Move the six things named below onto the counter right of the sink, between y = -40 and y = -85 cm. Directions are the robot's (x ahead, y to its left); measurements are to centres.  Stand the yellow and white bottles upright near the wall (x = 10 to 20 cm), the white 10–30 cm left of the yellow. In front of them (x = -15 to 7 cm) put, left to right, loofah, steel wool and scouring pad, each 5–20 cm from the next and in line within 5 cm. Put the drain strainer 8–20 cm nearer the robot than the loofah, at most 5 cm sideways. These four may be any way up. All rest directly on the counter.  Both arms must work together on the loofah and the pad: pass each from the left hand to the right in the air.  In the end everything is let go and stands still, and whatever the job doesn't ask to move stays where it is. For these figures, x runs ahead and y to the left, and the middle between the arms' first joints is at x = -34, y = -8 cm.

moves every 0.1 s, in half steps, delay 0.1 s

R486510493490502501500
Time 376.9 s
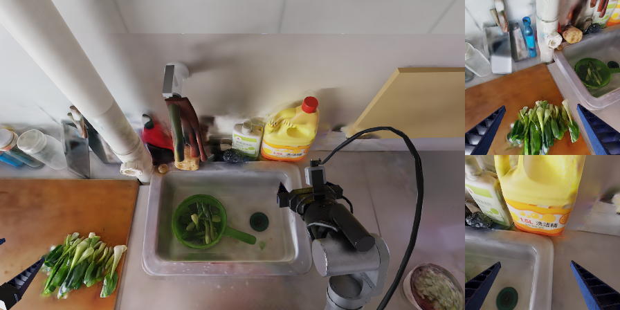C563 R550672323489560579599499515104e560666219 L392642270529560575593499464103e394599157

R475518484480504503500
R457524479472506506495e510490555
R451530477466508506495e516486565
R452534475462506503493
R450532475462506505495
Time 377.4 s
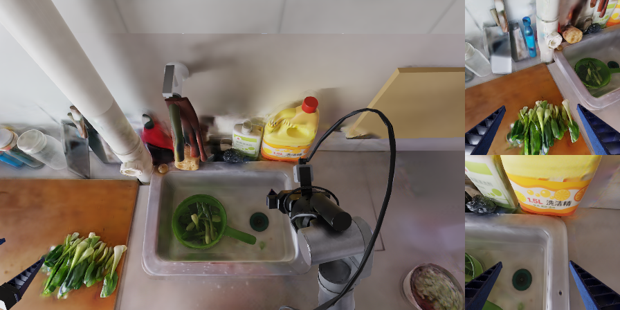C563 R542679317491577564600506508099e562664229 L392642270529560575593499464103e394599157

R448532474464506506494e630428595
R464538471462506499500e608418594
R462540473462506499494
R458540475462508501500
R471554482472510500500e494476536
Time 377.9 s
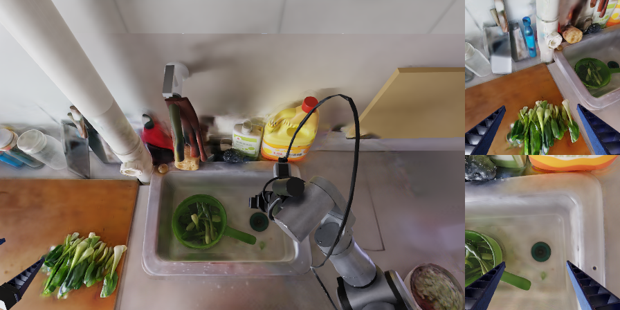C563 R529688309489593534599513497090e576651248 L392642270529560575593499464103e394599157

R489566489482510495500
R493574487482512495500
R490544493490508497500
R498544496494506498500e511488511
R498560496494508496500e511488511
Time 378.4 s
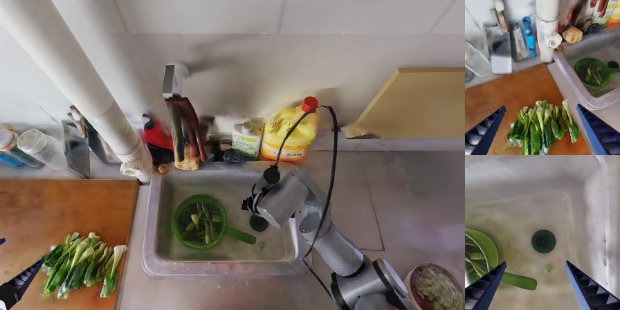C563 R525702307493598521599510486089e573650252 L392642270529560575593499464103e394599157

R508576495491510491500
R502550496492506495500
R502550496494506496500
R502556498496504496500
R502558494496504496500e492500503
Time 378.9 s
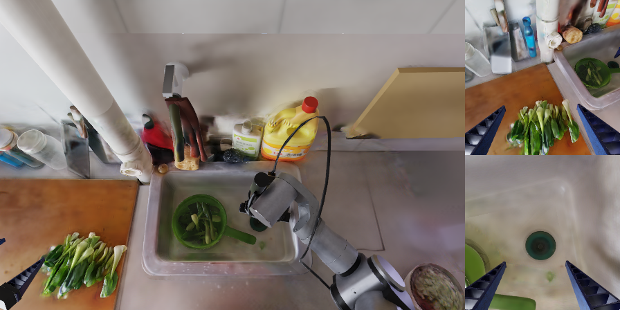C563 R526717306498599516598505480089e572650253 L392642270529560575593499464103e394599157

R504548496496504496500e496498506
R506530498
R502524500498502496500
R500524500
R500522500
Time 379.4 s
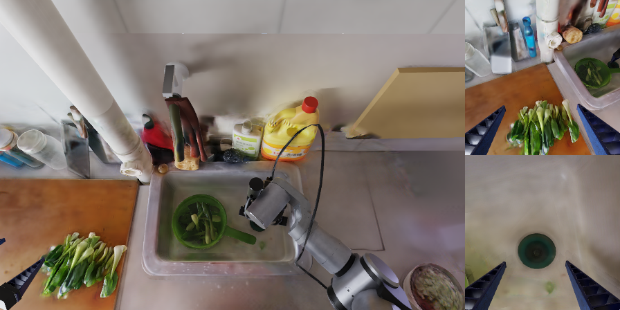C563 R527726305502599514597501477089e570650253 L392642270529560575593499464103e394599157

R502516500
R500516498
R500514498
R500514498500500498500
R502514498
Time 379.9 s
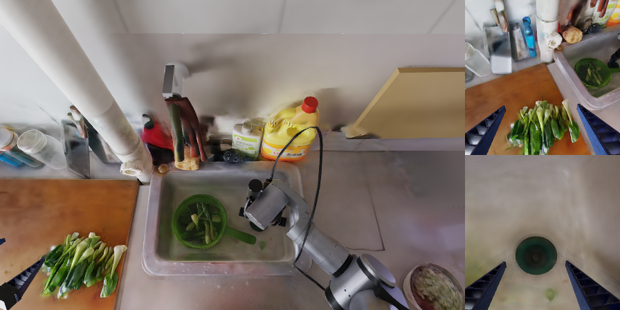C563 R527730306502599514597501477089e569651253 L392642270529560575593499464103e394599157

R500512498
R500508498
R498504498
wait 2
R498504498
R498506498
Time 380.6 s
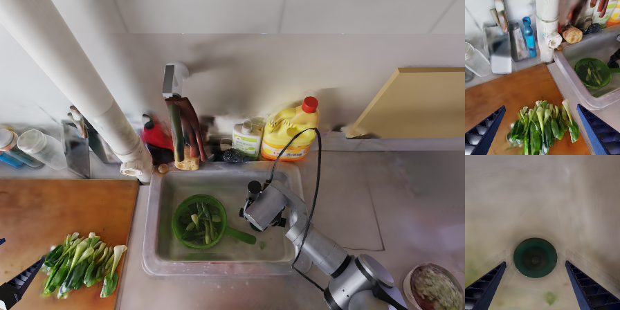C563 R527732305503599514597500477089e568651252 L392642270529560575593499464103e394599157

R498508498
R498508498
R498508498
R500506500
R500506500
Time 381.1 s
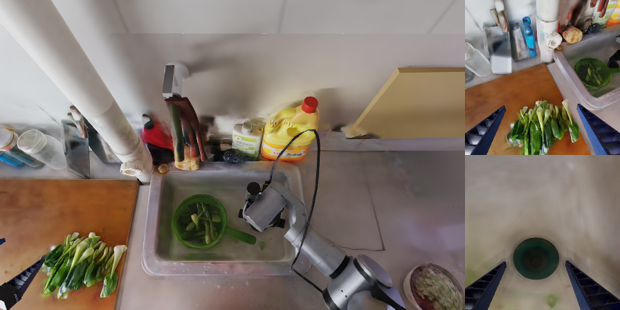C563 R527733305503599514597500477089e568652252 L392642270529560575593499464103e394599157

R500506500
R500506500
R500508500
R500508498
R500506498
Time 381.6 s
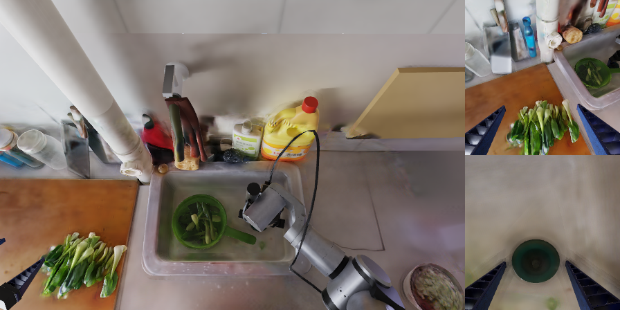C563 R527735305503599514597500477089e567652252 L392642270529560575593499464103e394599157

R500500500
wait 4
R500502500
R500502500500500500460
R500502500500500500460
R498502500500500500460
R498502498500500500460
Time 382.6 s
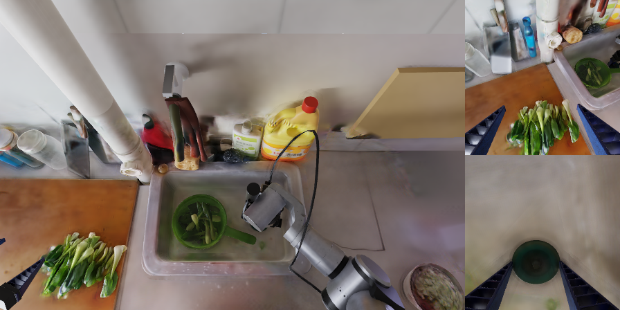C563 R527735305503599514597500477069e567652252 L392642270529560575593499464103e394599157

R498502498500500500460
R498502498500500500460
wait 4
R498482498
R498460498
R504430500
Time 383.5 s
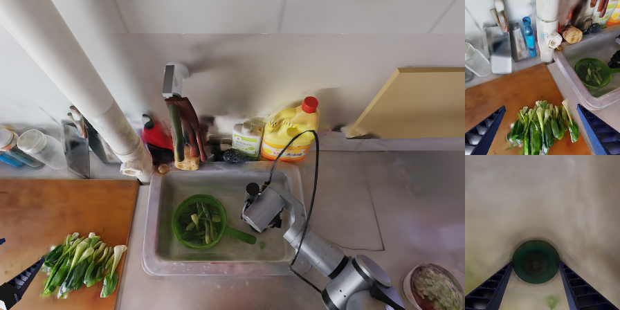C563 R526733304503599513597500477069e568651252 L392642270529560575593499464103e394599157

R508408503
R506394502
R506388500
R508386501
R508386499e532450534
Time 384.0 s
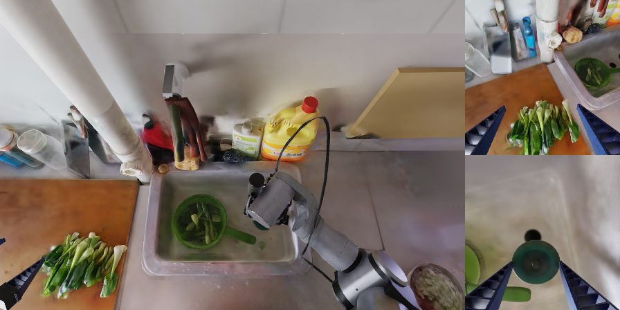C563 R528710302504599513597499477069e574646255 L392642270529560575593499464103e394599157

R525394490e552438530
R545404483
R556440474
R560468474e574456477
R562488466e574458467
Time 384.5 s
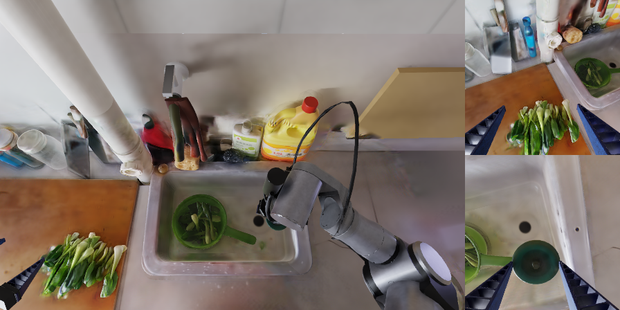C563 R537689297503599514597500477069e587634258 L392642270529560575593499464103e394599157

R564492466
R565498464
R564498466
R565498464e566438448
R563498464e566426448
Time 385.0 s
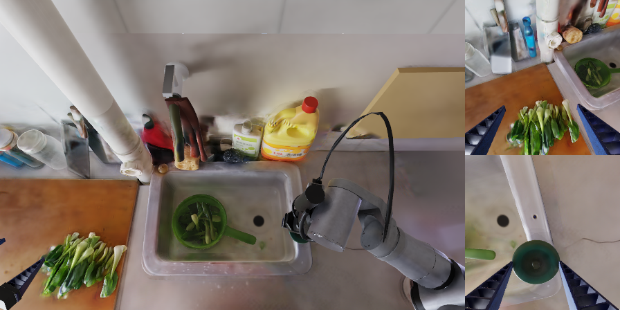C563 R553688288503599514597500477069e603626247 L392642270529560575593499464103e394599157

R567498464
R563498462
R565498464
R565498464
R563510464
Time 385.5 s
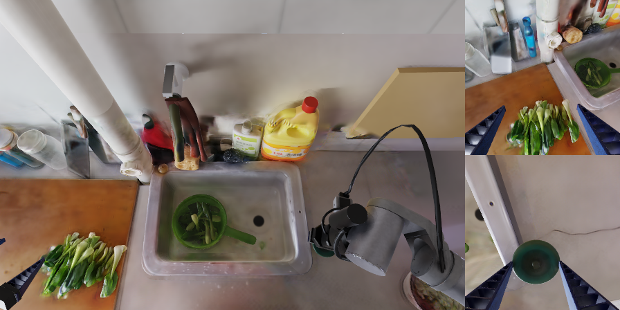C563 R569688279503599514597500477069e616609232 L392642270529560575593499464103e394599157

R561522464
R557528464
R542542473
R529550482
R517550485
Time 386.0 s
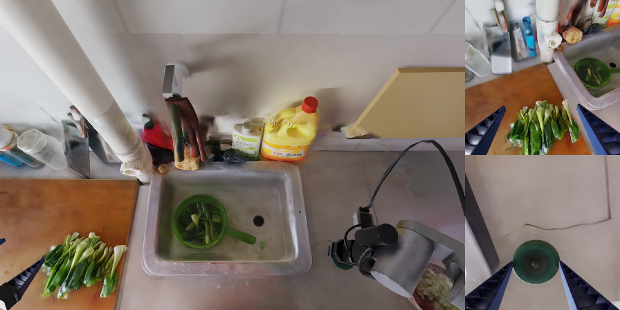C563 R582696272503599515597500477069e619597222 L392642270529560575593499464103e394599157

R515540489
R511532491
R508526495
R504520496
R504516496
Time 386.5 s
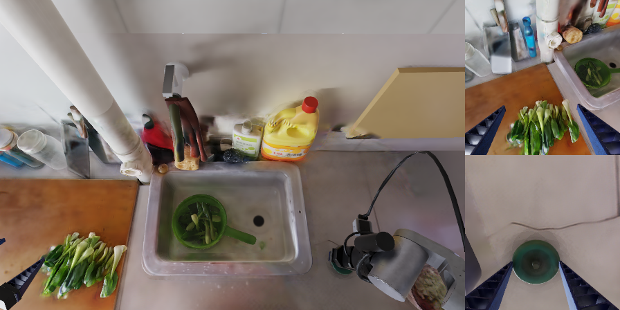C563 R585705270503599514597500477069e620602219 L392642270529560575593499464103e394599157

R502512498
R502510498
R500510500
R502510500
R500510500
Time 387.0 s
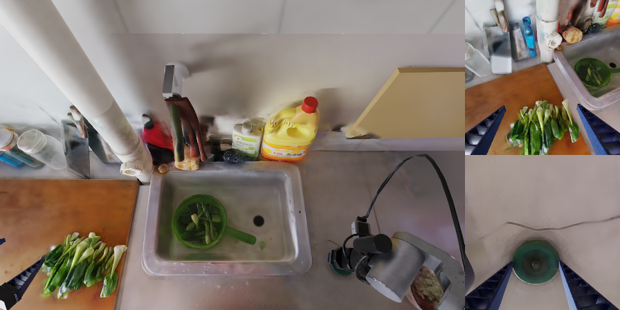C563 R585708269503599514597500477069e619605219 L392642270529560575593499464103e394599157

R502508502e498518494
R500504502500500500519
R502500502500500500519
R502498502500500500516
hold
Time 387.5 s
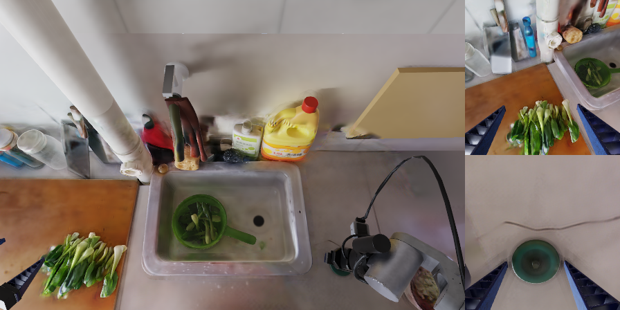C563 R585709269503599513597500477085e619607218 L392642270529560575593499464103e394599157

hold
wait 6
R499474508
R499446514
R493420542508496499500
R488410559514494497500
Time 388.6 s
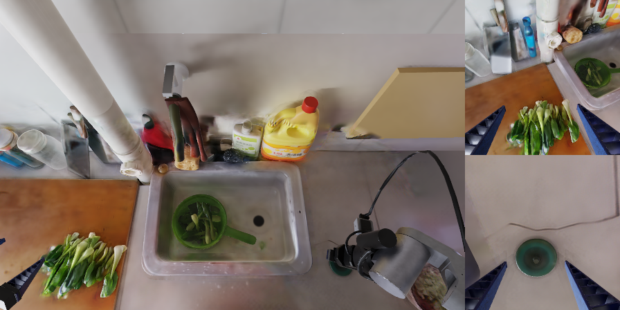C563 R585702271503599514597500476086e620603219 L392642270529560575593499464103e394599157

R483428567518492497500
R482454565520492497500
R480464563520492497500
R481476541514496499500
R483478543514496499500e498524506
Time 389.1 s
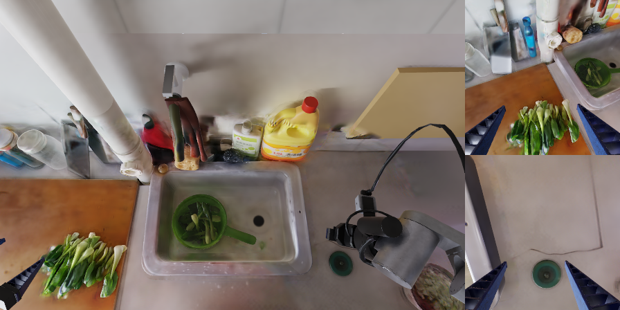C563 R582688286505596529598500482086e619598223 L392642270529560575593499464103e394599157

R480474555518492499500
R475466566522492500500
R483480541514496499500
R481480539514494499500
R478474553518492499500
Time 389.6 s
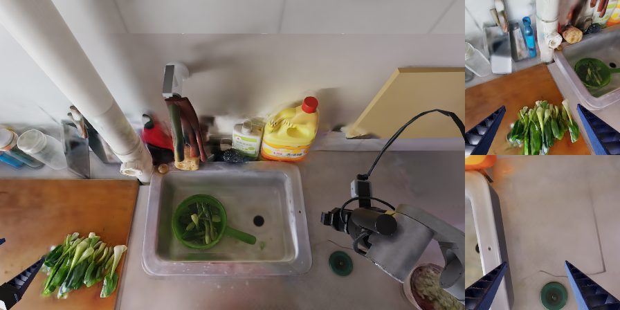C563 R579682299505590543599501486086e619603225 L392642270529560575593499464103e394599157

R476466562522492498500
R483480537512496499500
R477468547518494499500
R469450570532492498500
R461438574538492499500e489540511
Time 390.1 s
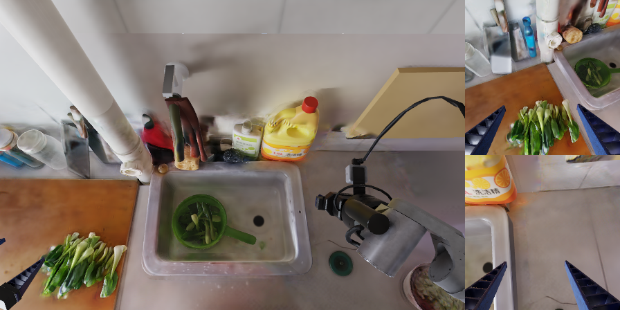C563 R574673313505581559600500492086e617608229 L392642270529560575593499464103e394599157

R458438561536492498500e489542509
R458432553538494501495
R459430547538494501495
R457432541538494501495
R455434539538494501500
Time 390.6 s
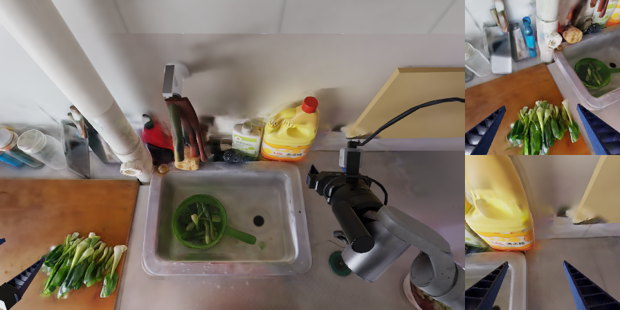C563 R566655328503555583600500496082e615617231 L392642270529560575593499464103e394599157

R455434537536494502500
R457434539536494502500
R457432541538494501494e469558510
R457436539538494501494e465560512
R466448532530496502495
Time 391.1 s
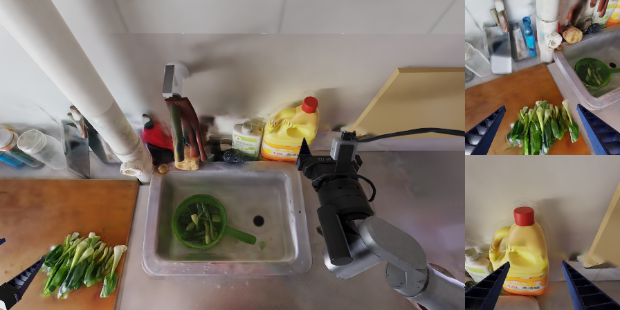C563 R556637339499522597600500501077e609628233 L392642270529560575593499464103e394599157

R474462526522498502500
R485480515512498501500
R492498503
hold
hold
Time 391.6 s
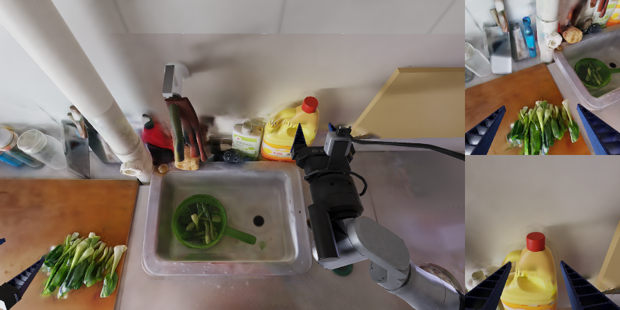C563 R552630343497509600600501503073e605634236 L392642270529560575593499464103e394599157

hold
R497502516
R498504534
R497502544
R497504544
R496502528
R496502524
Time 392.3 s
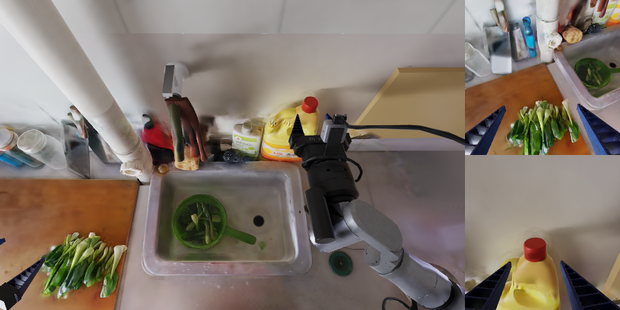C563 R552631351497509600600501503073e603634240 L392642270529560575593499464103e394599157

R494502526
R496502526
R497502518
R497500516
R497500514
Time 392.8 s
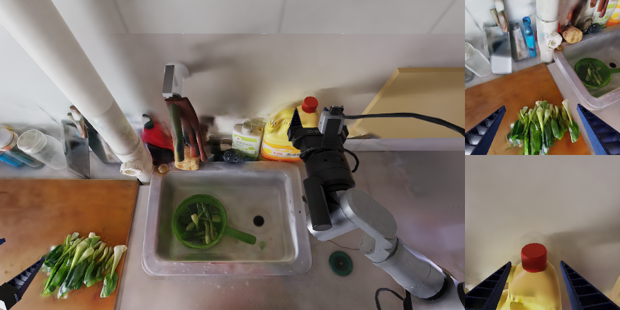C563 R552631357497509600600501503073e601634243 L392642270529560575593499464103e394599157

R497500514
R495502512
R495500512
R497500512
R497500510
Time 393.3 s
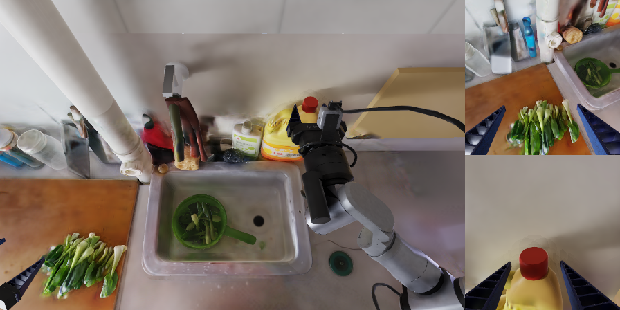C563 R552632360497509600600501503073e600634245 L392642270529560575593499464103e394599157

R496500504500500500460
R496500502500500500460
R496498500500500500460
R498498500500500500460
R498498500500500500464
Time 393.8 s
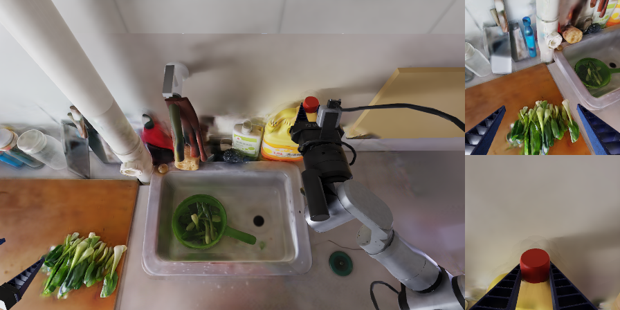C563 R552632361498509600600501502037e599634245 L392642270529560575593499464103e394599157

R496500500500498500464
R498500500500498500465
hold
Re496508498
Re496508498
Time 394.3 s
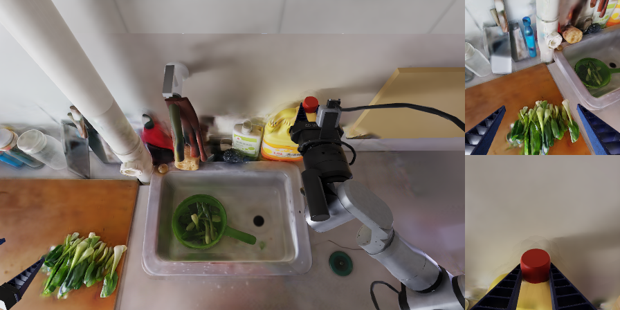C563 R551632361497509600600500503036e599634245 L392642270529560575593499464103e394599157

hold
hold
hold
R502482498
R502464496
R525456492
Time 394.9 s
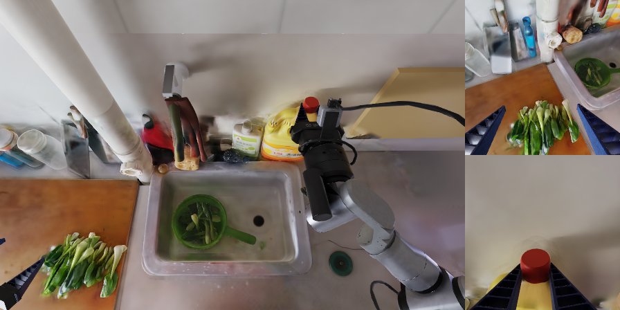C563 R552632360497511599600501503036e600634245 L392642270529560575593499464103e394599157

R543448489506500498490
R563460488506502498490
R567474487
R571480485
R571478485
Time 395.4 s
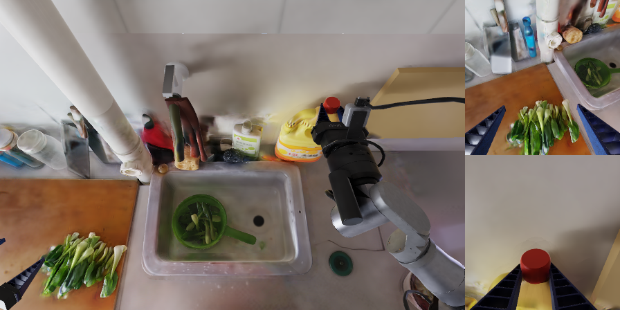C563 R565628357498512599600501502037e608626238 L392642270529560575593499464103e394599157

R571478487506500498490e528480446
R571480487e524480447
R547482493
R547482493
R557482490
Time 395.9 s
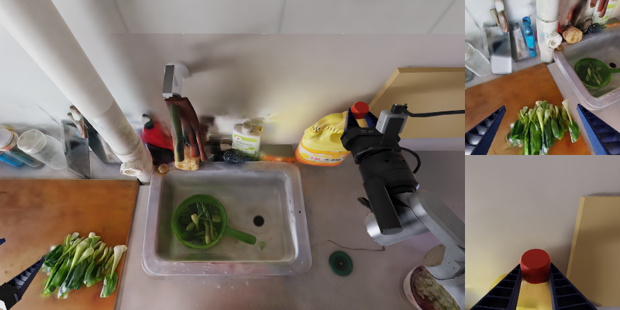C563 R580628353498511599600501502036e615621226 L392642270529560575593499464103e394599157

R577482489
R550484495
R544488495
R555490494
R577494491
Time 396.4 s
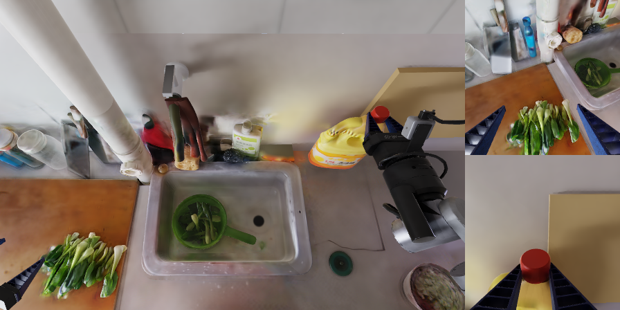C563 R593629351497511599600502503036e617616218 L392642270529560575593499464103e394599157

R548490495
R542494497
R552498498
R574506497
R548498499
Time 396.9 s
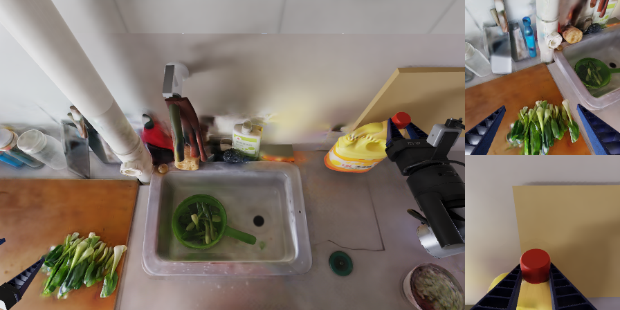C563 R608632349497511599600502503036e618614213 L392642270529560575593499464103e394599157

R542496499
R550500499
R568508499
R546504499
R532502500
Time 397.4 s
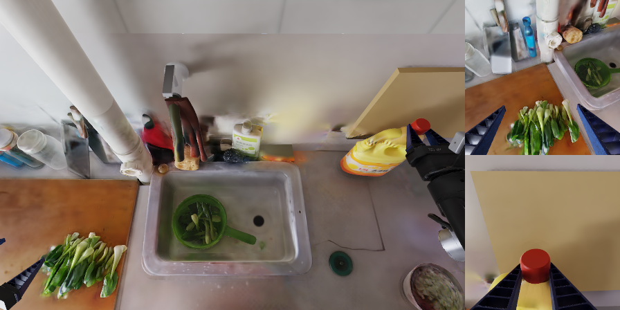C563 R622637347498510599600501502036e618613211 L392642270529560575593499464103e394599157

R528502502
R532504502
R522496503
R510496505
R506498506
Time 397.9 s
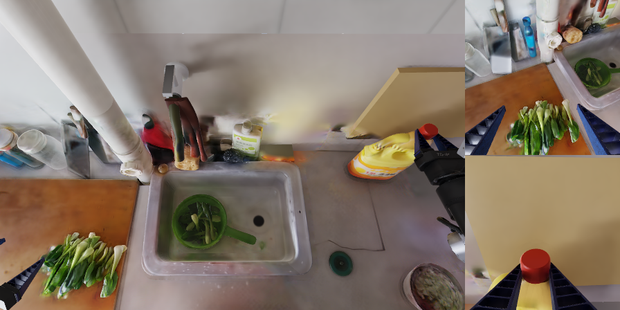C563 R629641347498511599600501502036e618614212 L392642270529560575593499464103e394599157

R504500504
R504498504
R502494506
R500492506
R498496506
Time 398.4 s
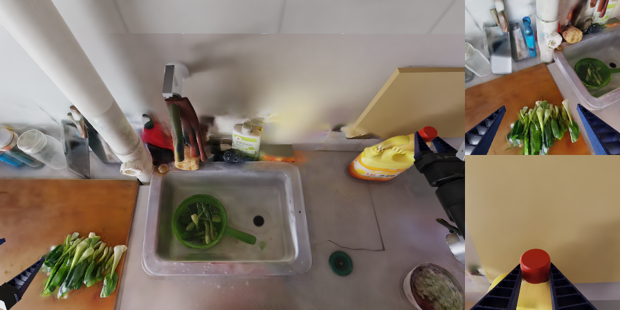C563 R630644347498511599600501502036e618616213 L392642270529560575593499464103e394599157

R498500504
R496500504
R496498502
hold
hold
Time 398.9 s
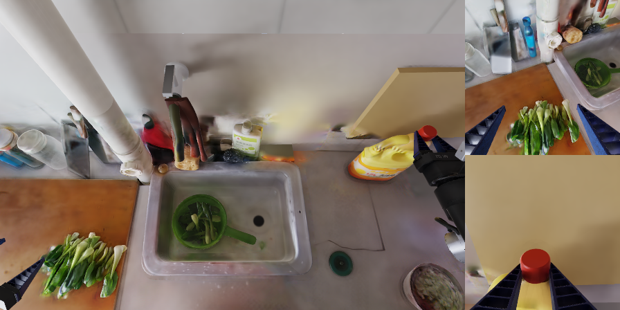C563 R630644347498509600600501502036e617617213 L392642270529560575593499464103e394599157

hold
R498498500500498500529
R498498500500498500529
R500500500500500500525
R502504500500500500506
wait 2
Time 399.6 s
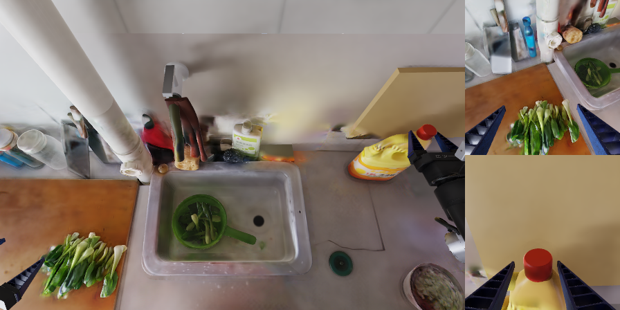C563 R630644347497509600600501503064e617617213 L392642270529560575593499464103e394599157

hold
R502494472
R504488446
R478490442
R451494451498498500500
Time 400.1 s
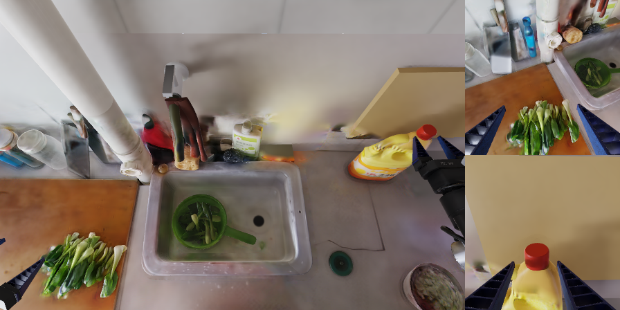C563 R630642341497509600600500503064e618616207 L392642270529560575593499464103e394599157

R448496462
R445500482498494500500
R434508495498494500500
R424510501498494500500
R450508501
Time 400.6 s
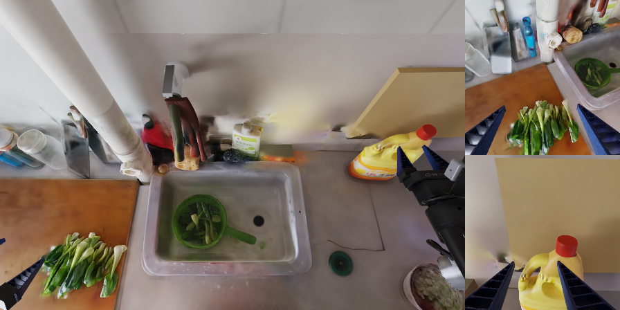C563 R616643335494511599600500506064e616617199 L392642270529560575593499464103e394599157

R450504503500496500500
R438508504498496500500
R420510503498492502500
R450504501
R452506501
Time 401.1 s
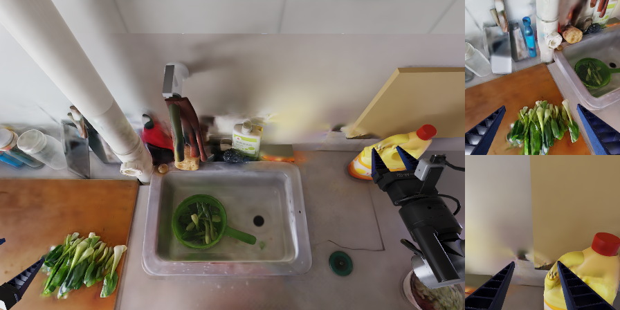C563 R601645335490513599600500510064e615621200 L392642270529560575593499464103e394599157

R438508504498496500500
R420510503498492500500
R452504503
R450506501500496502500
R438508502498496500500
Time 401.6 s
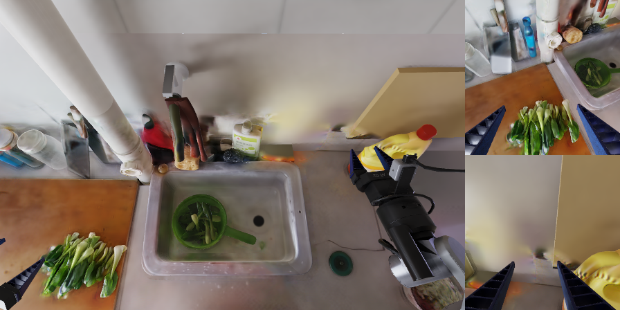C563 R588647336487514598599500513064e614625203 L392642270529560575593499464103e394599157

R420510503498494500500
R450504503
R450504501498496502500
R438508502498496500500
R420508503498492502500e476542524
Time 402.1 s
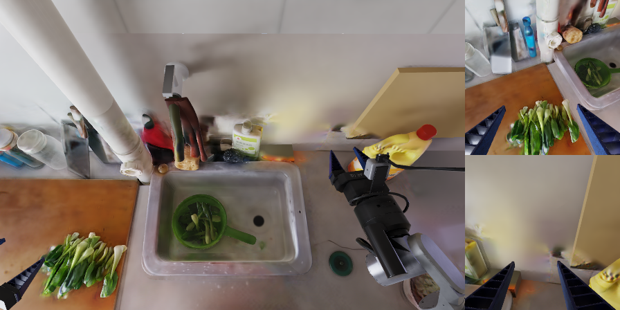C563 R574650336485516598599500515064e612631207 L392642270529560575593499464103e394599157

R450506501
R452502503
R438508504500496500500
R420508503498492500500
R452504501
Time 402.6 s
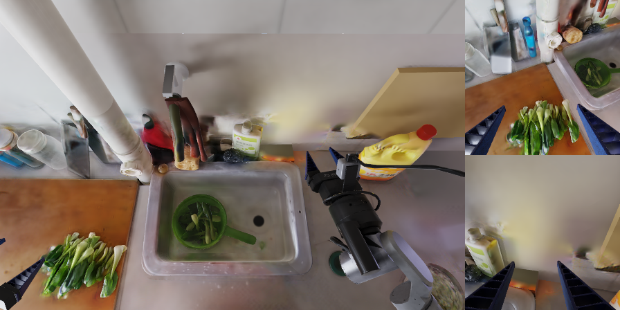C563 R559652337481518597598500519064e606640212 L392642270529560575593499464103e394599157

R450502505
R437508508500498500500
R419508509498496502500
R452504505
R451502507
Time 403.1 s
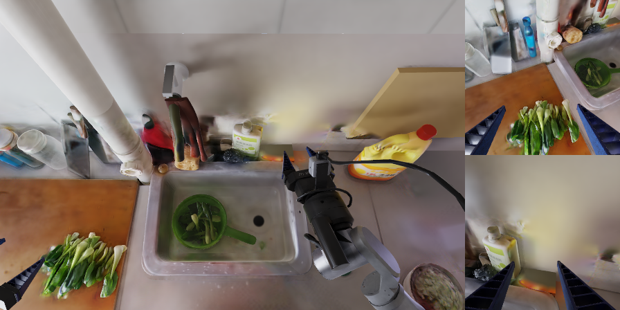C563 R544654338479519596598500521064e599647220 L392642270529560575593499464103e394599157

R441506512
R423508515
R453506511498498500500
R455506511
R453506517498502500500
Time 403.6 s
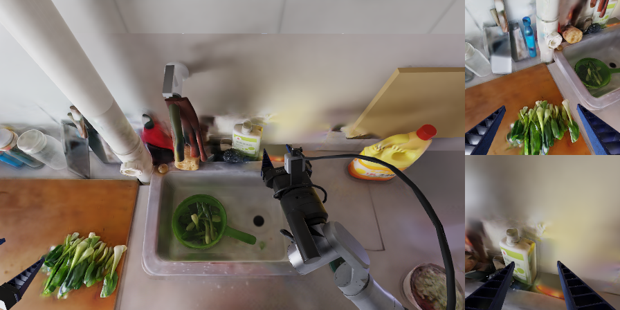C563 R531655341479520596598500522064e589653227 L392642270529560575593499464103e394599157

R445506514
R455504513
R469504508e465514510
R476504506e469512508
R481502507
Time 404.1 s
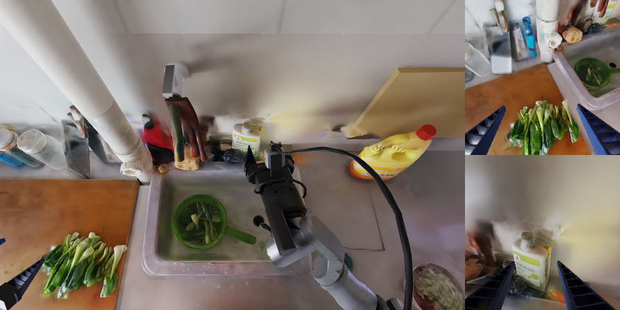C563 R521656344479521596598501521064e580657233 L392642270529560575593499464103e394599157

R481502507
R484502505
R486502505498502500500
R488502505
R486502503
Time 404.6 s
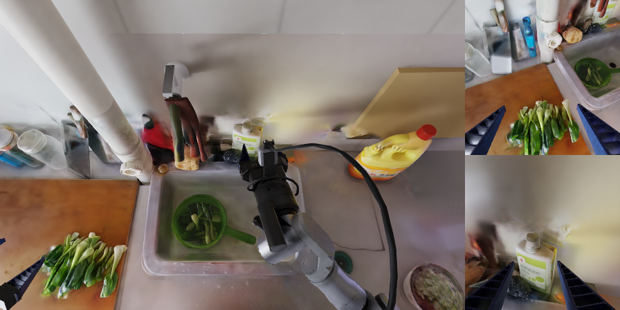C563 R517657345480521596598501520064e576659235 L392642270529560575593499464103e394599157

R488504503
R490502503
R494500502
hold
hold
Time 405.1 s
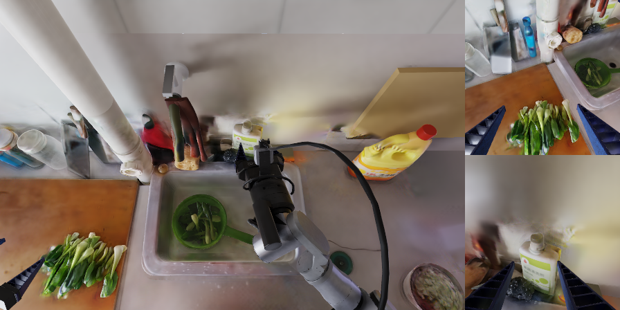C563 R515657346480521596598501520064e573659236 L392642270529560575593499464103e394599157

hold
R495504516
R494506532
R493508542
R495506544
R498504526
R498504522
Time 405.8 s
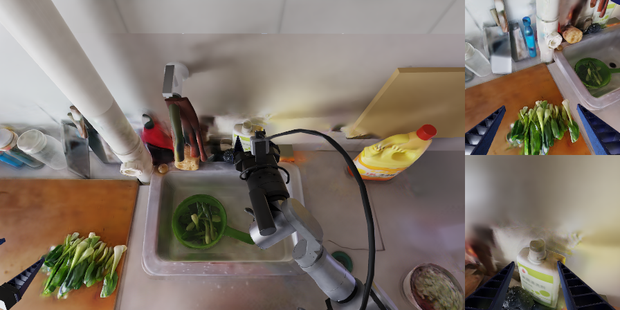C563 R513659354480521596598500520064e571658241 L392642270529560575593499464103e394599157

R496504526
R496504526
R499502518
R499502516
R499500514
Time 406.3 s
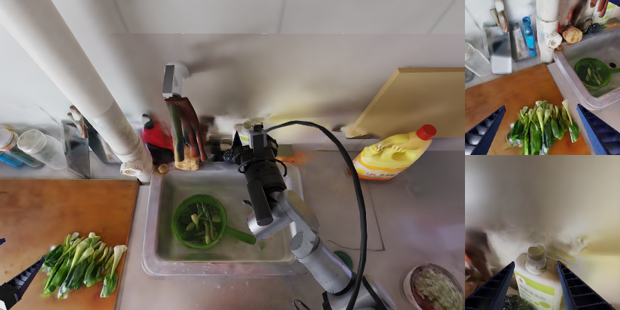C563 R512660359480521596598500520064e569657244 L392642270529560575593499464103e394599157

R499500514
R499500512
R499500512
R497502512
R499500510
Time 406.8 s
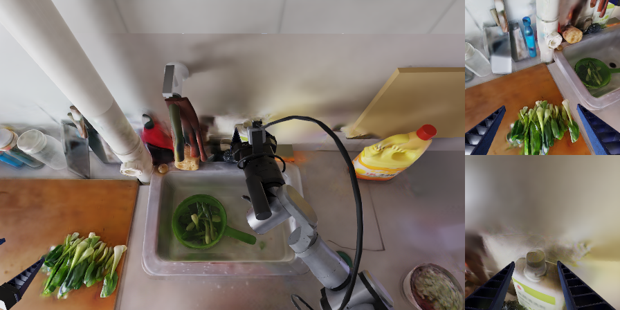C563 R512661362480521596598500520064e568656246 L392642270529560575593499464103e394599157

R500498504500500500460
R502498502502500500460
R502500502500500500460
R502502500500500500469
R502502500500500500472
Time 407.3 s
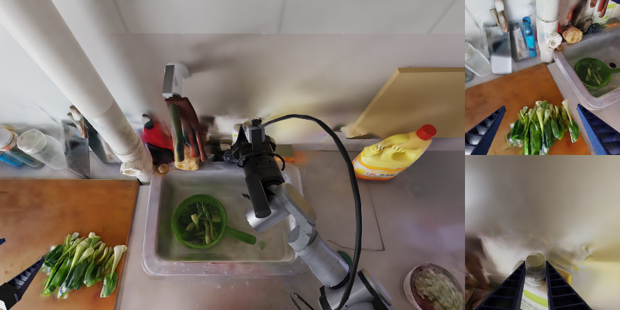C563 R512660363480521596598500520029e568656246 L392642270529560575593499464103e394599157

R502502500500500500472
R502502500500500500472
hold
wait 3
R508486501
R514468499
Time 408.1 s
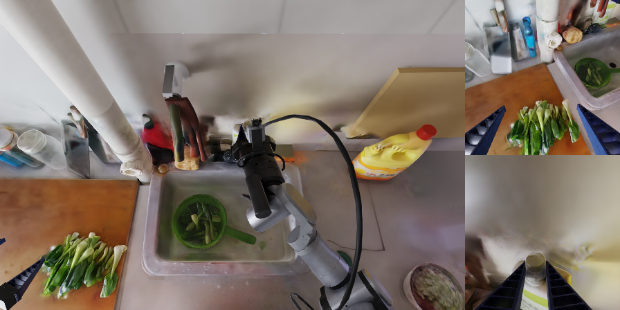C563 R512660363480521596598500521029e568655246 L392642270529560575593499464103e394599157

R534460498
R544454499
R560466498
R567478495
R569480495
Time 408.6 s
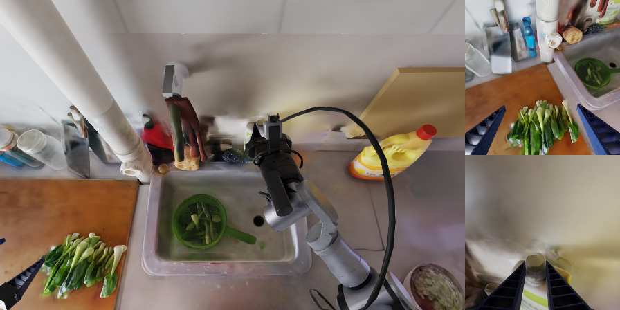C563 R523656362480523595598501520029e578652245 L392642270529560575593499464103e394599157

R567480491
R567482489
R567484487
R567484485e543486463
R565486482e541484459
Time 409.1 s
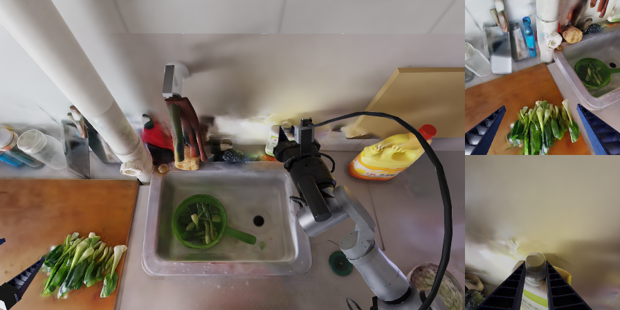C563 R542656358480523595598500520029e592647237 L392642270529560575593499464103e394599157

R567486481
R566486478
R566486478
R564488478
R566488478
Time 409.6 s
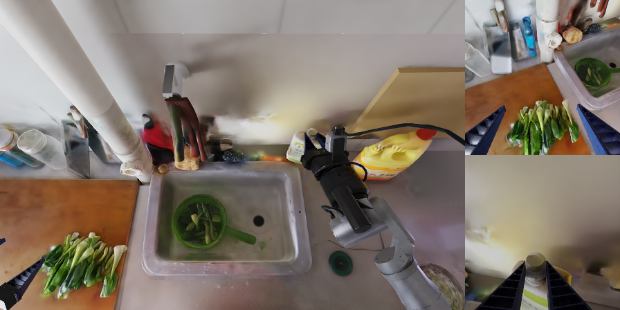C563 R560656353480522595598501520029e603641227 L392642270529560575593499464103e394599157

R566488478
R565488480
R559502484
R555514486
R541530489
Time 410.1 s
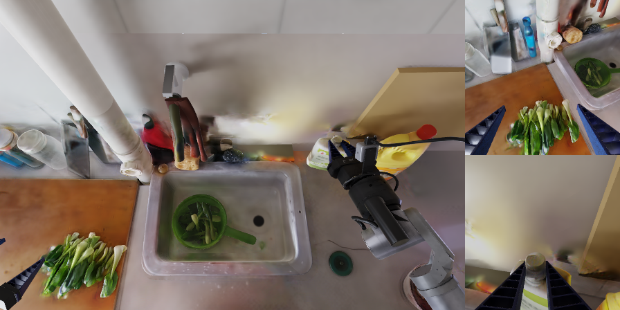C563 R576657347480522596598501520029e611632217 L392642270529560575593499464103e394599157

R528534494
R514536497
R510534499
R506526500
R500510502
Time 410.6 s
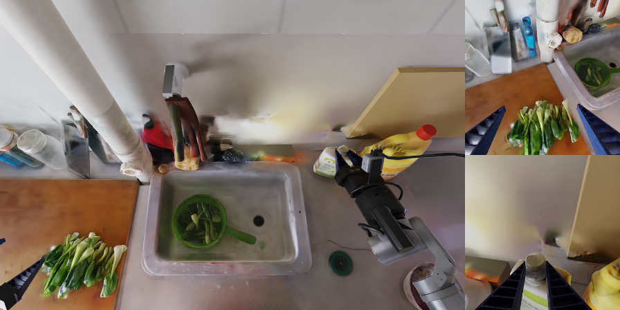C563 R583667345481522596598500520029e610633214 L392642270529560575593499464103e394599157

R498506502
R498506502
R498508502
R498504504
R496500504
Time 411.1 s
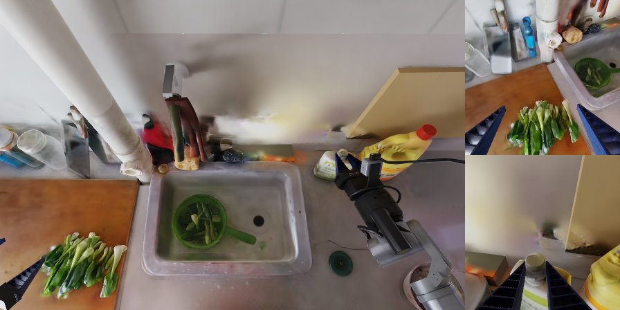C563 R584672345481522596598500520029e609635214 L392642270529560575593499464103e394599157

R494500504
R492500503
R494504504
R494504504
R494502502
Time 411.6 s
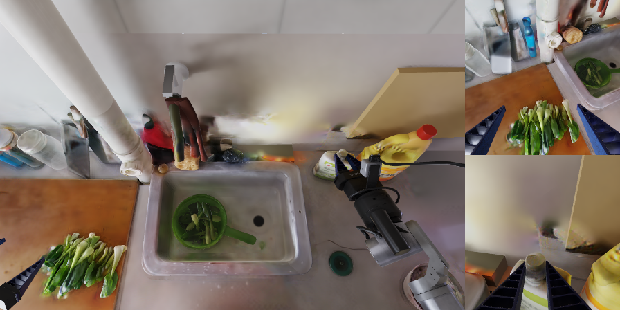C563 R584673345480521596598500520029e609636214 L392642270529560575593499464103e394599157

R494502500
R494502500
R494502500
R494502500
R496502500
R496502500
R496502500
R496502500500500502532
R496502500500500502532
R498500500500500500527
R504496502500500500508
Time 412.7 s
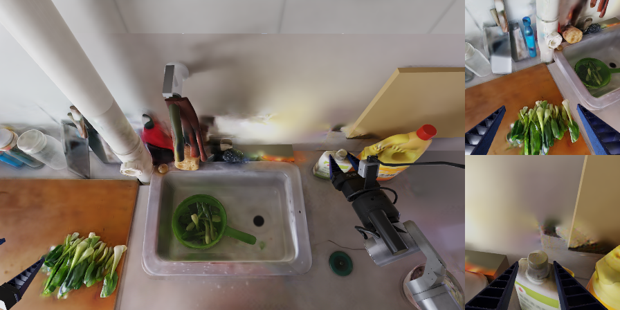C563 R583674345480521596598501520056e608637214 L392642270529560575593499464103e394599157

R502496502
R502496502
R500496500
hold
R503484478
R507470454
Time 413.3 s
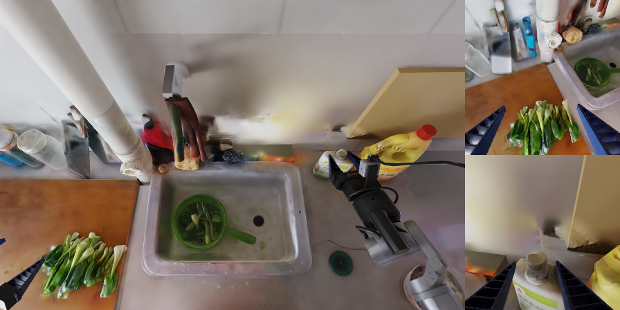C563 R584673345480521596598501521060e609636214 L392642270529560575593499464103e394599157

R479474450494500498500
R449484460490500497500
R444486472492498497500
R441498486490498499507
R434508497488498497507
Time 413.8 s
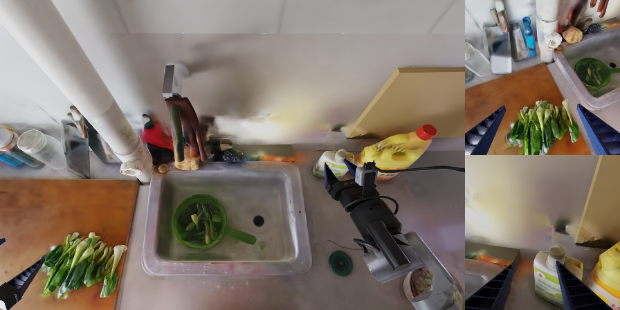C563 R576669336481528594598500520062e610634207 L392642270529560575593499464103e394599157

R420508503488496497505
R450504501492496499500
R448504500492496499505
R438512500488498497500
R418508502488496499500
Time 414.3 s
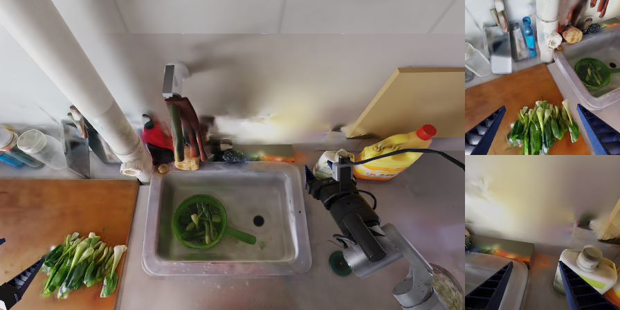C563 R562671336480537591598500521070e607638214 L392642270529560575593499464103e394599157

R450504501494496500500
R450504501494498500500e476524528
R438512500488498497500e465532542
R418508502488496497500
R450502503494498500500
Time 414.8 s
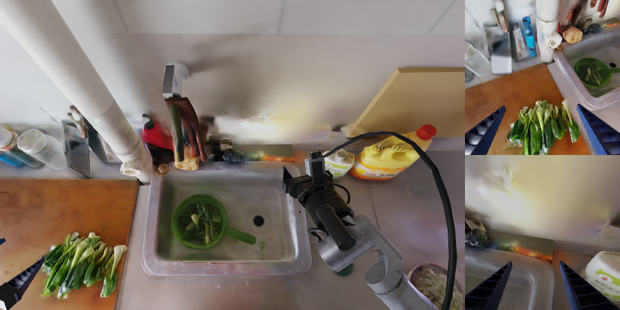C563 R547674336480546586597500523071e601644224 L392642270529560575593499464103e394599157

R450504501492496499507
R440512502488498497507
R421512505488496497500
R452508503492498499500
R455510507494498500500
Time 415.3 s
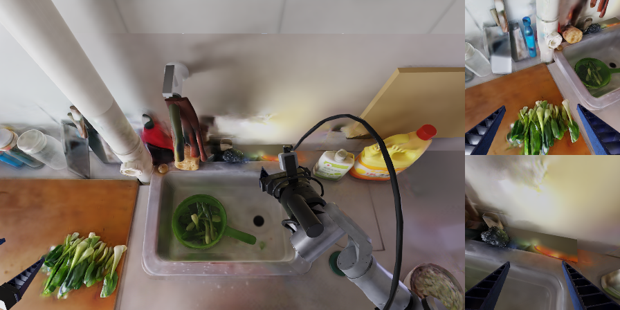C563 R533676337479553582597500525078e591649236 L392642270529560575593499464103e394599157

R443518508490500497500
R423518509490498497500
R453510507494498500500
R459514509494498500500
R455518513494500498500
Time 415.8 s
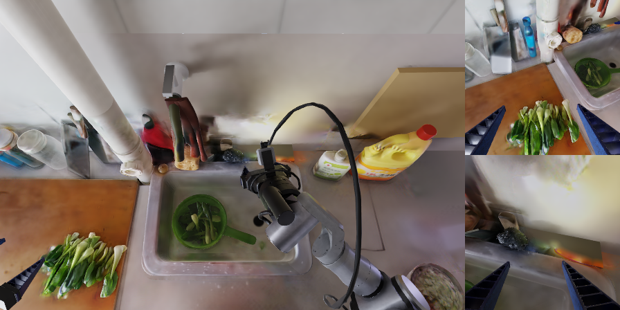C563 R520679339479559578597500526078e581651244 L392642270529560575593499464103e394599157

R445516510494498498500e446510526
R459516509494498498500
R472510506
R478508506496500500500
R478508504
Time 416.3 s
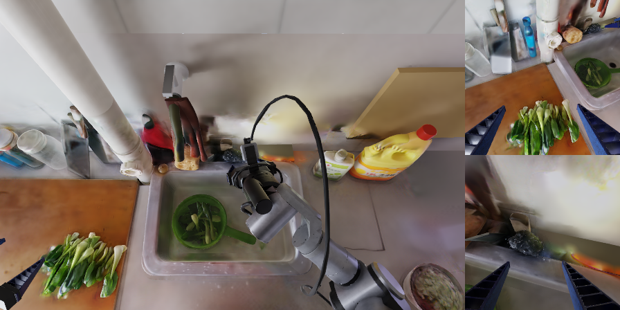C563 R510682342479562575596500527078e572652250 L392642270529560575593499464103e394599157

R482508505
R484508501
R486506501498500500500
R486504501
R488504503498500498500
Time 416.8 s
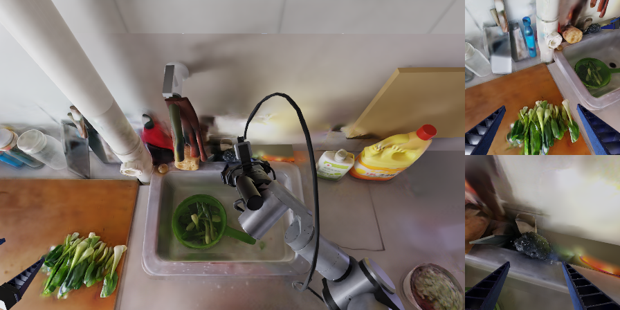C563 R507683343479563575596501526078e568652251 L392642270529560575593499464103e394599157

R486506501
R490504501
R494504500
hold
hold
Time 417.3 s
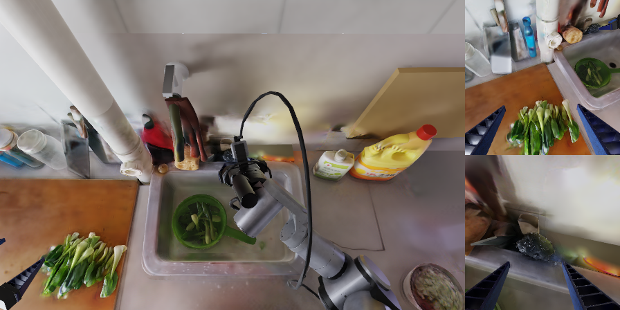C563 R505684343480564574596500526078e566652253 L392642270529560575593499464103e394599157

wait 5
R495512514
R492524528
R494530530498500500507
R496526526498500500507
R497522522
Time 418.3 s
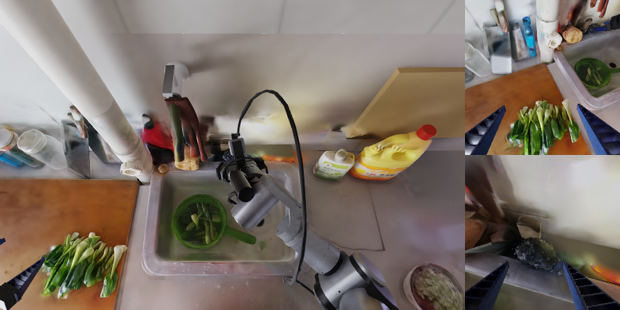C563 R503688348479564574596500527082e564651254 L392642270529560575593499464103e394599157

R497514514
R497512510
R497510510
R497510510
R497508510e503490510
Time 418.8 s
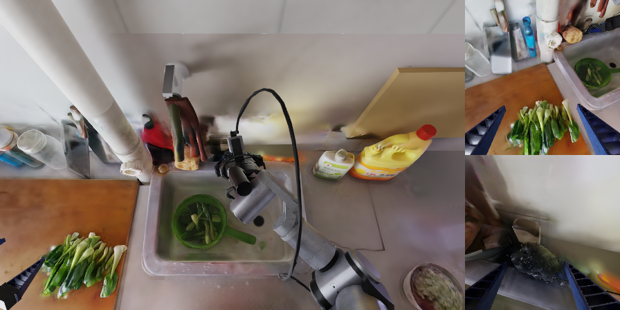C563 R502692352479564574596501526084e562650256 L392642270529560575593499464103e394599157

R497508508e503490512
R503508510
R501510508
R502506504500500500460
R500502500500498500460
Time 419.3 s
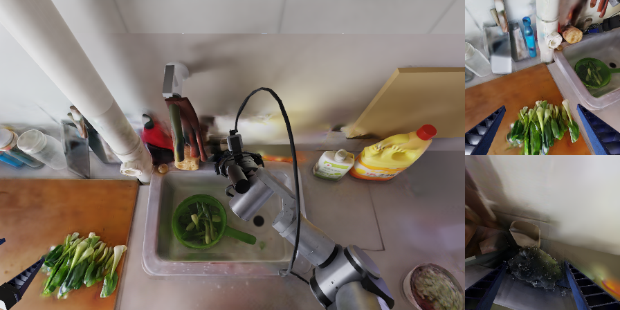C563 R501694354479564574596501526078e561649257 L392642270529560575593499464103e394599157

R500500500500500500460
R502500500500500500460
R502502500500500498460
R502502500500500498460
hold
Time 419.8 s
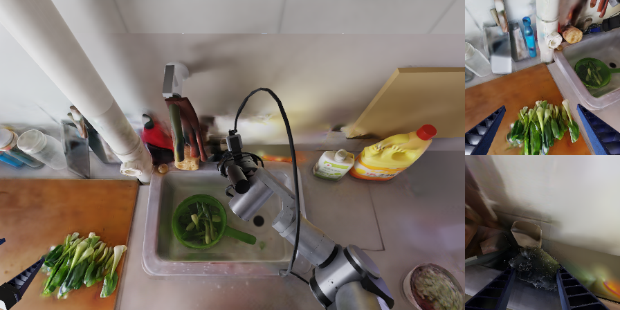C563 R501694354479564574596500527055e562649257 L392642270529560575593499464103e394599157

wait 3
R509480489
R517462479
R534456470500498502490
R545460463
R534476474
R532488472498496500490
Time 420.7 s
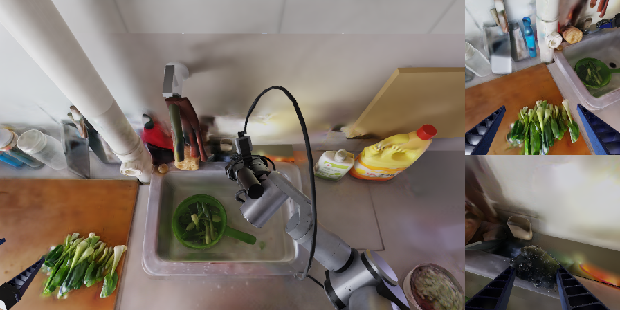C563 R508686347479565573596500528055e570649254 L392642270529560575593499464103e394599157

R549494463496496500490
R565494460498496498490
R559496458498496500490
R561496458498496500490
R559494458498496500490
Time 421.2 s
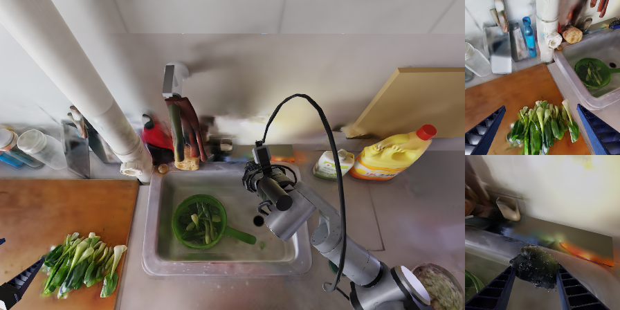C563 R521685337477567570595500531055e583648247 L392642270529560575593499464103e394599157

R561494460498498500490
R563496460
R565496462498500498490e544490447
R565498462496502498490e538490448
R564496466498506500490
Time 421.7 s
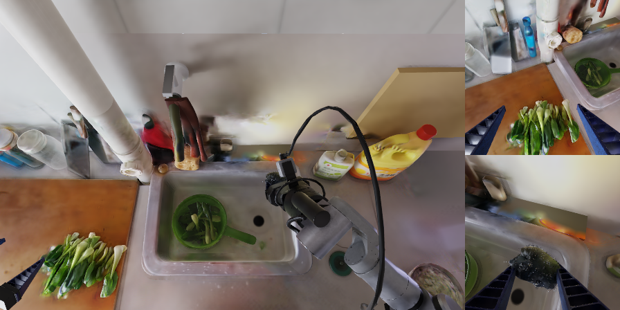C563 R536685327476569568594500533055e596644235 L392642270529560575593499464103e394599157

R566498466500506500490
R566500468500508500490
R570500471498512500490
R568500471498514500490
R570500473500514500490
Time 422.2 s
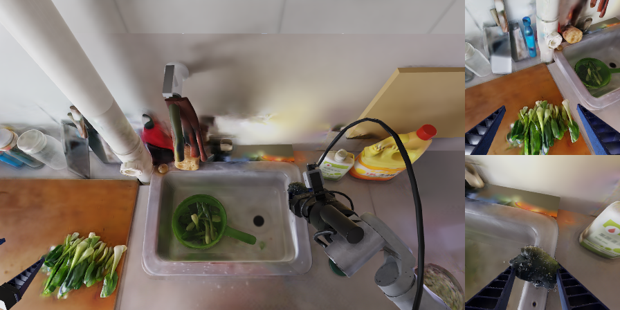C563 R553685319482570569597501525055e605639222 L392642270529560575593499464103e394599157

R570502473500514500490
R570502475498516498490
R570500475498516500490
R570500475500516500490
R572502475500516498490e503490450
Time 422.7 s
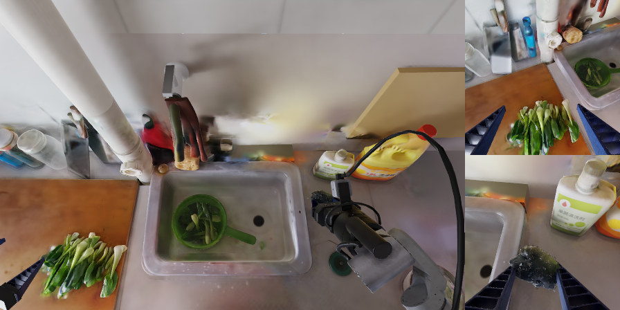C563 R571686313491571570599501512055e610634210 L392642270529560575593499464103e394599157

R570504475498514498490e499492452
R568506477498514500490
R572508477500516500490
R570516479500512500490
R569526481500510500490
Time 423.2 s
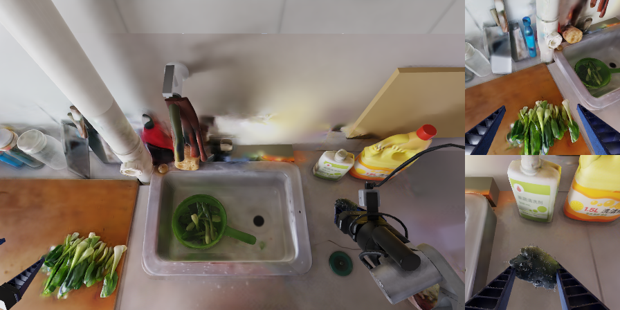C563 R588688307500572570600500499055e610631199 L392642270529560575593499464103e394599157

R571528483498510500490
R565536486498506500490
R563540492
R563546490
R559546490
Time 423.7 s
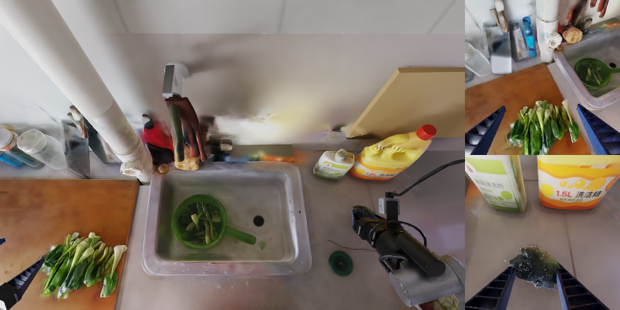C563 R604696304503572569600500495055e610629194 L392642270529560575593499464103e394599157

R555546492
R534540494e496512502
R516534497e490520501
R502516502502502502523
R502504502500502500523
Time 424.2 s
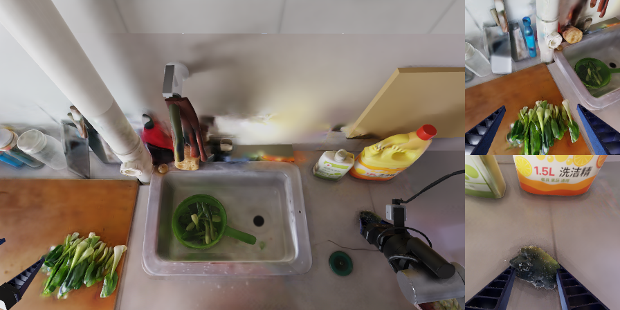C563 R613706303504572569600500494056e610629194 L392642270529560575593499464103e394599157

R500500502500500500519
hold
hold
hold
hold
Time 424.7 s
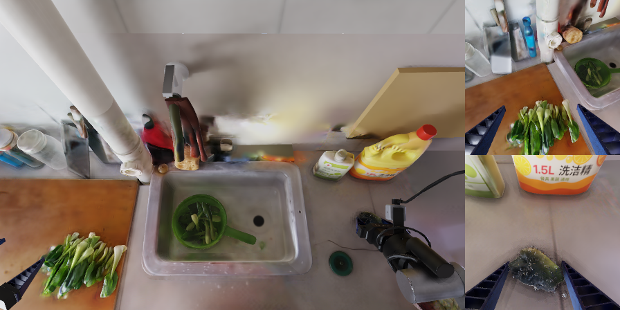C563 R613706303504572569600500494077e610629194 L392642270529560575593499464103e394599157

R499484486
R500468474
R500442474
R499424480
R499430490
R500446498
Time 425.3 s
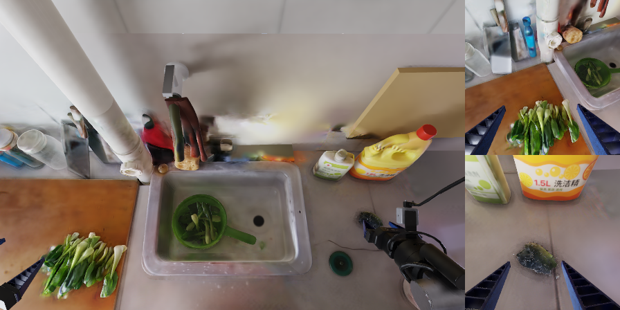C563 R613695298504572569600501494077e612622189 L392642270529560575593499464103e394599157

R500472500
R500490500
hold
hold
hold
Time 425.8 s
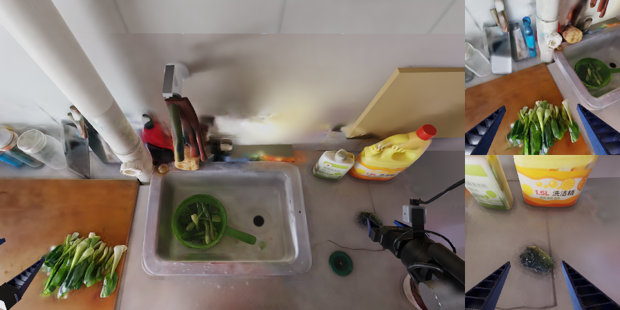C563 R613690298504572569600500494077e613618188 L392642270529560575593499464103e394599157

L500504500e500502500
L502512502498498498500e496508504
L504524506496498496500e491516507
L507534511494498494500e489526511
L511546515493496491500e485534517
L517556519493496489500e485540519
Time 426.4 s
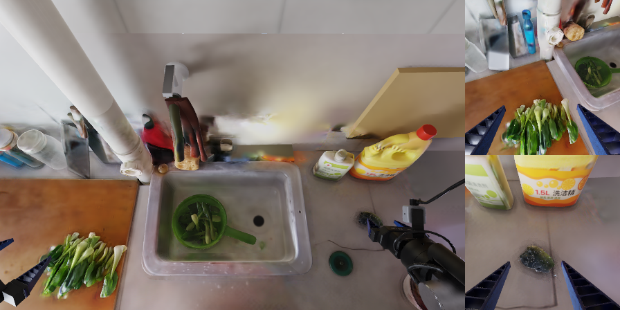C563 R613690297504572569600500494077e613618188 L392648271529561573594495466103e392603159

L525562522491496489500e482544525
L528566526489496489500e482548531
L538568533491496491500e479550537
L544572537491498491500e481552543
L553570542490500493500e481552549
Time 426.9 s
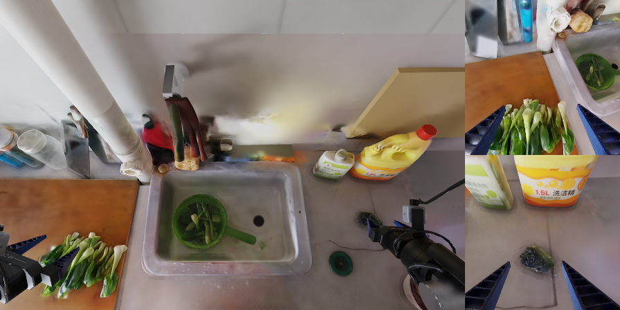C563 R613690297504572569600500494077e613618187 L398665278531566569595485472103e388614166

L555566544490498495500e480552555
L563560546492500495500e484550559
L567554551494502498500e484546565
L569546553496502502500e485542569
L570538555500502504500e489538569
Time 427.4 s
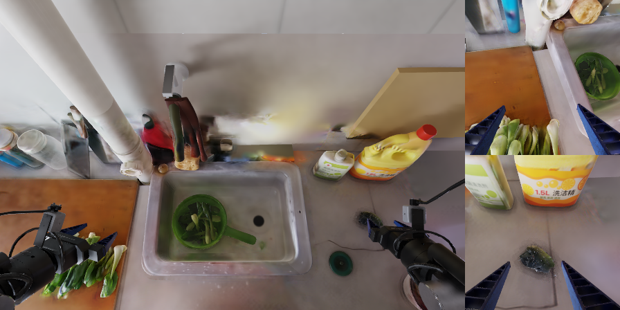C563 R613690297504572569600500494077e613618187 L412681289531570564595480476103e384627181

L575530553502504504500e491532572
L573522553506506504500e493526572
L571512553508506507500e495522570
L569506551510504507500e497518570
L567498547512504507500e499512566
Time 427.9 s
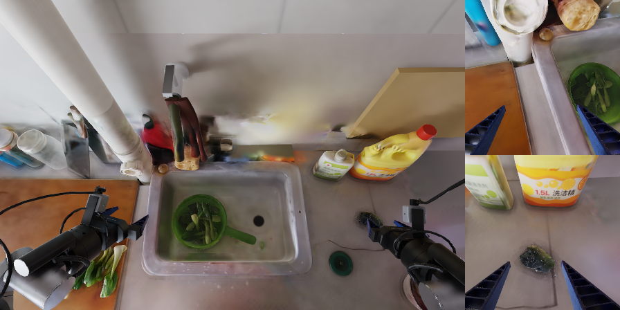C563 R613690297504572569600500494077e613618187 L429688303528569566595487473103e382634198

L565492543514506505500e500506562
L560486538514506505500e500502558
L554484534514506505500e502500552
L550482529514506505500e503498548
L544484525514506503500e501496542
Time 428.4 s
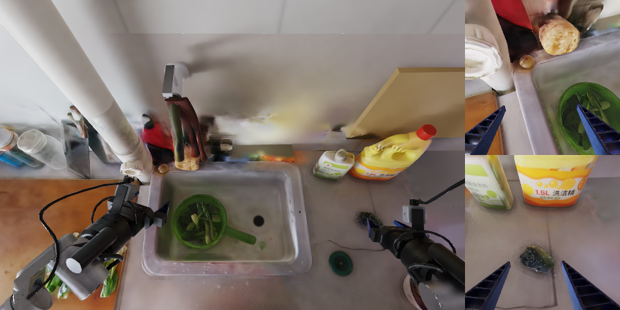C563 R613690297504572569600500494077e613618187 L443685314527562574595495469103e382635213

L539484519512506503500e502496534
L531486514508504503500e502496526
L521490509506504500500e501496520
L512494505e499496510
L504498502e500498504
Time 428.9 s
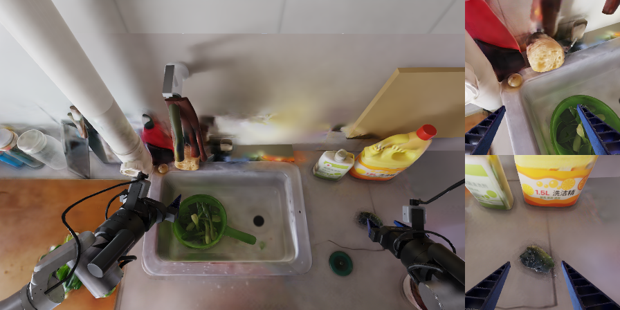C563 R613690297504572569600500494077e613618187 L451682318529556577594499465103e382635220

hold
hold
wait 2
L500498504502498500500e504506498
L503496512506496498500e510516497
L506494522512494495500e519530493
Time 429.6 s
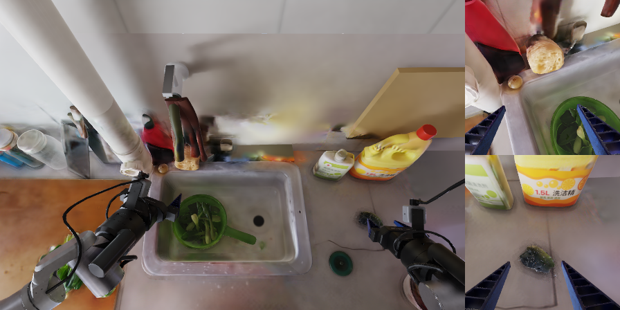C563 R613690297504572569600500494077e613618187 L451681319529555578594500466103e383636220

L506496532517492491500e527542488
L507496539519490489500e537552484
L505496540521486489500e547558481
L505498538521486489500e556562478
L506502532521486491500e564562474
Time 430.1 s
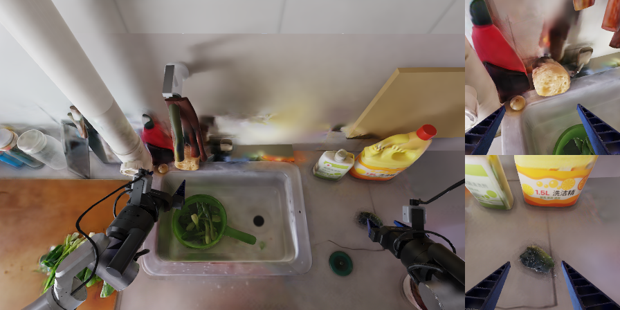C563 R613690297504572569600500494077e613618187 L453679328525538589596498474103e392647217

L502504530520484493500e570560473
L500510524518482495500e574554471
L503516516516484497500e578548471
L509522509514488499500e578540469
L518524501510490501500e576534471
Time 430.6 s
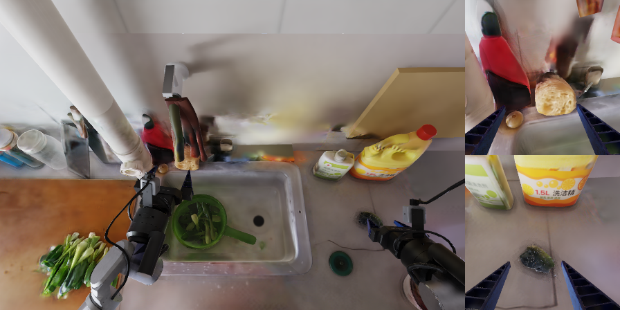C563 R613690297504572569600500494077e613618187 L456680334515520597599497486103e411661210

L520524497506490500500e572526475
L522522496506492500500e564518478
L518522495504496502500e553512482
L516520495e539508487
L508510497500498502500e523504492
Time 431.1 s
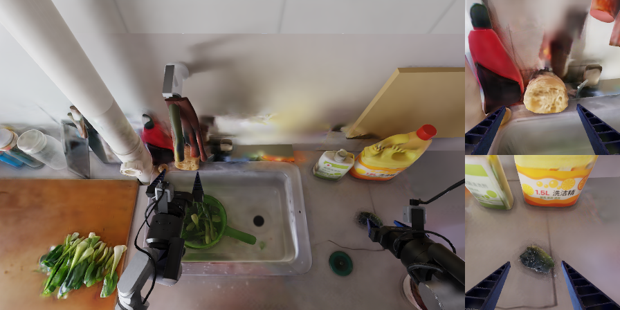C563 R613690297504572569600500494077e613618187 L461684334509514599600499491103e426667205

L502504498e510502497
hold
hold
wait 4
L501502508500500500495
L503504518500500500495
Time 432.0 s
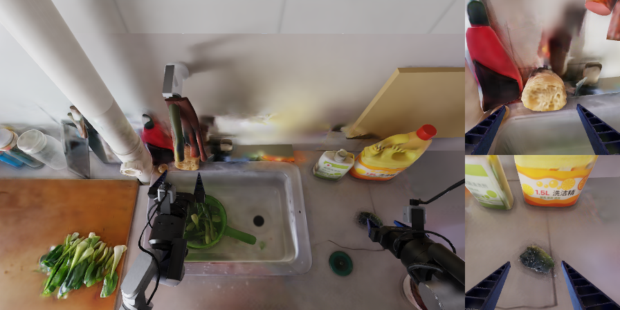C563 R613690297504572569600500494077e613618187 L462685334508514599600500492102e429667205

L504502522
L505502520e484498531
L503502518e478496533
L503500516
L505500514
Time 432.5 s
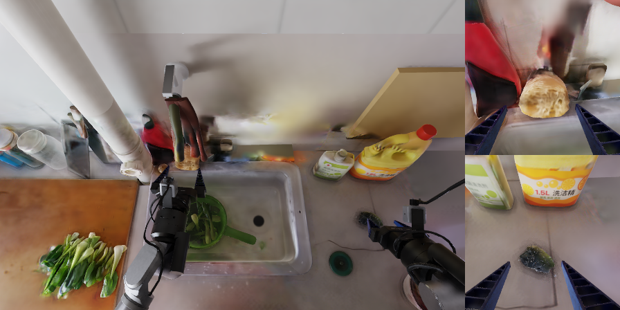C563 R613690297504572569600500494077e613618187 L462686338508514599600500492099e427667210

L503500512500500500493
L503500512500500498493e484494523
L501500512e480494525
L501500510
L503500508
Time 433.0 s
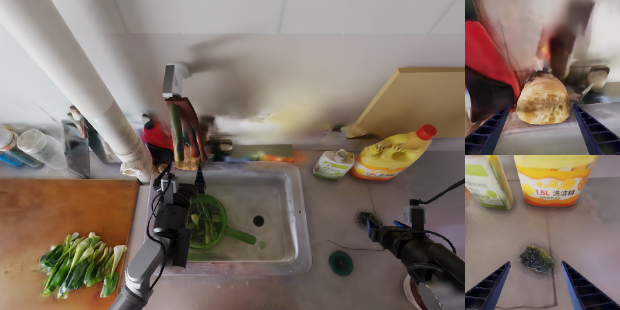C563 R613690297504572569600500494077e613618187 L463687341508514599600499492092e425666215

L501500508
L501500508e487494519
L501498508e485494521
L501498508
L504500506
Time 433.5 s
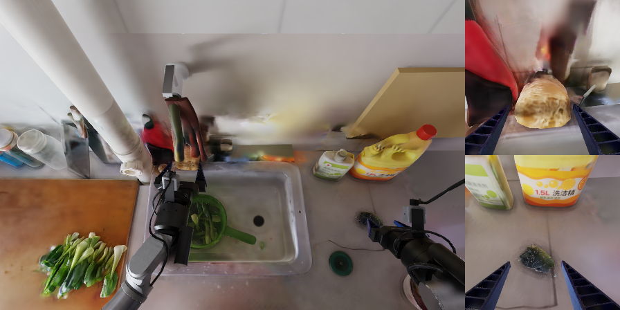C563 R613690297504572569600500494077e613618187 L463687343508514599600499492092e424666218

L501500508
L501498508
L503498508e491494517
L503500508e489494519
L501500508
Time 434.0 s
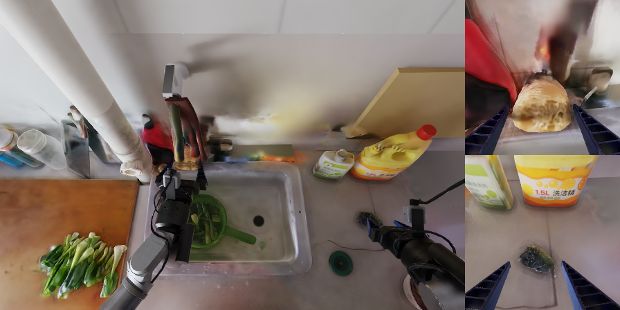C563 R613690297504572569600500494077e613618187 L464688345508514599600499492092e423665220

L502498506
L500498502500500502460
L500498502500500502460
L500498502502500500460
L500496502502500500460
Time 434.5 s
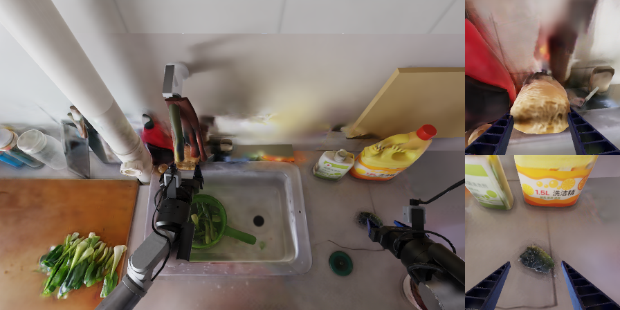C563 R613690297504572569600500494077e613618187 L464688345508514599600500492068e422665221

L500500500500500500460
L500500500500500500460
hold
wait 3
L499486490
L499474480504500500490
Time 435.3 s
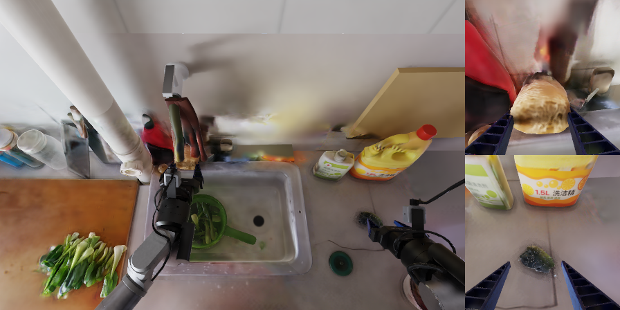C563 R613690297504572569600500494077e613618187 L464687345508514599600500492068e422665220

L497460452508500499490
L495456429508500499490
L494450415506500498490
L494446409506500500490
L498466444
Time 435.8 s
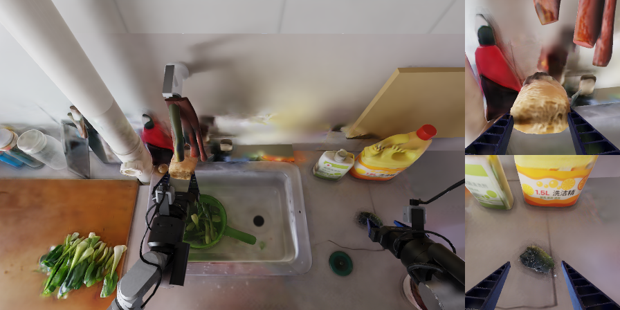C563 R613690297504572569600500494077e613618187 L462676330508508599600500492068e418664209

L501490482
hold
hold
L520502493500506504490e496498502
L572506473499524516490e488496505
L630510445500546530490e479492511
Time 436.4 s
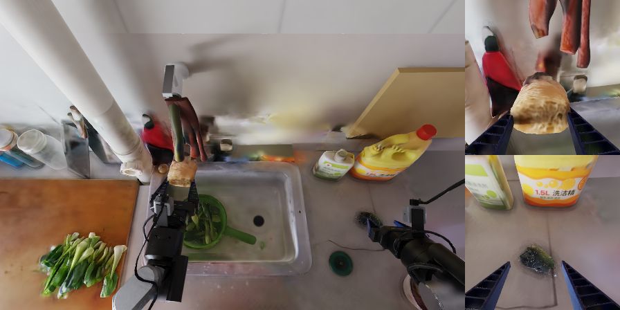C563 R613690297504572569600500494077e613618187 L466674324512507599599504488068e415663204

L662516417504560536490e473488516
L657522397508560537490e471488518
L625522398506552530490e475488514
L577516427505534520490e483492509
L530504470503514508490e492496505
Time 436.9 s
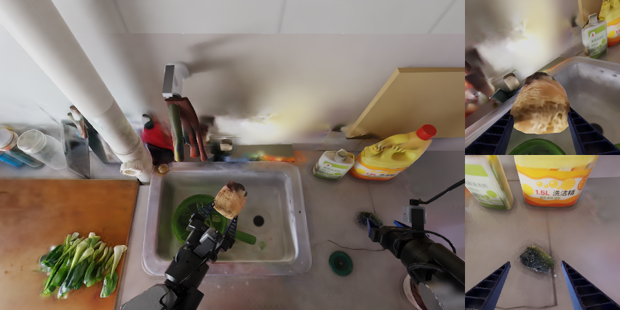C563 R613690297504572569600500494077e613618187 L500679303551514585579532447068e409661207

L508500495
hold
hold
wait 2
R474486504496504504500
R449470509491508509500
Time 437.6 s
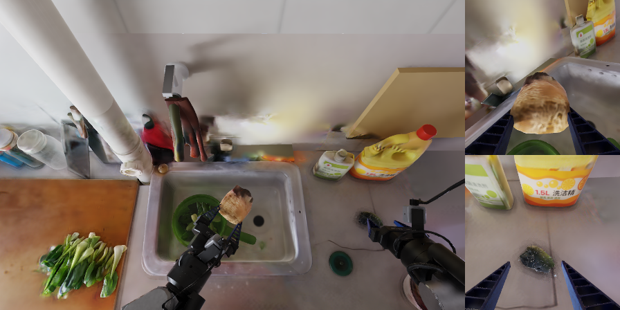C563 R612690297504573568600501493077e613618188 L502679301554514583576534445068e409660208

R433456517493506510509
R435458516493504510509
R433460513491504509505
R457470511494504506500
R455472511496502506506
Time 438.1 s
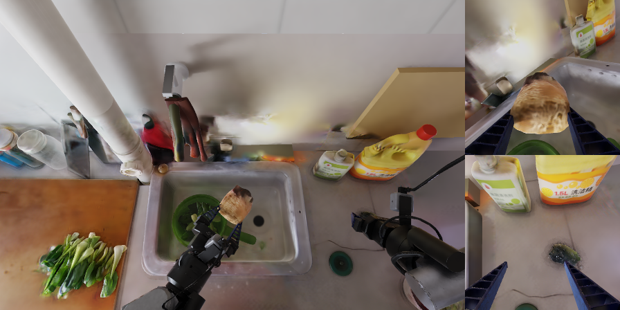C563 R598681299502579562598509485085e615618196 L502679301554514583576534445068e409660208

R445470508491506507506
R433462513491506509500
R455472511494502506500e505502544
R455476507494502506505e501504546
R441474506491508509505
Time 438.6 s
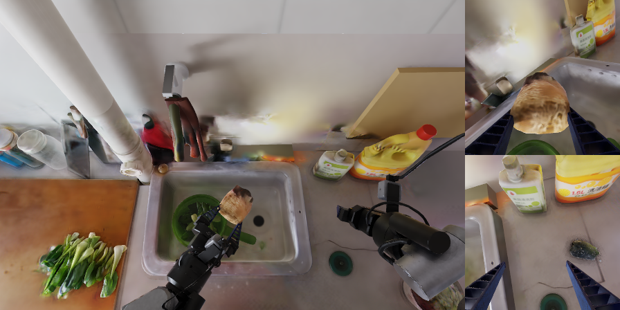C563 R585674301500583556597515479091e617617208 L502679301554514583576534445068e409660208

R431468511491506509500
R453478509496502506500
R453482507494504506500
R440484504489508509500
R431478509491506509500
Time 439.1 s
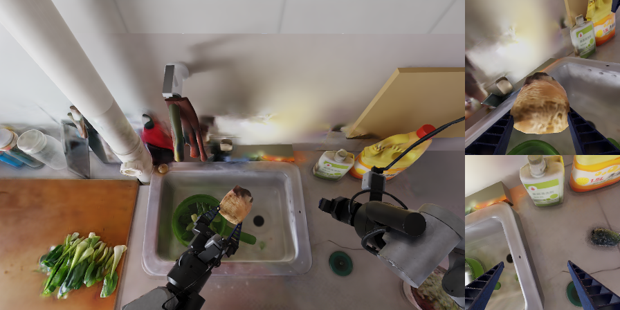C563 R571669302496587549593521471095e617616222 L502679301554514583576534445068e409660208

R455486507494504506500
R452490505494504506505
R438490504491508509505
R425488505491508511500
R452492505493504508500
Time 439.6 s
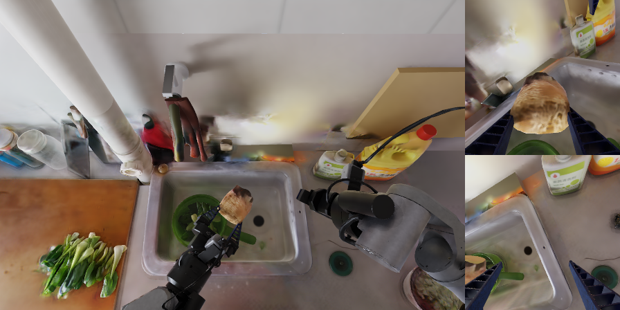C563 R556666303492590543589526463099e612617238 L502679301554514583576534445068e409660208

R452496503493504508500
R440498502489508509500e475490550
R426498501489506509500e468484558
R454496503494504506500
R452498501493504508500
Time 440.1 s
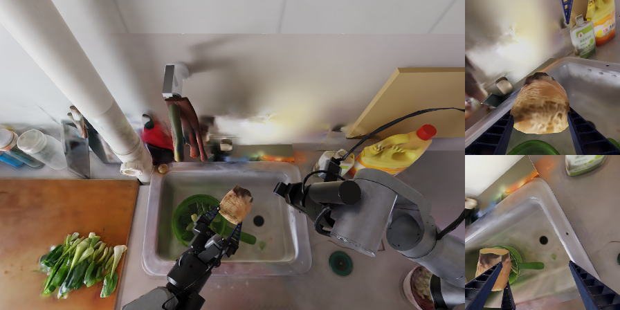C563 R541665303487592536585529456099e605618250 L502679301554514583576534445068e409660208

R440498502491508509500
R426498501489508509500e461488549
R452498503494506506500e480474533
R456498505494506506500
R442500502491508509500
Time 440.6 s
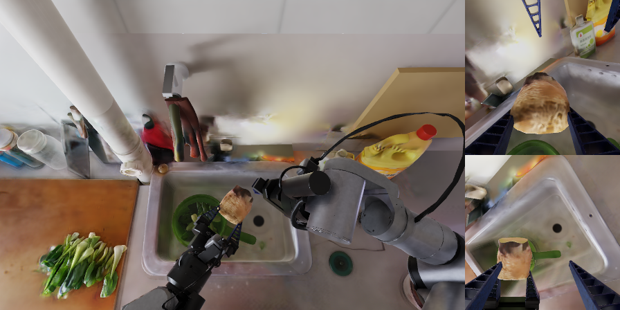C563 R526665303482594530579532448099e597617260 L502679301554514583576534445068e409660208

R426498501489508511500
R454500503494506506500e474486526
R465522510496504504500e483490517
R465546516496504502500
R457554513494504504500
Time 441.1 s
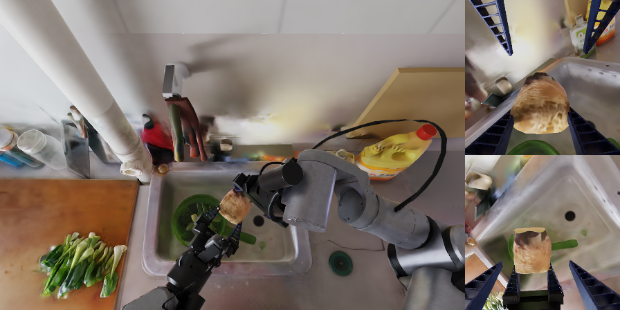C563 R513667304477594525574534442099e590618266 L502679301554514583576534445068e409660208

R476530506
R491530507
R493536512
R491538507
R494530506
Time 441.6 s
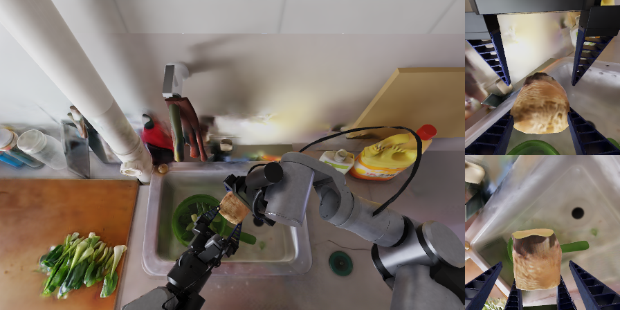C563 R508676306476594524573534440099e585623267 L502679301554514583576534445068e409660208

R498520504
R498518504
R498516506
R498516502
R498514504
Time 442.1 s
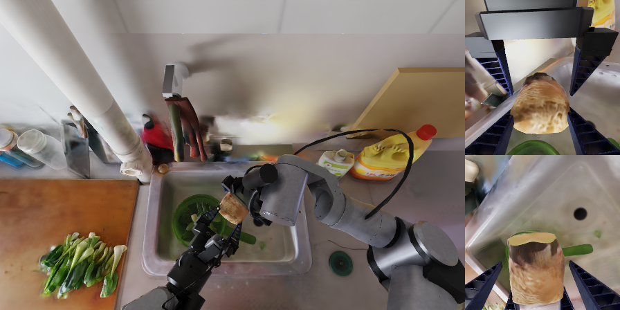C563 R506681308476594524573534440099e583625267 L502679301554514583576534445068e409660208

R498514504
R500514504
R500514502
R500508502500500500460
R500504500500500500460
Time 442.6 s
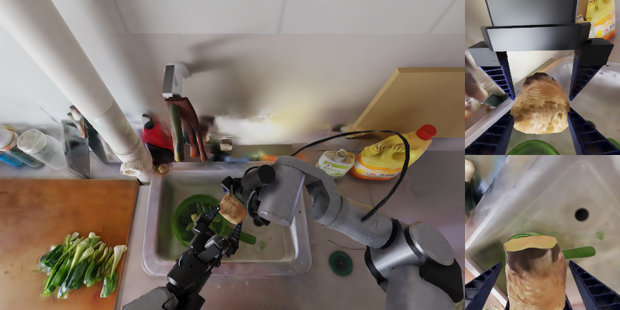C563 R506684308476594524573534440093e583626266 L502679301554514583576534445068e409660208

R500502500500500500460
R500502500500500500460
R500502500500500500460
R500502500500500500460
hold
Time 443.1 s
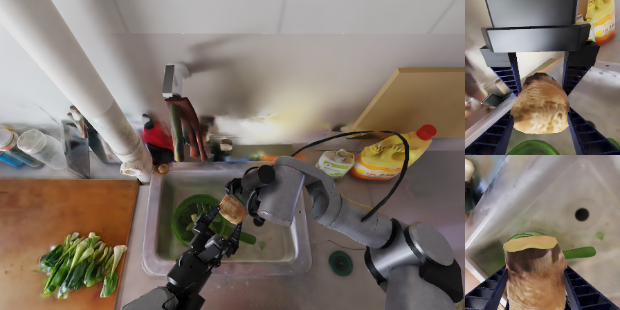C563 R506684308476594524573534440071e583626266 L502679301554514583576534444068e409660208

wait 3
L500500500500500498530
L500500500500500498530
L498500500498500500525
L498502500498500500506
hold
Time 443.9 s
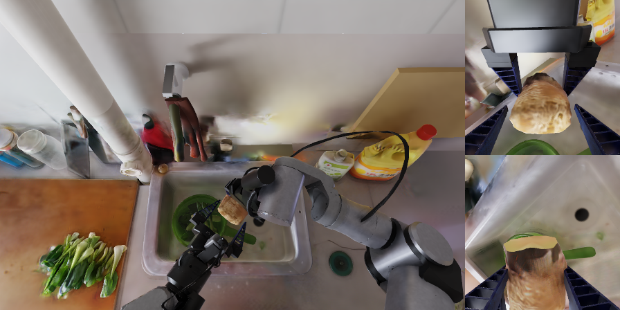C563 R506684308476594524573534440071e583626266 L502679301554514583576534444097e408660208

hold
hold
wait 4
R521486513
R540472527500498498490
R564472528502496494490
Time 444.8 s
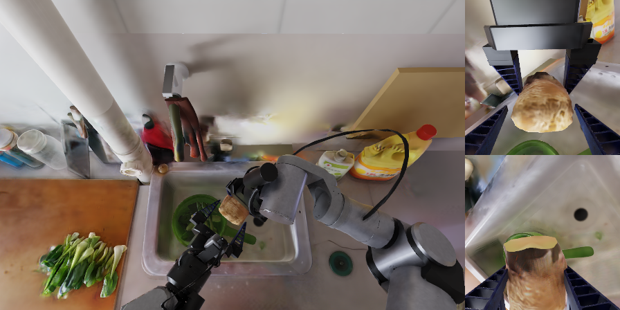C563 R508683309475594523574533441071e584625266 L502679301555514583576533444097e408660208

R571482515501494492490
R576492507501494490490
R574500499501490490490
R577504491499488488490
R575506489499490488490e532496472
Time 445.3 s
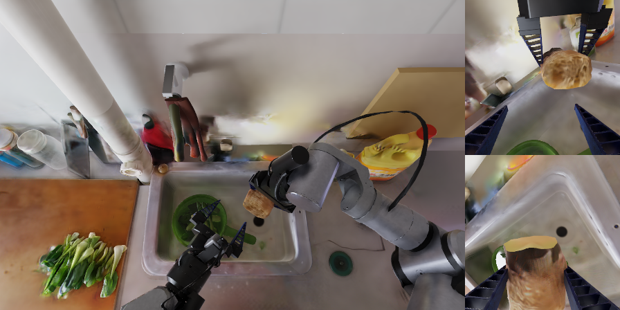C563 R525680312481596522580528448071e593620262 L502679301555514583576533444097e408660208

R545504493501494492490e519502481
R545506493500494494490
R563506490501490490490
R579508489499490488490
R545504493500492494490
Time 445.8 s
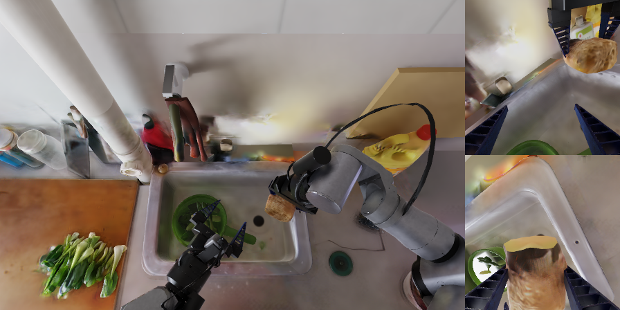C563 R541682309487597520587521455071e600617257 L502679301555514583576533444097e408660208

R545504493500494494490
R561504490501490490490
R577506489499490486490
R545504493499494492490
R547504491500494494490
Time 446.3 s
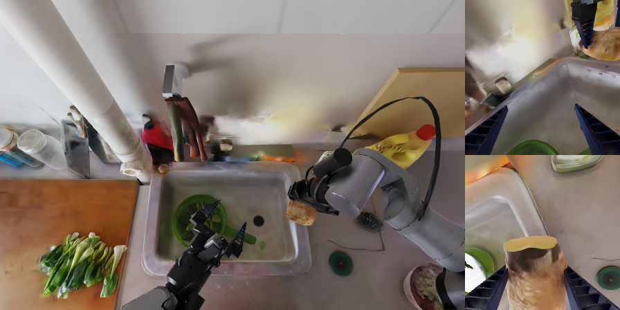C563 R554683307493598519592514462071e606613251 L502679301555514583576533444097e408660208

R563506488501490490490
R577508487499488488490e522492467
R545504493498492494490e511500481
R549508493501496492490
R563512492501492490490
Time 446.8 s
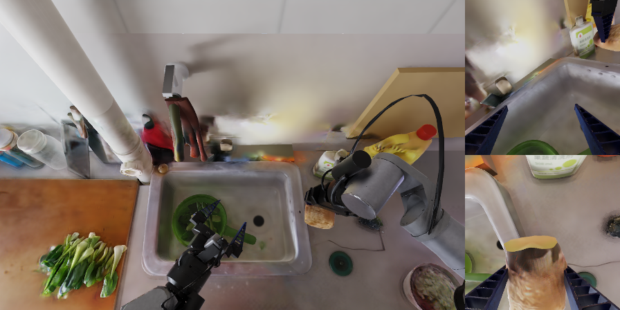C563 R567684305498598518595507470071e610611246 L502679301555514583576533444097e408660208

R575516487499490488490
R545510493498494494490
R530530494500498496490
R530552496
R537564488498498496490
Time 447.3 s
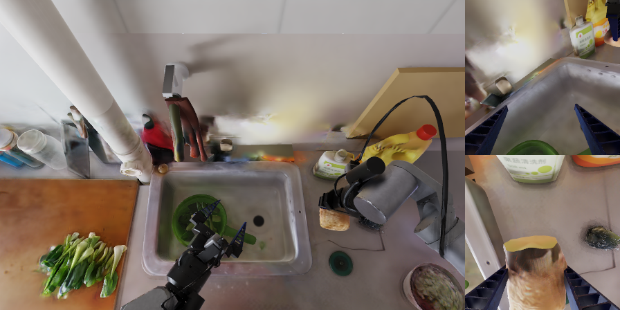C563 R579690304503598519597502476071e612610241 L502679301555514583576533444097e408660208

R527564492
R517566491
R509552493
R506540494e492530495
R502520498500500500519e494522496
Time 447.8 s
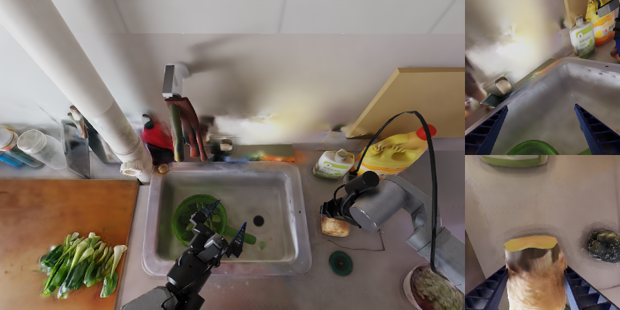C563 R584704303504598519597500477071e612615239 L502679301555514583576533444097e408660208

R502506496498500500519
R502498500500500498516
hold
hold
hold
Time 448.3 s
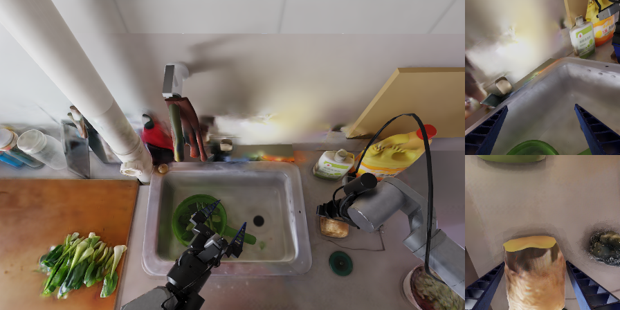C563 R584706302505598518597500477089e612617238 L502679301555514583576533444097e408660208

hold
R500480496
R499460492
R500434494
R500418494
R502426502
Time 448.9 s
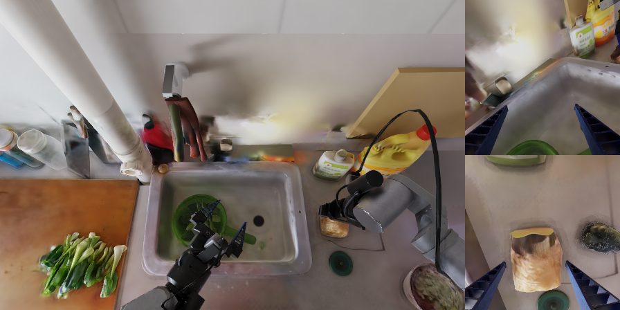C563 R584697300504598517597500477089e613613237 L502679301555514583576533444097e408660208

R502444504
R502472502
R502488502
hold
hold
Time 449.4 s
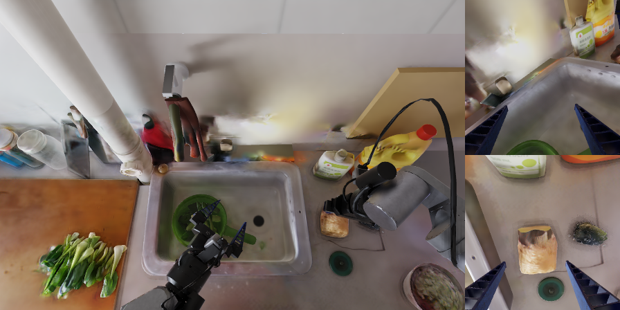C563 R584688300504598518597500477089e615607237 L502679301555514583576533444097e409660208

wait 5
L493502512500494500500e506502502
L469512546500482502500e517508513
L440520590500464504500e532516528
L407522622500448502500e549520543
L387518631500438500500e559520550
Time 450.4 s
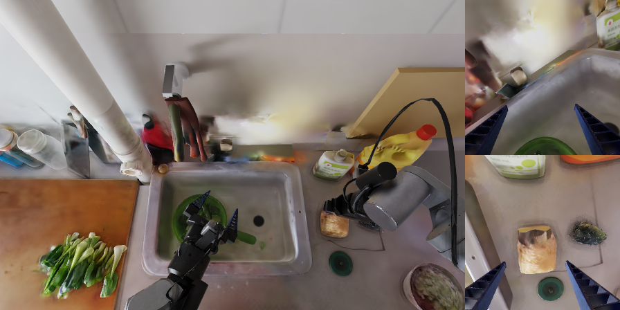C563 R584687300505598518597500477089e615607237 L493683313538515591585534459097e413662212

L369516623500430498500e568516557
L367510603500426494500e572512559
L373508573499430492500e572504557
L391506545501436492500e567500551
L412504522501444492500e561496542
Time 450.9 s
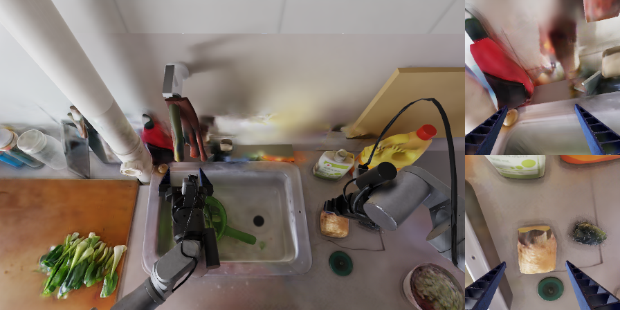C563 R584687300505598518597500477089e615607237 L460686338478516596594529517097e430665225

L441504508500458494500e548494531
L466500502500476496500e529496518
L488500499500492500500e512498507
hold
hold
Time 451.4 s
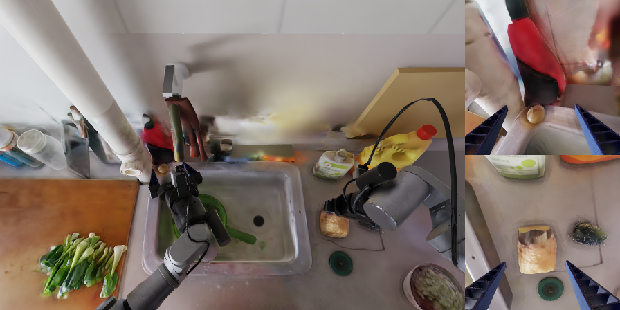C563 R584687300505598518597500477089e615607237 L448687340455518587588525541097e438665231

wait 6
L497502510500500500494
L493506518500500500494
L489506519500500500487
L489506517500500500488e478486533
L489506515500500500492e473484536
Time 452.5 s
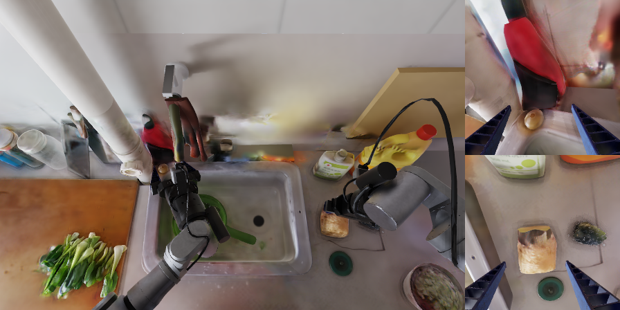C563 R584687300505598518597500477089e615607237 L447688343455518587588525541085e438664233

L493500516
L495504512
L493504512500500500494
L491504511500500500494e486488523
L493502510500500500487e484486525
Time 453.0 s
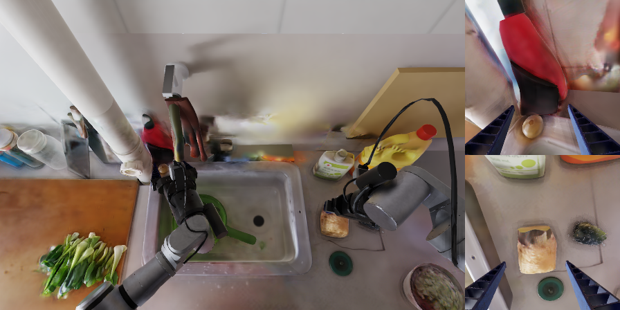C563 R584687300505598518597500477089e615607237 L446689346455517587588525541077e435662238

L495500510500500502488
L497502508500500500492
L495504508
L496502506
L496502506e491490515
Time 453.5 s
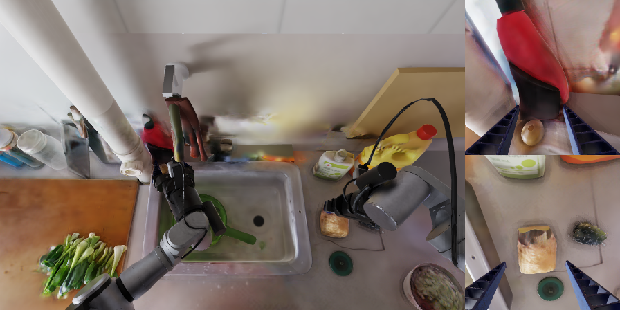C563 R584687300505598518597500477089e615607237 L445690348454517587588525541063e433660242

L496502506e489488519
L495500508
L498502506
L496502506
L495502508
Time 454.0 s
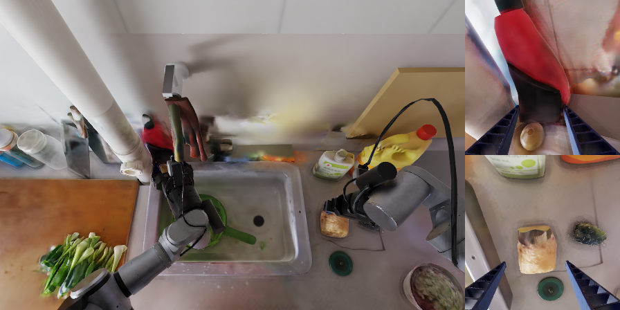C563 R584687300505598518597500477089e615607237 L444690349454517587588525541063e432658244

L495504508
L496502506e493490514
L496502506e491490515
L498498504500500502494
L498500502500500502494
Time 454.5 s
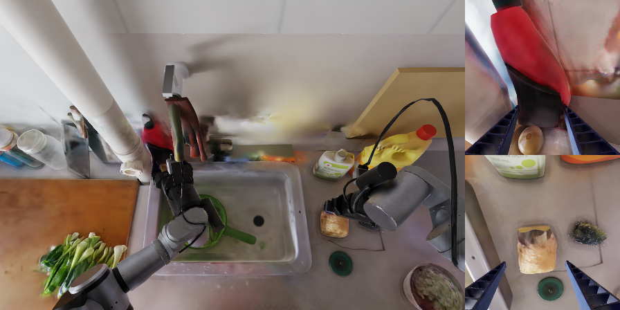C563 R584687300505598518597500477089e615607237 L443690350454517587588525541062e432656246

L498500500500500500487
L500502500498500500487
L500502500498500500487
L498500500500500500487
L498500500500500500487
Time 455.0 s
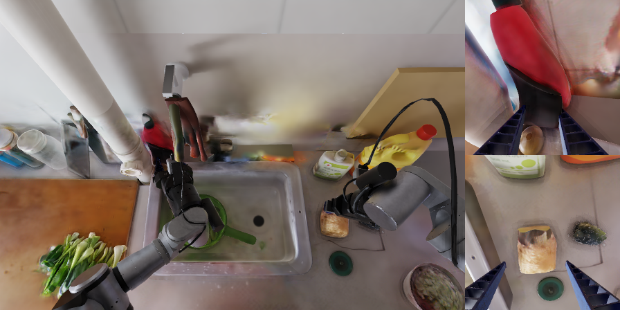C563 R584687300505598518597500477089e615607237 L443691350454517587588525541043e432656246

L500500500500500500487
L500500500500500500487
L500502500500500500487
L500502500500500500487
L500502500498502500487
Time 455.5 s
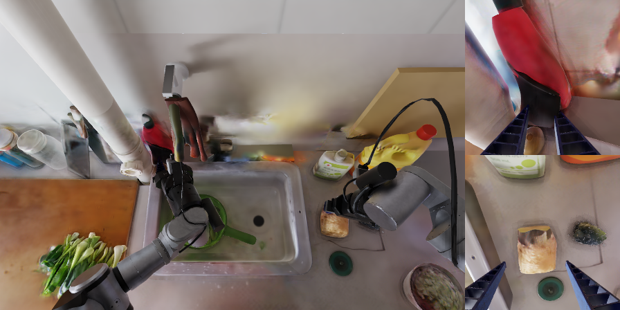C563 R584687300505598518597500477089e615607237 L443690350454517587587525541034e432656246

L500504502498502500494
L500504502500500500494
L500504502500500500494
L500504502498502500504
L500504502
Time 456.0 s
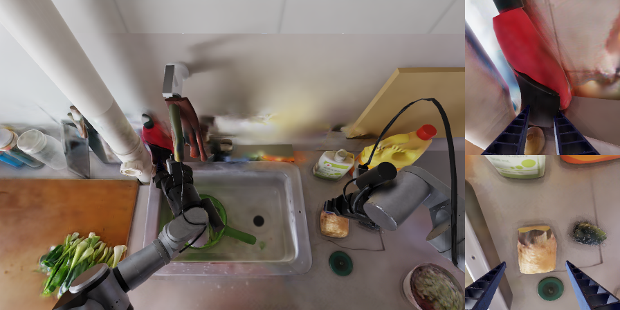C563 R584687300505598518597500477089e615607237 L443690350454517587587525541033e432656246

hold
L502504502
L502504502
L502504502
L502504502
L504498498
L504492494500500500500
L507486488504500500500
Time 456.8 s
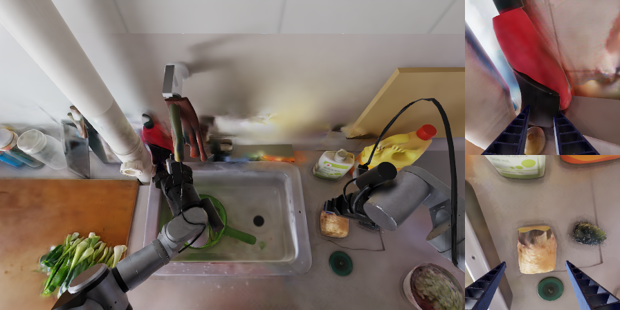C563 R584687300505598518597500477089e615607237 L443690350454517587587526541032e431656246

L511482487506502502504
L513482483506502504504
L511482481508500505504
L512482477508500505504
L514480475508500505504e494498502
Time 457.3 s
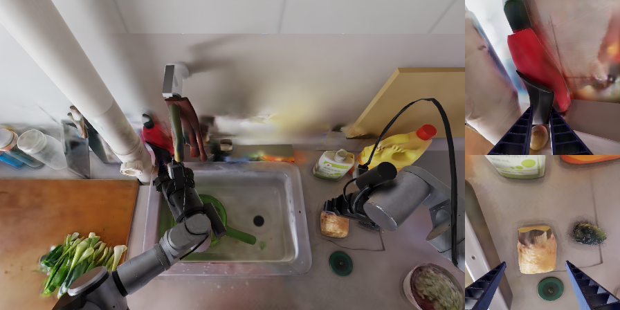C563 R584687300505598518597500477089e615607237 L445685346454510588587526543022e431657245

L518478473508500505504e494498500
L518474473510502505504
L521474463508502503504
L523476455504500502504
L530466448500500502504
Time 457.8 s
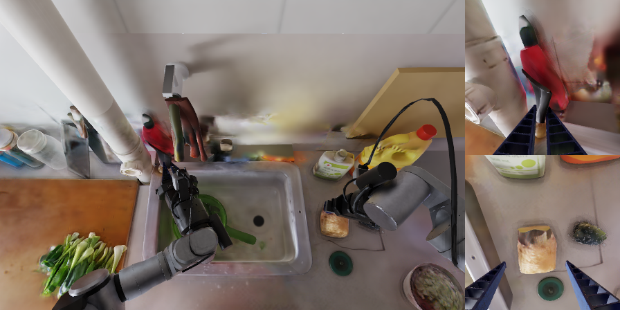C563 R584687300505598518597500477089e615607237 L449678338454502589586526545014e430658243

L534460438500500500504
L525476462e506514474
L509496487498502498504e505510480
L498504498
hold
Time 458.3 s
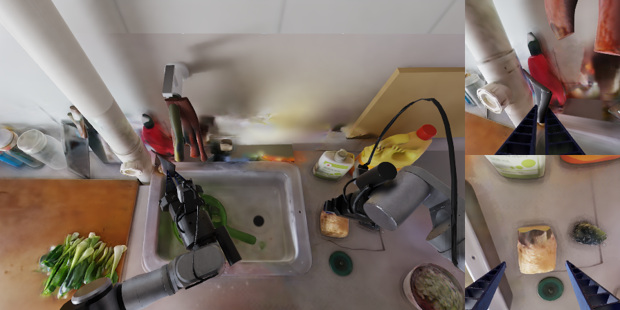C563 R584687300505598518597500477089e615607237 L454672330454502589586526544012e431661239

hold
hold
L500502500500504502500e494502496
L504500498502512506500e477502486
L513498493503526512500e454502473
L525502482503540516500e433500457
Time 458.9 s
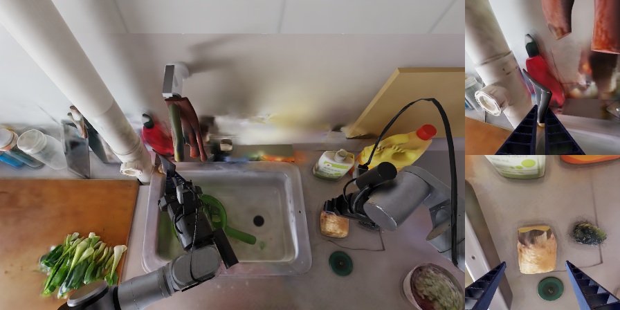C563 R584687300505598518597500477089e615607237 L455672330460500591588528539012e427661236

L537506464501548520500e420496444
L552510441498554522500e414488436
L566514418497560522500e410478432
L571518397495562522500e413468428
L572518381491560519500e419460430
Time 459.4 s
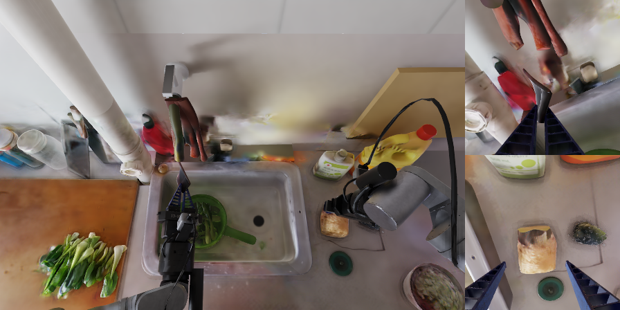C563 R584687300505598518597500477089e615607237 L467673316506496600589545496012e407657222

L569518376489554517500e430456439
L558510384489546513500e445458448
L543508405491536509500e459464461
L526502440496522504500e476476476
L510502475498508502500e491490491
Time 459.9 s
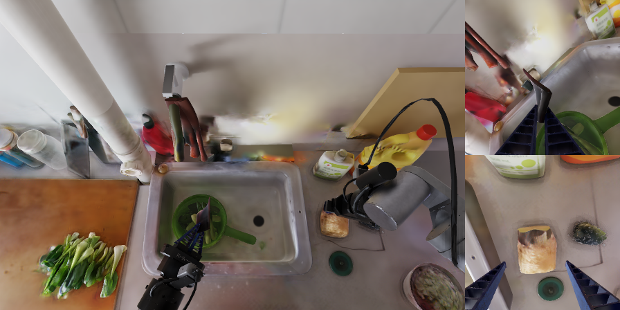C563 R584687300505598518597500477089e615607237 L481677290545506589573554459012e392648209

L503500492
hold
hold
hold
R476486504498498506495
R451472509497496510495
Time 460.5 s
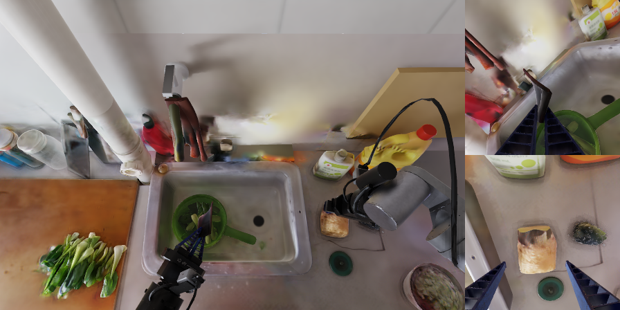C563 R583687300504598518597500477088e614607238 L482677288547507588572554457012e391647209

R423454519499492514489
R409444518499490518491
R400440519499490520487
R402440519499490518491
R413450516499490516488
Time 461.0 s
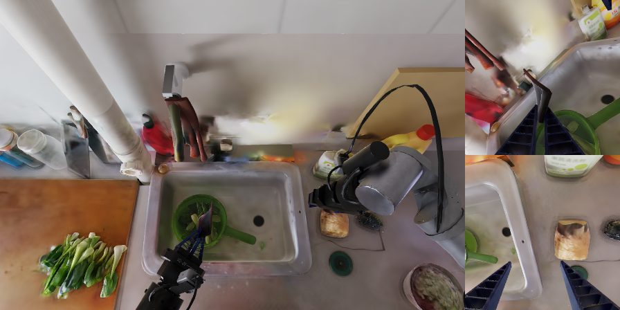C563 R563675303489598514598513484072e610609246 L482677288547507588572554457012e391647208

R425460511499492514492
R431466507499494512500
R458478505499496508500
R456484501499494510495
R440482498497494512495
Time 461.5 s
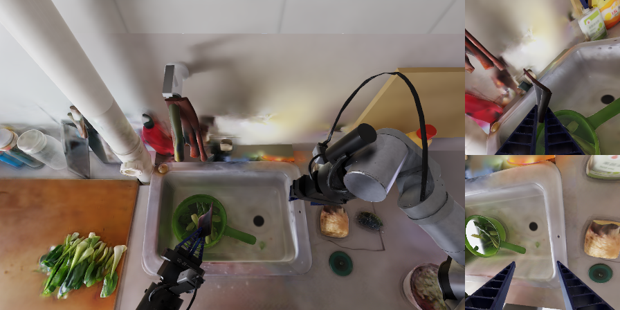C563 R547667304478597512597523490061e605610254 L482677288547507588572554457011e391647208

R426476499499492514500e478494527
R454484499499494510500e489486515
R456490495499496510500
R440490492497494512500
R423486489497490516500
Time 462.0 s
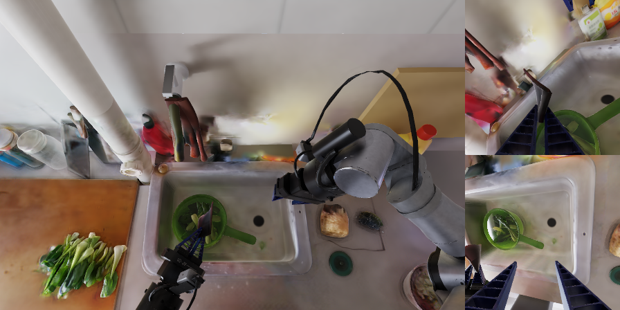C563 R533663303468594509594533494058e601610258 L482677288547507588572554457011e391647208

R452492495499494510500
R454496493499496510500
R437496486497492512500
R423494479497490516500
R453496489499494510500
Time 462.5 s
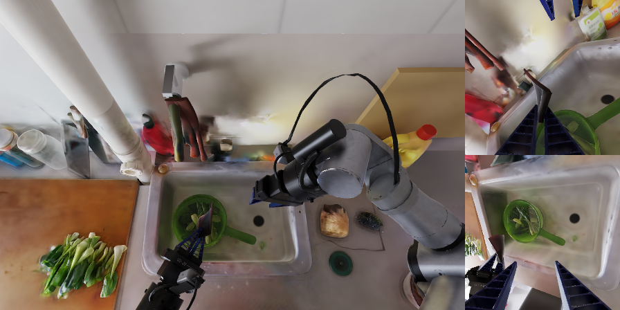C563 R517661300457590505590543499058e596614262 L482677288547507588572554457011e391647208

R453498487497494510500
R437498484497492514500
R425498481497490516500
R455498489497494510500
R457512491499496508500
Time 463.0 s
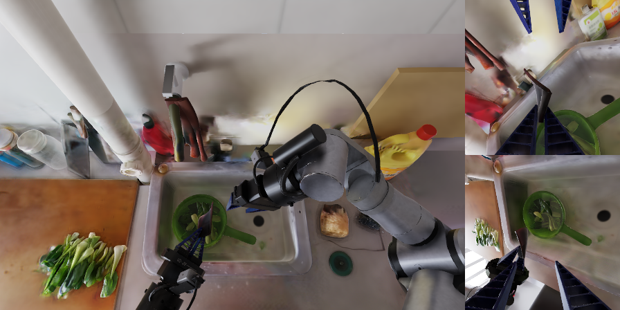C563 R503660296447585500585553503058e590618265 L482677288547507588572554457011e391647208

R443524490499496508500
R435530484497494508500
R461518491498496506500
R476524496
R478530498
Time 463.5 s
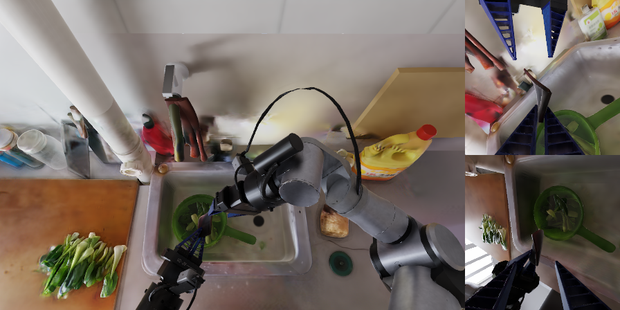C563 R492665295443582498582557506058e585623267 L482677288547507588572554457011e391647208

R478532495
R482524499
R488516499
R490514499e488516499
R490514499e488516499
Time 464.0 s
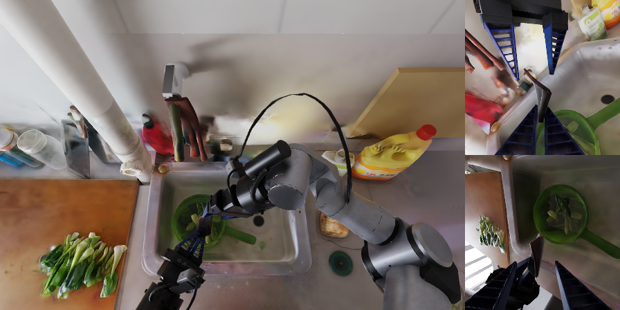C563 R488671294443582498582558506058e582626267 L482677288547507588572554457011e391647208

R490510497
R490510499
R490512499
R490512499
R492510499
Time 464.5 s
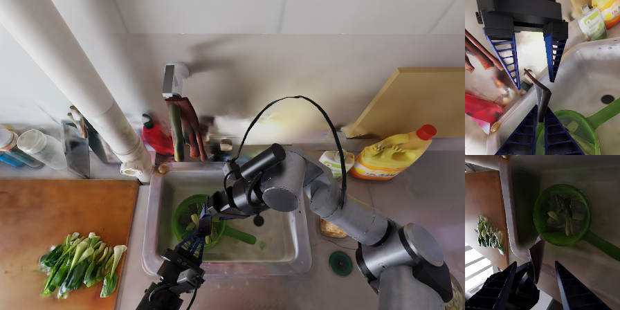C563 R486673294442582498582558506058e580629267 L482677288547507588572554457011e391647208

R494506498500500500460
R496504498500500500460
R496502498500500500460
R496502498500500500476
R500502498500500500489
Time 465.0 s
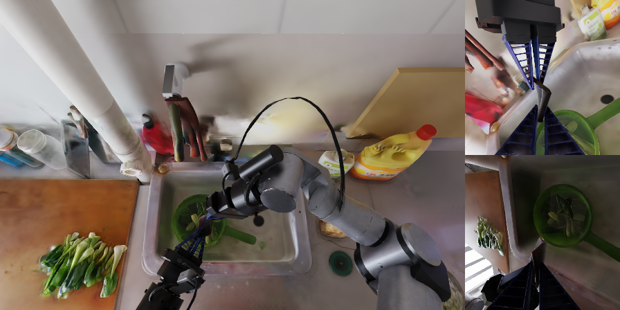C563 R485674294442582498582558505012e579629267 L482677288547507588572554457011e391647208

R500502500500500500490
R500502500500500500490
R500500500500500500490
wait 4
L500498502500500500540
L500498502500500500540
R500500500500500500491 L500500500500500500534
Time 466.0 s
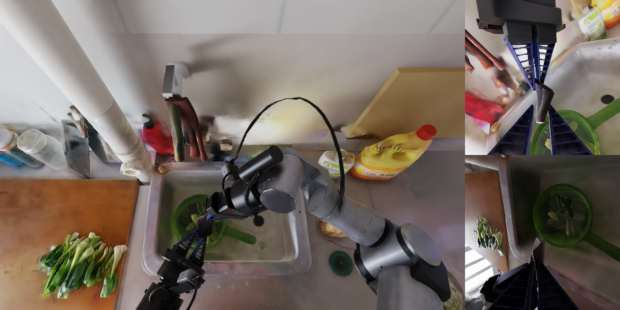C563 R485674294442582498582558505010e579629266 L482676288547507588572555457033e391647208

R500500500500500500491 L500502500500500500514
R500500500500500500491 L500502500500500500505
hold
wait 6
R521490517
R540478535500500498492
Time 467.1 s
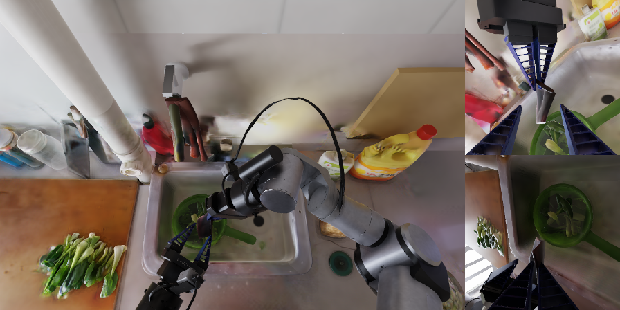C563 R486674294442582497582558506010e580629266 L482677288547507588572555457057e391647209

R562480538505500490492
R568488525507498484492
R573492517507496482492
R543492511507496490492
R544496505507496488492
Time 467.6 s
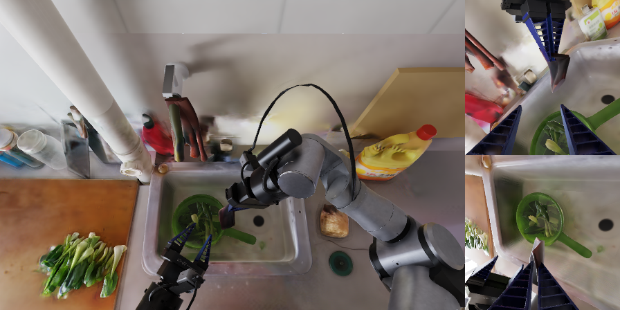C563 R501672300451587499587549509010e585623266 L482677288547507588572555457057e391647209

R562500500509494483492
R576502501509494479492
R548500499507496484492
R546500499507496484492
R562502498509494481492
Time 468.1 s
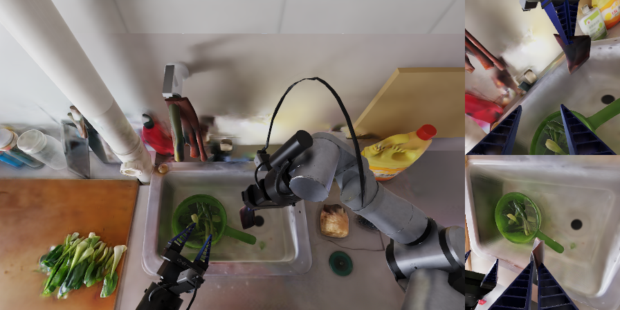C563 R515672300464593503592535516010e590618265 L482677288547507588572555457057e391647209

R576504499509494479492
R546502497507496486492
R548502497507496484492
R564504496507494480492
R576504499509494479492
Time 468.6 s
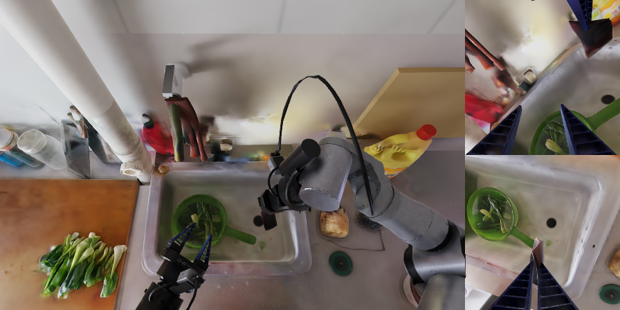C563 R530673300478597509596519522010e596614262 L482677288547507588572555457057e391647209

R548504497505496486492
R548502495505496484492e519468489
R564504496507494480492e525460484
R574502499510494477492
R546502499507496486492
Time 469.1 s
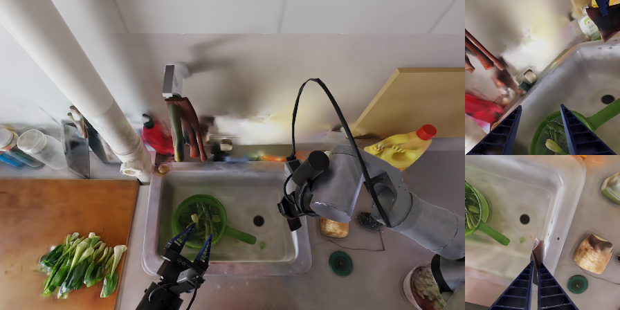C563 R546674299494599515596501527010e602607258 L482677288547507588572555457057e391647209

R546500497507496486492
R564502498509494481492
R574504497508494476492
R548504495505496486492
R548502495505496486492e515474481
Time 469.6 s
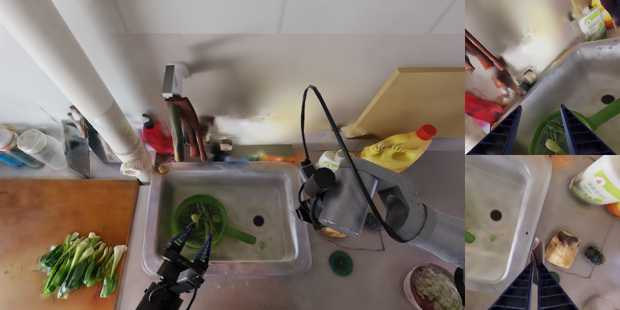C563 R560674299509597522594485531009e606603253 L482677288547507588572555457057e391647209

R564502496507494480492e518470477
R574502497510494477492
R544502497507496486492
R546504495505496486492
R562502498507494480492
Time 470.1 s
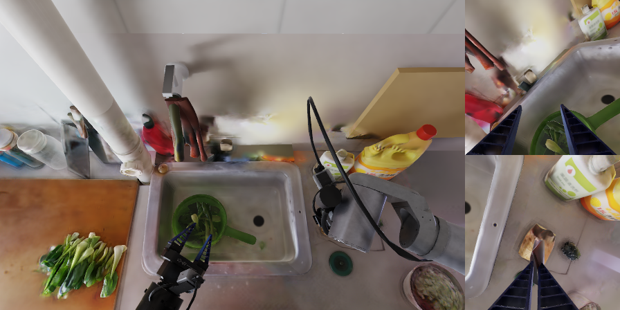C563 R575675299522593529589469533009e610599248 L482677288547507588572555457057e391647209

R575506493507494478492
R546504495505496486492
R549504493505496486492
R562502496507494480492
R575506491507496478492
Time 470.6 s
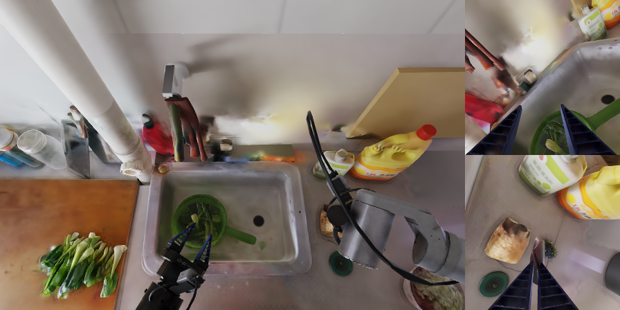C563 R590675299535586536581453534009e613596242 L482677288547507588572555457057e391647209

R544504495505496486492
R547504493503496486492
R562504496507494482492
R577506491507496478492
R547506491503498486492
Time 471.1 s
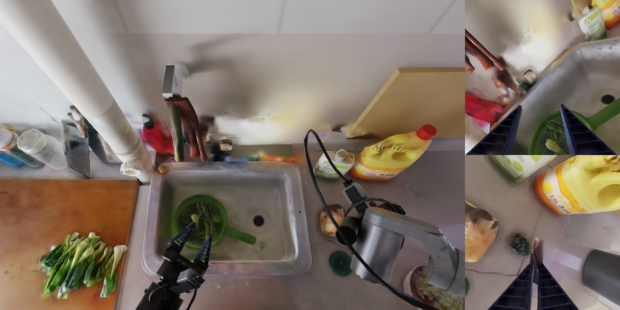C563 R605676299547577544571438534009e616593236 L482677288547507588572555457057e391647209

R544510495503498488492
R562514500507496484492
R577520493507496480492
R551514491503498486492
R547522493503500490492
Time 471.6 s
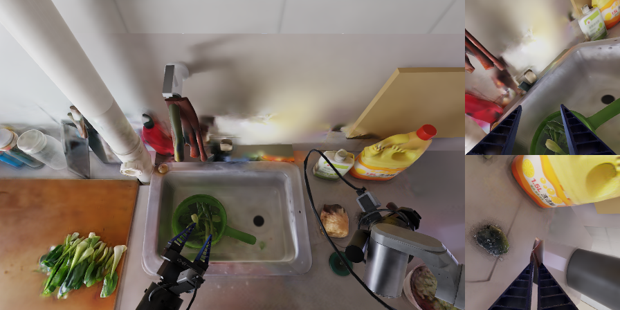C563 R619679298555567550560427532009e617593232 L482677288547507588572555457057e391647209

R556530502505498488492
R565544494503498488492
R542528497503498492492
R540532497500500494492
R546542503503498492492
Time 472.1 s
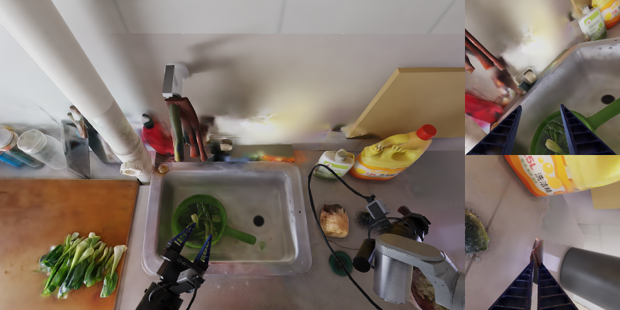C563 R631686299559560553553421531009e618597230 L482677288547507588572555457057e391647209

R556552498503500490492
R536534496
R534534498500500496492
R540542505502498494492
R532546496
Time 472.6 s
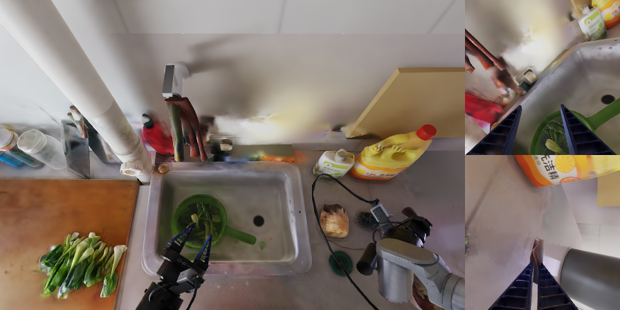C563 R641696300562555556548417530009e617604230 L482677288547507588572555457057e391647209

R516536495
R506518500500500500540
R502508498500500500540e501510492
R502502498500500500530e501506492
R500500500500500500510
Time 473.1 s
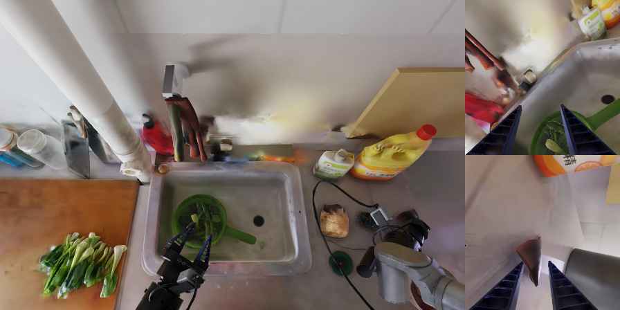C563 R645702299563555556546417530042e617610230 L482677288547507588572555457057e391647209

hold
hold
hold
R487478487
R472460474
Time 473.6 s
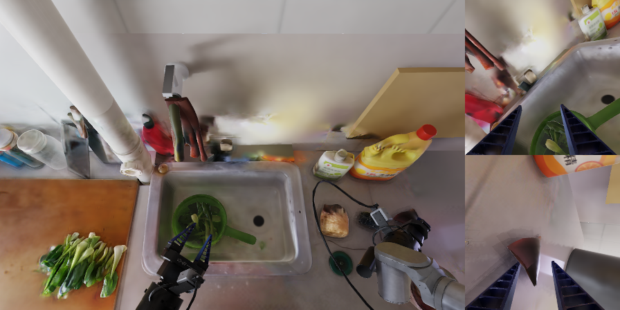C563 R644701298563555556546416530047e617608230 L482677288547507588572555457057e391647209

R462432467
R458414467
R469416480
R477432490
R490462497
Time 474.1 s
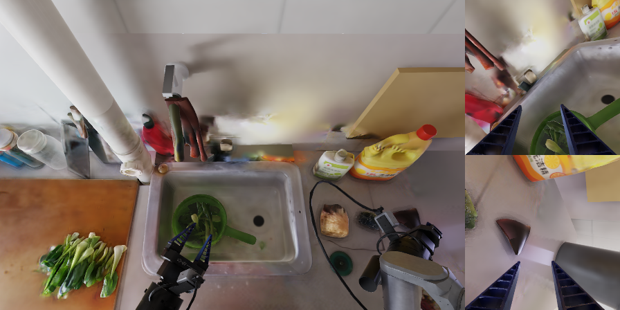C563 R637684291563555555546417530047e619596226 L482677288547507588572555457057e391647209

R494488502
hold
hold
hold
hold
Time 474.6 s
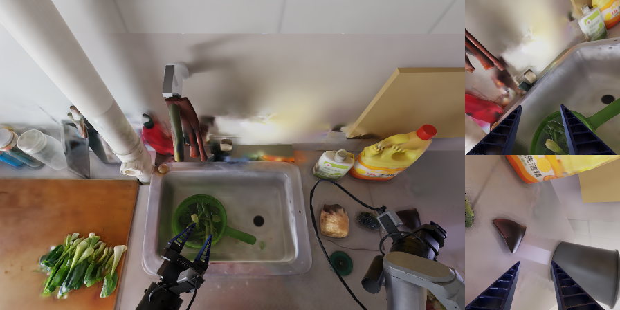C563 R636681291563554556546416530047e618592226 L482677288547507588572555457057e391647209

hold
hold
hold
hold
hold
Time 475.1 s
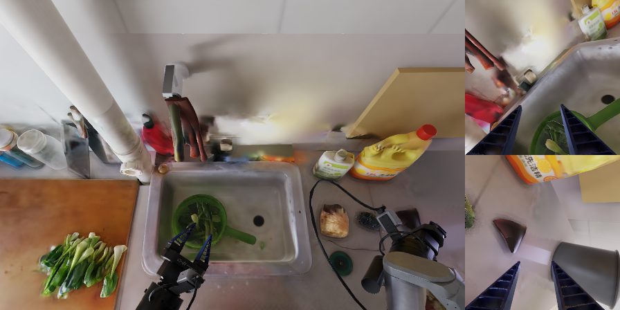C563 R636681291563555556546416530047e618592226 L482677288547507588572555457057e391647209

hold
hold
hold
hold
hold
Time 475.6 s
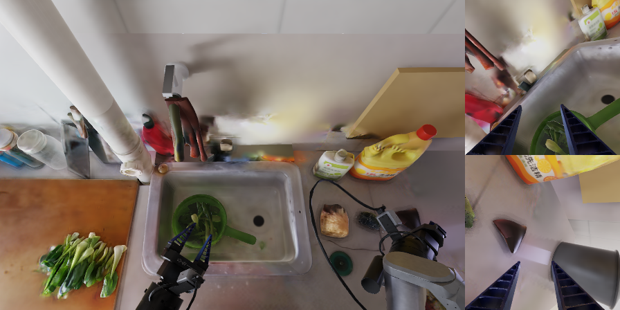C563 R636681291563555556546416530047e618592226 L482677288547507588572555457057e391647209

done
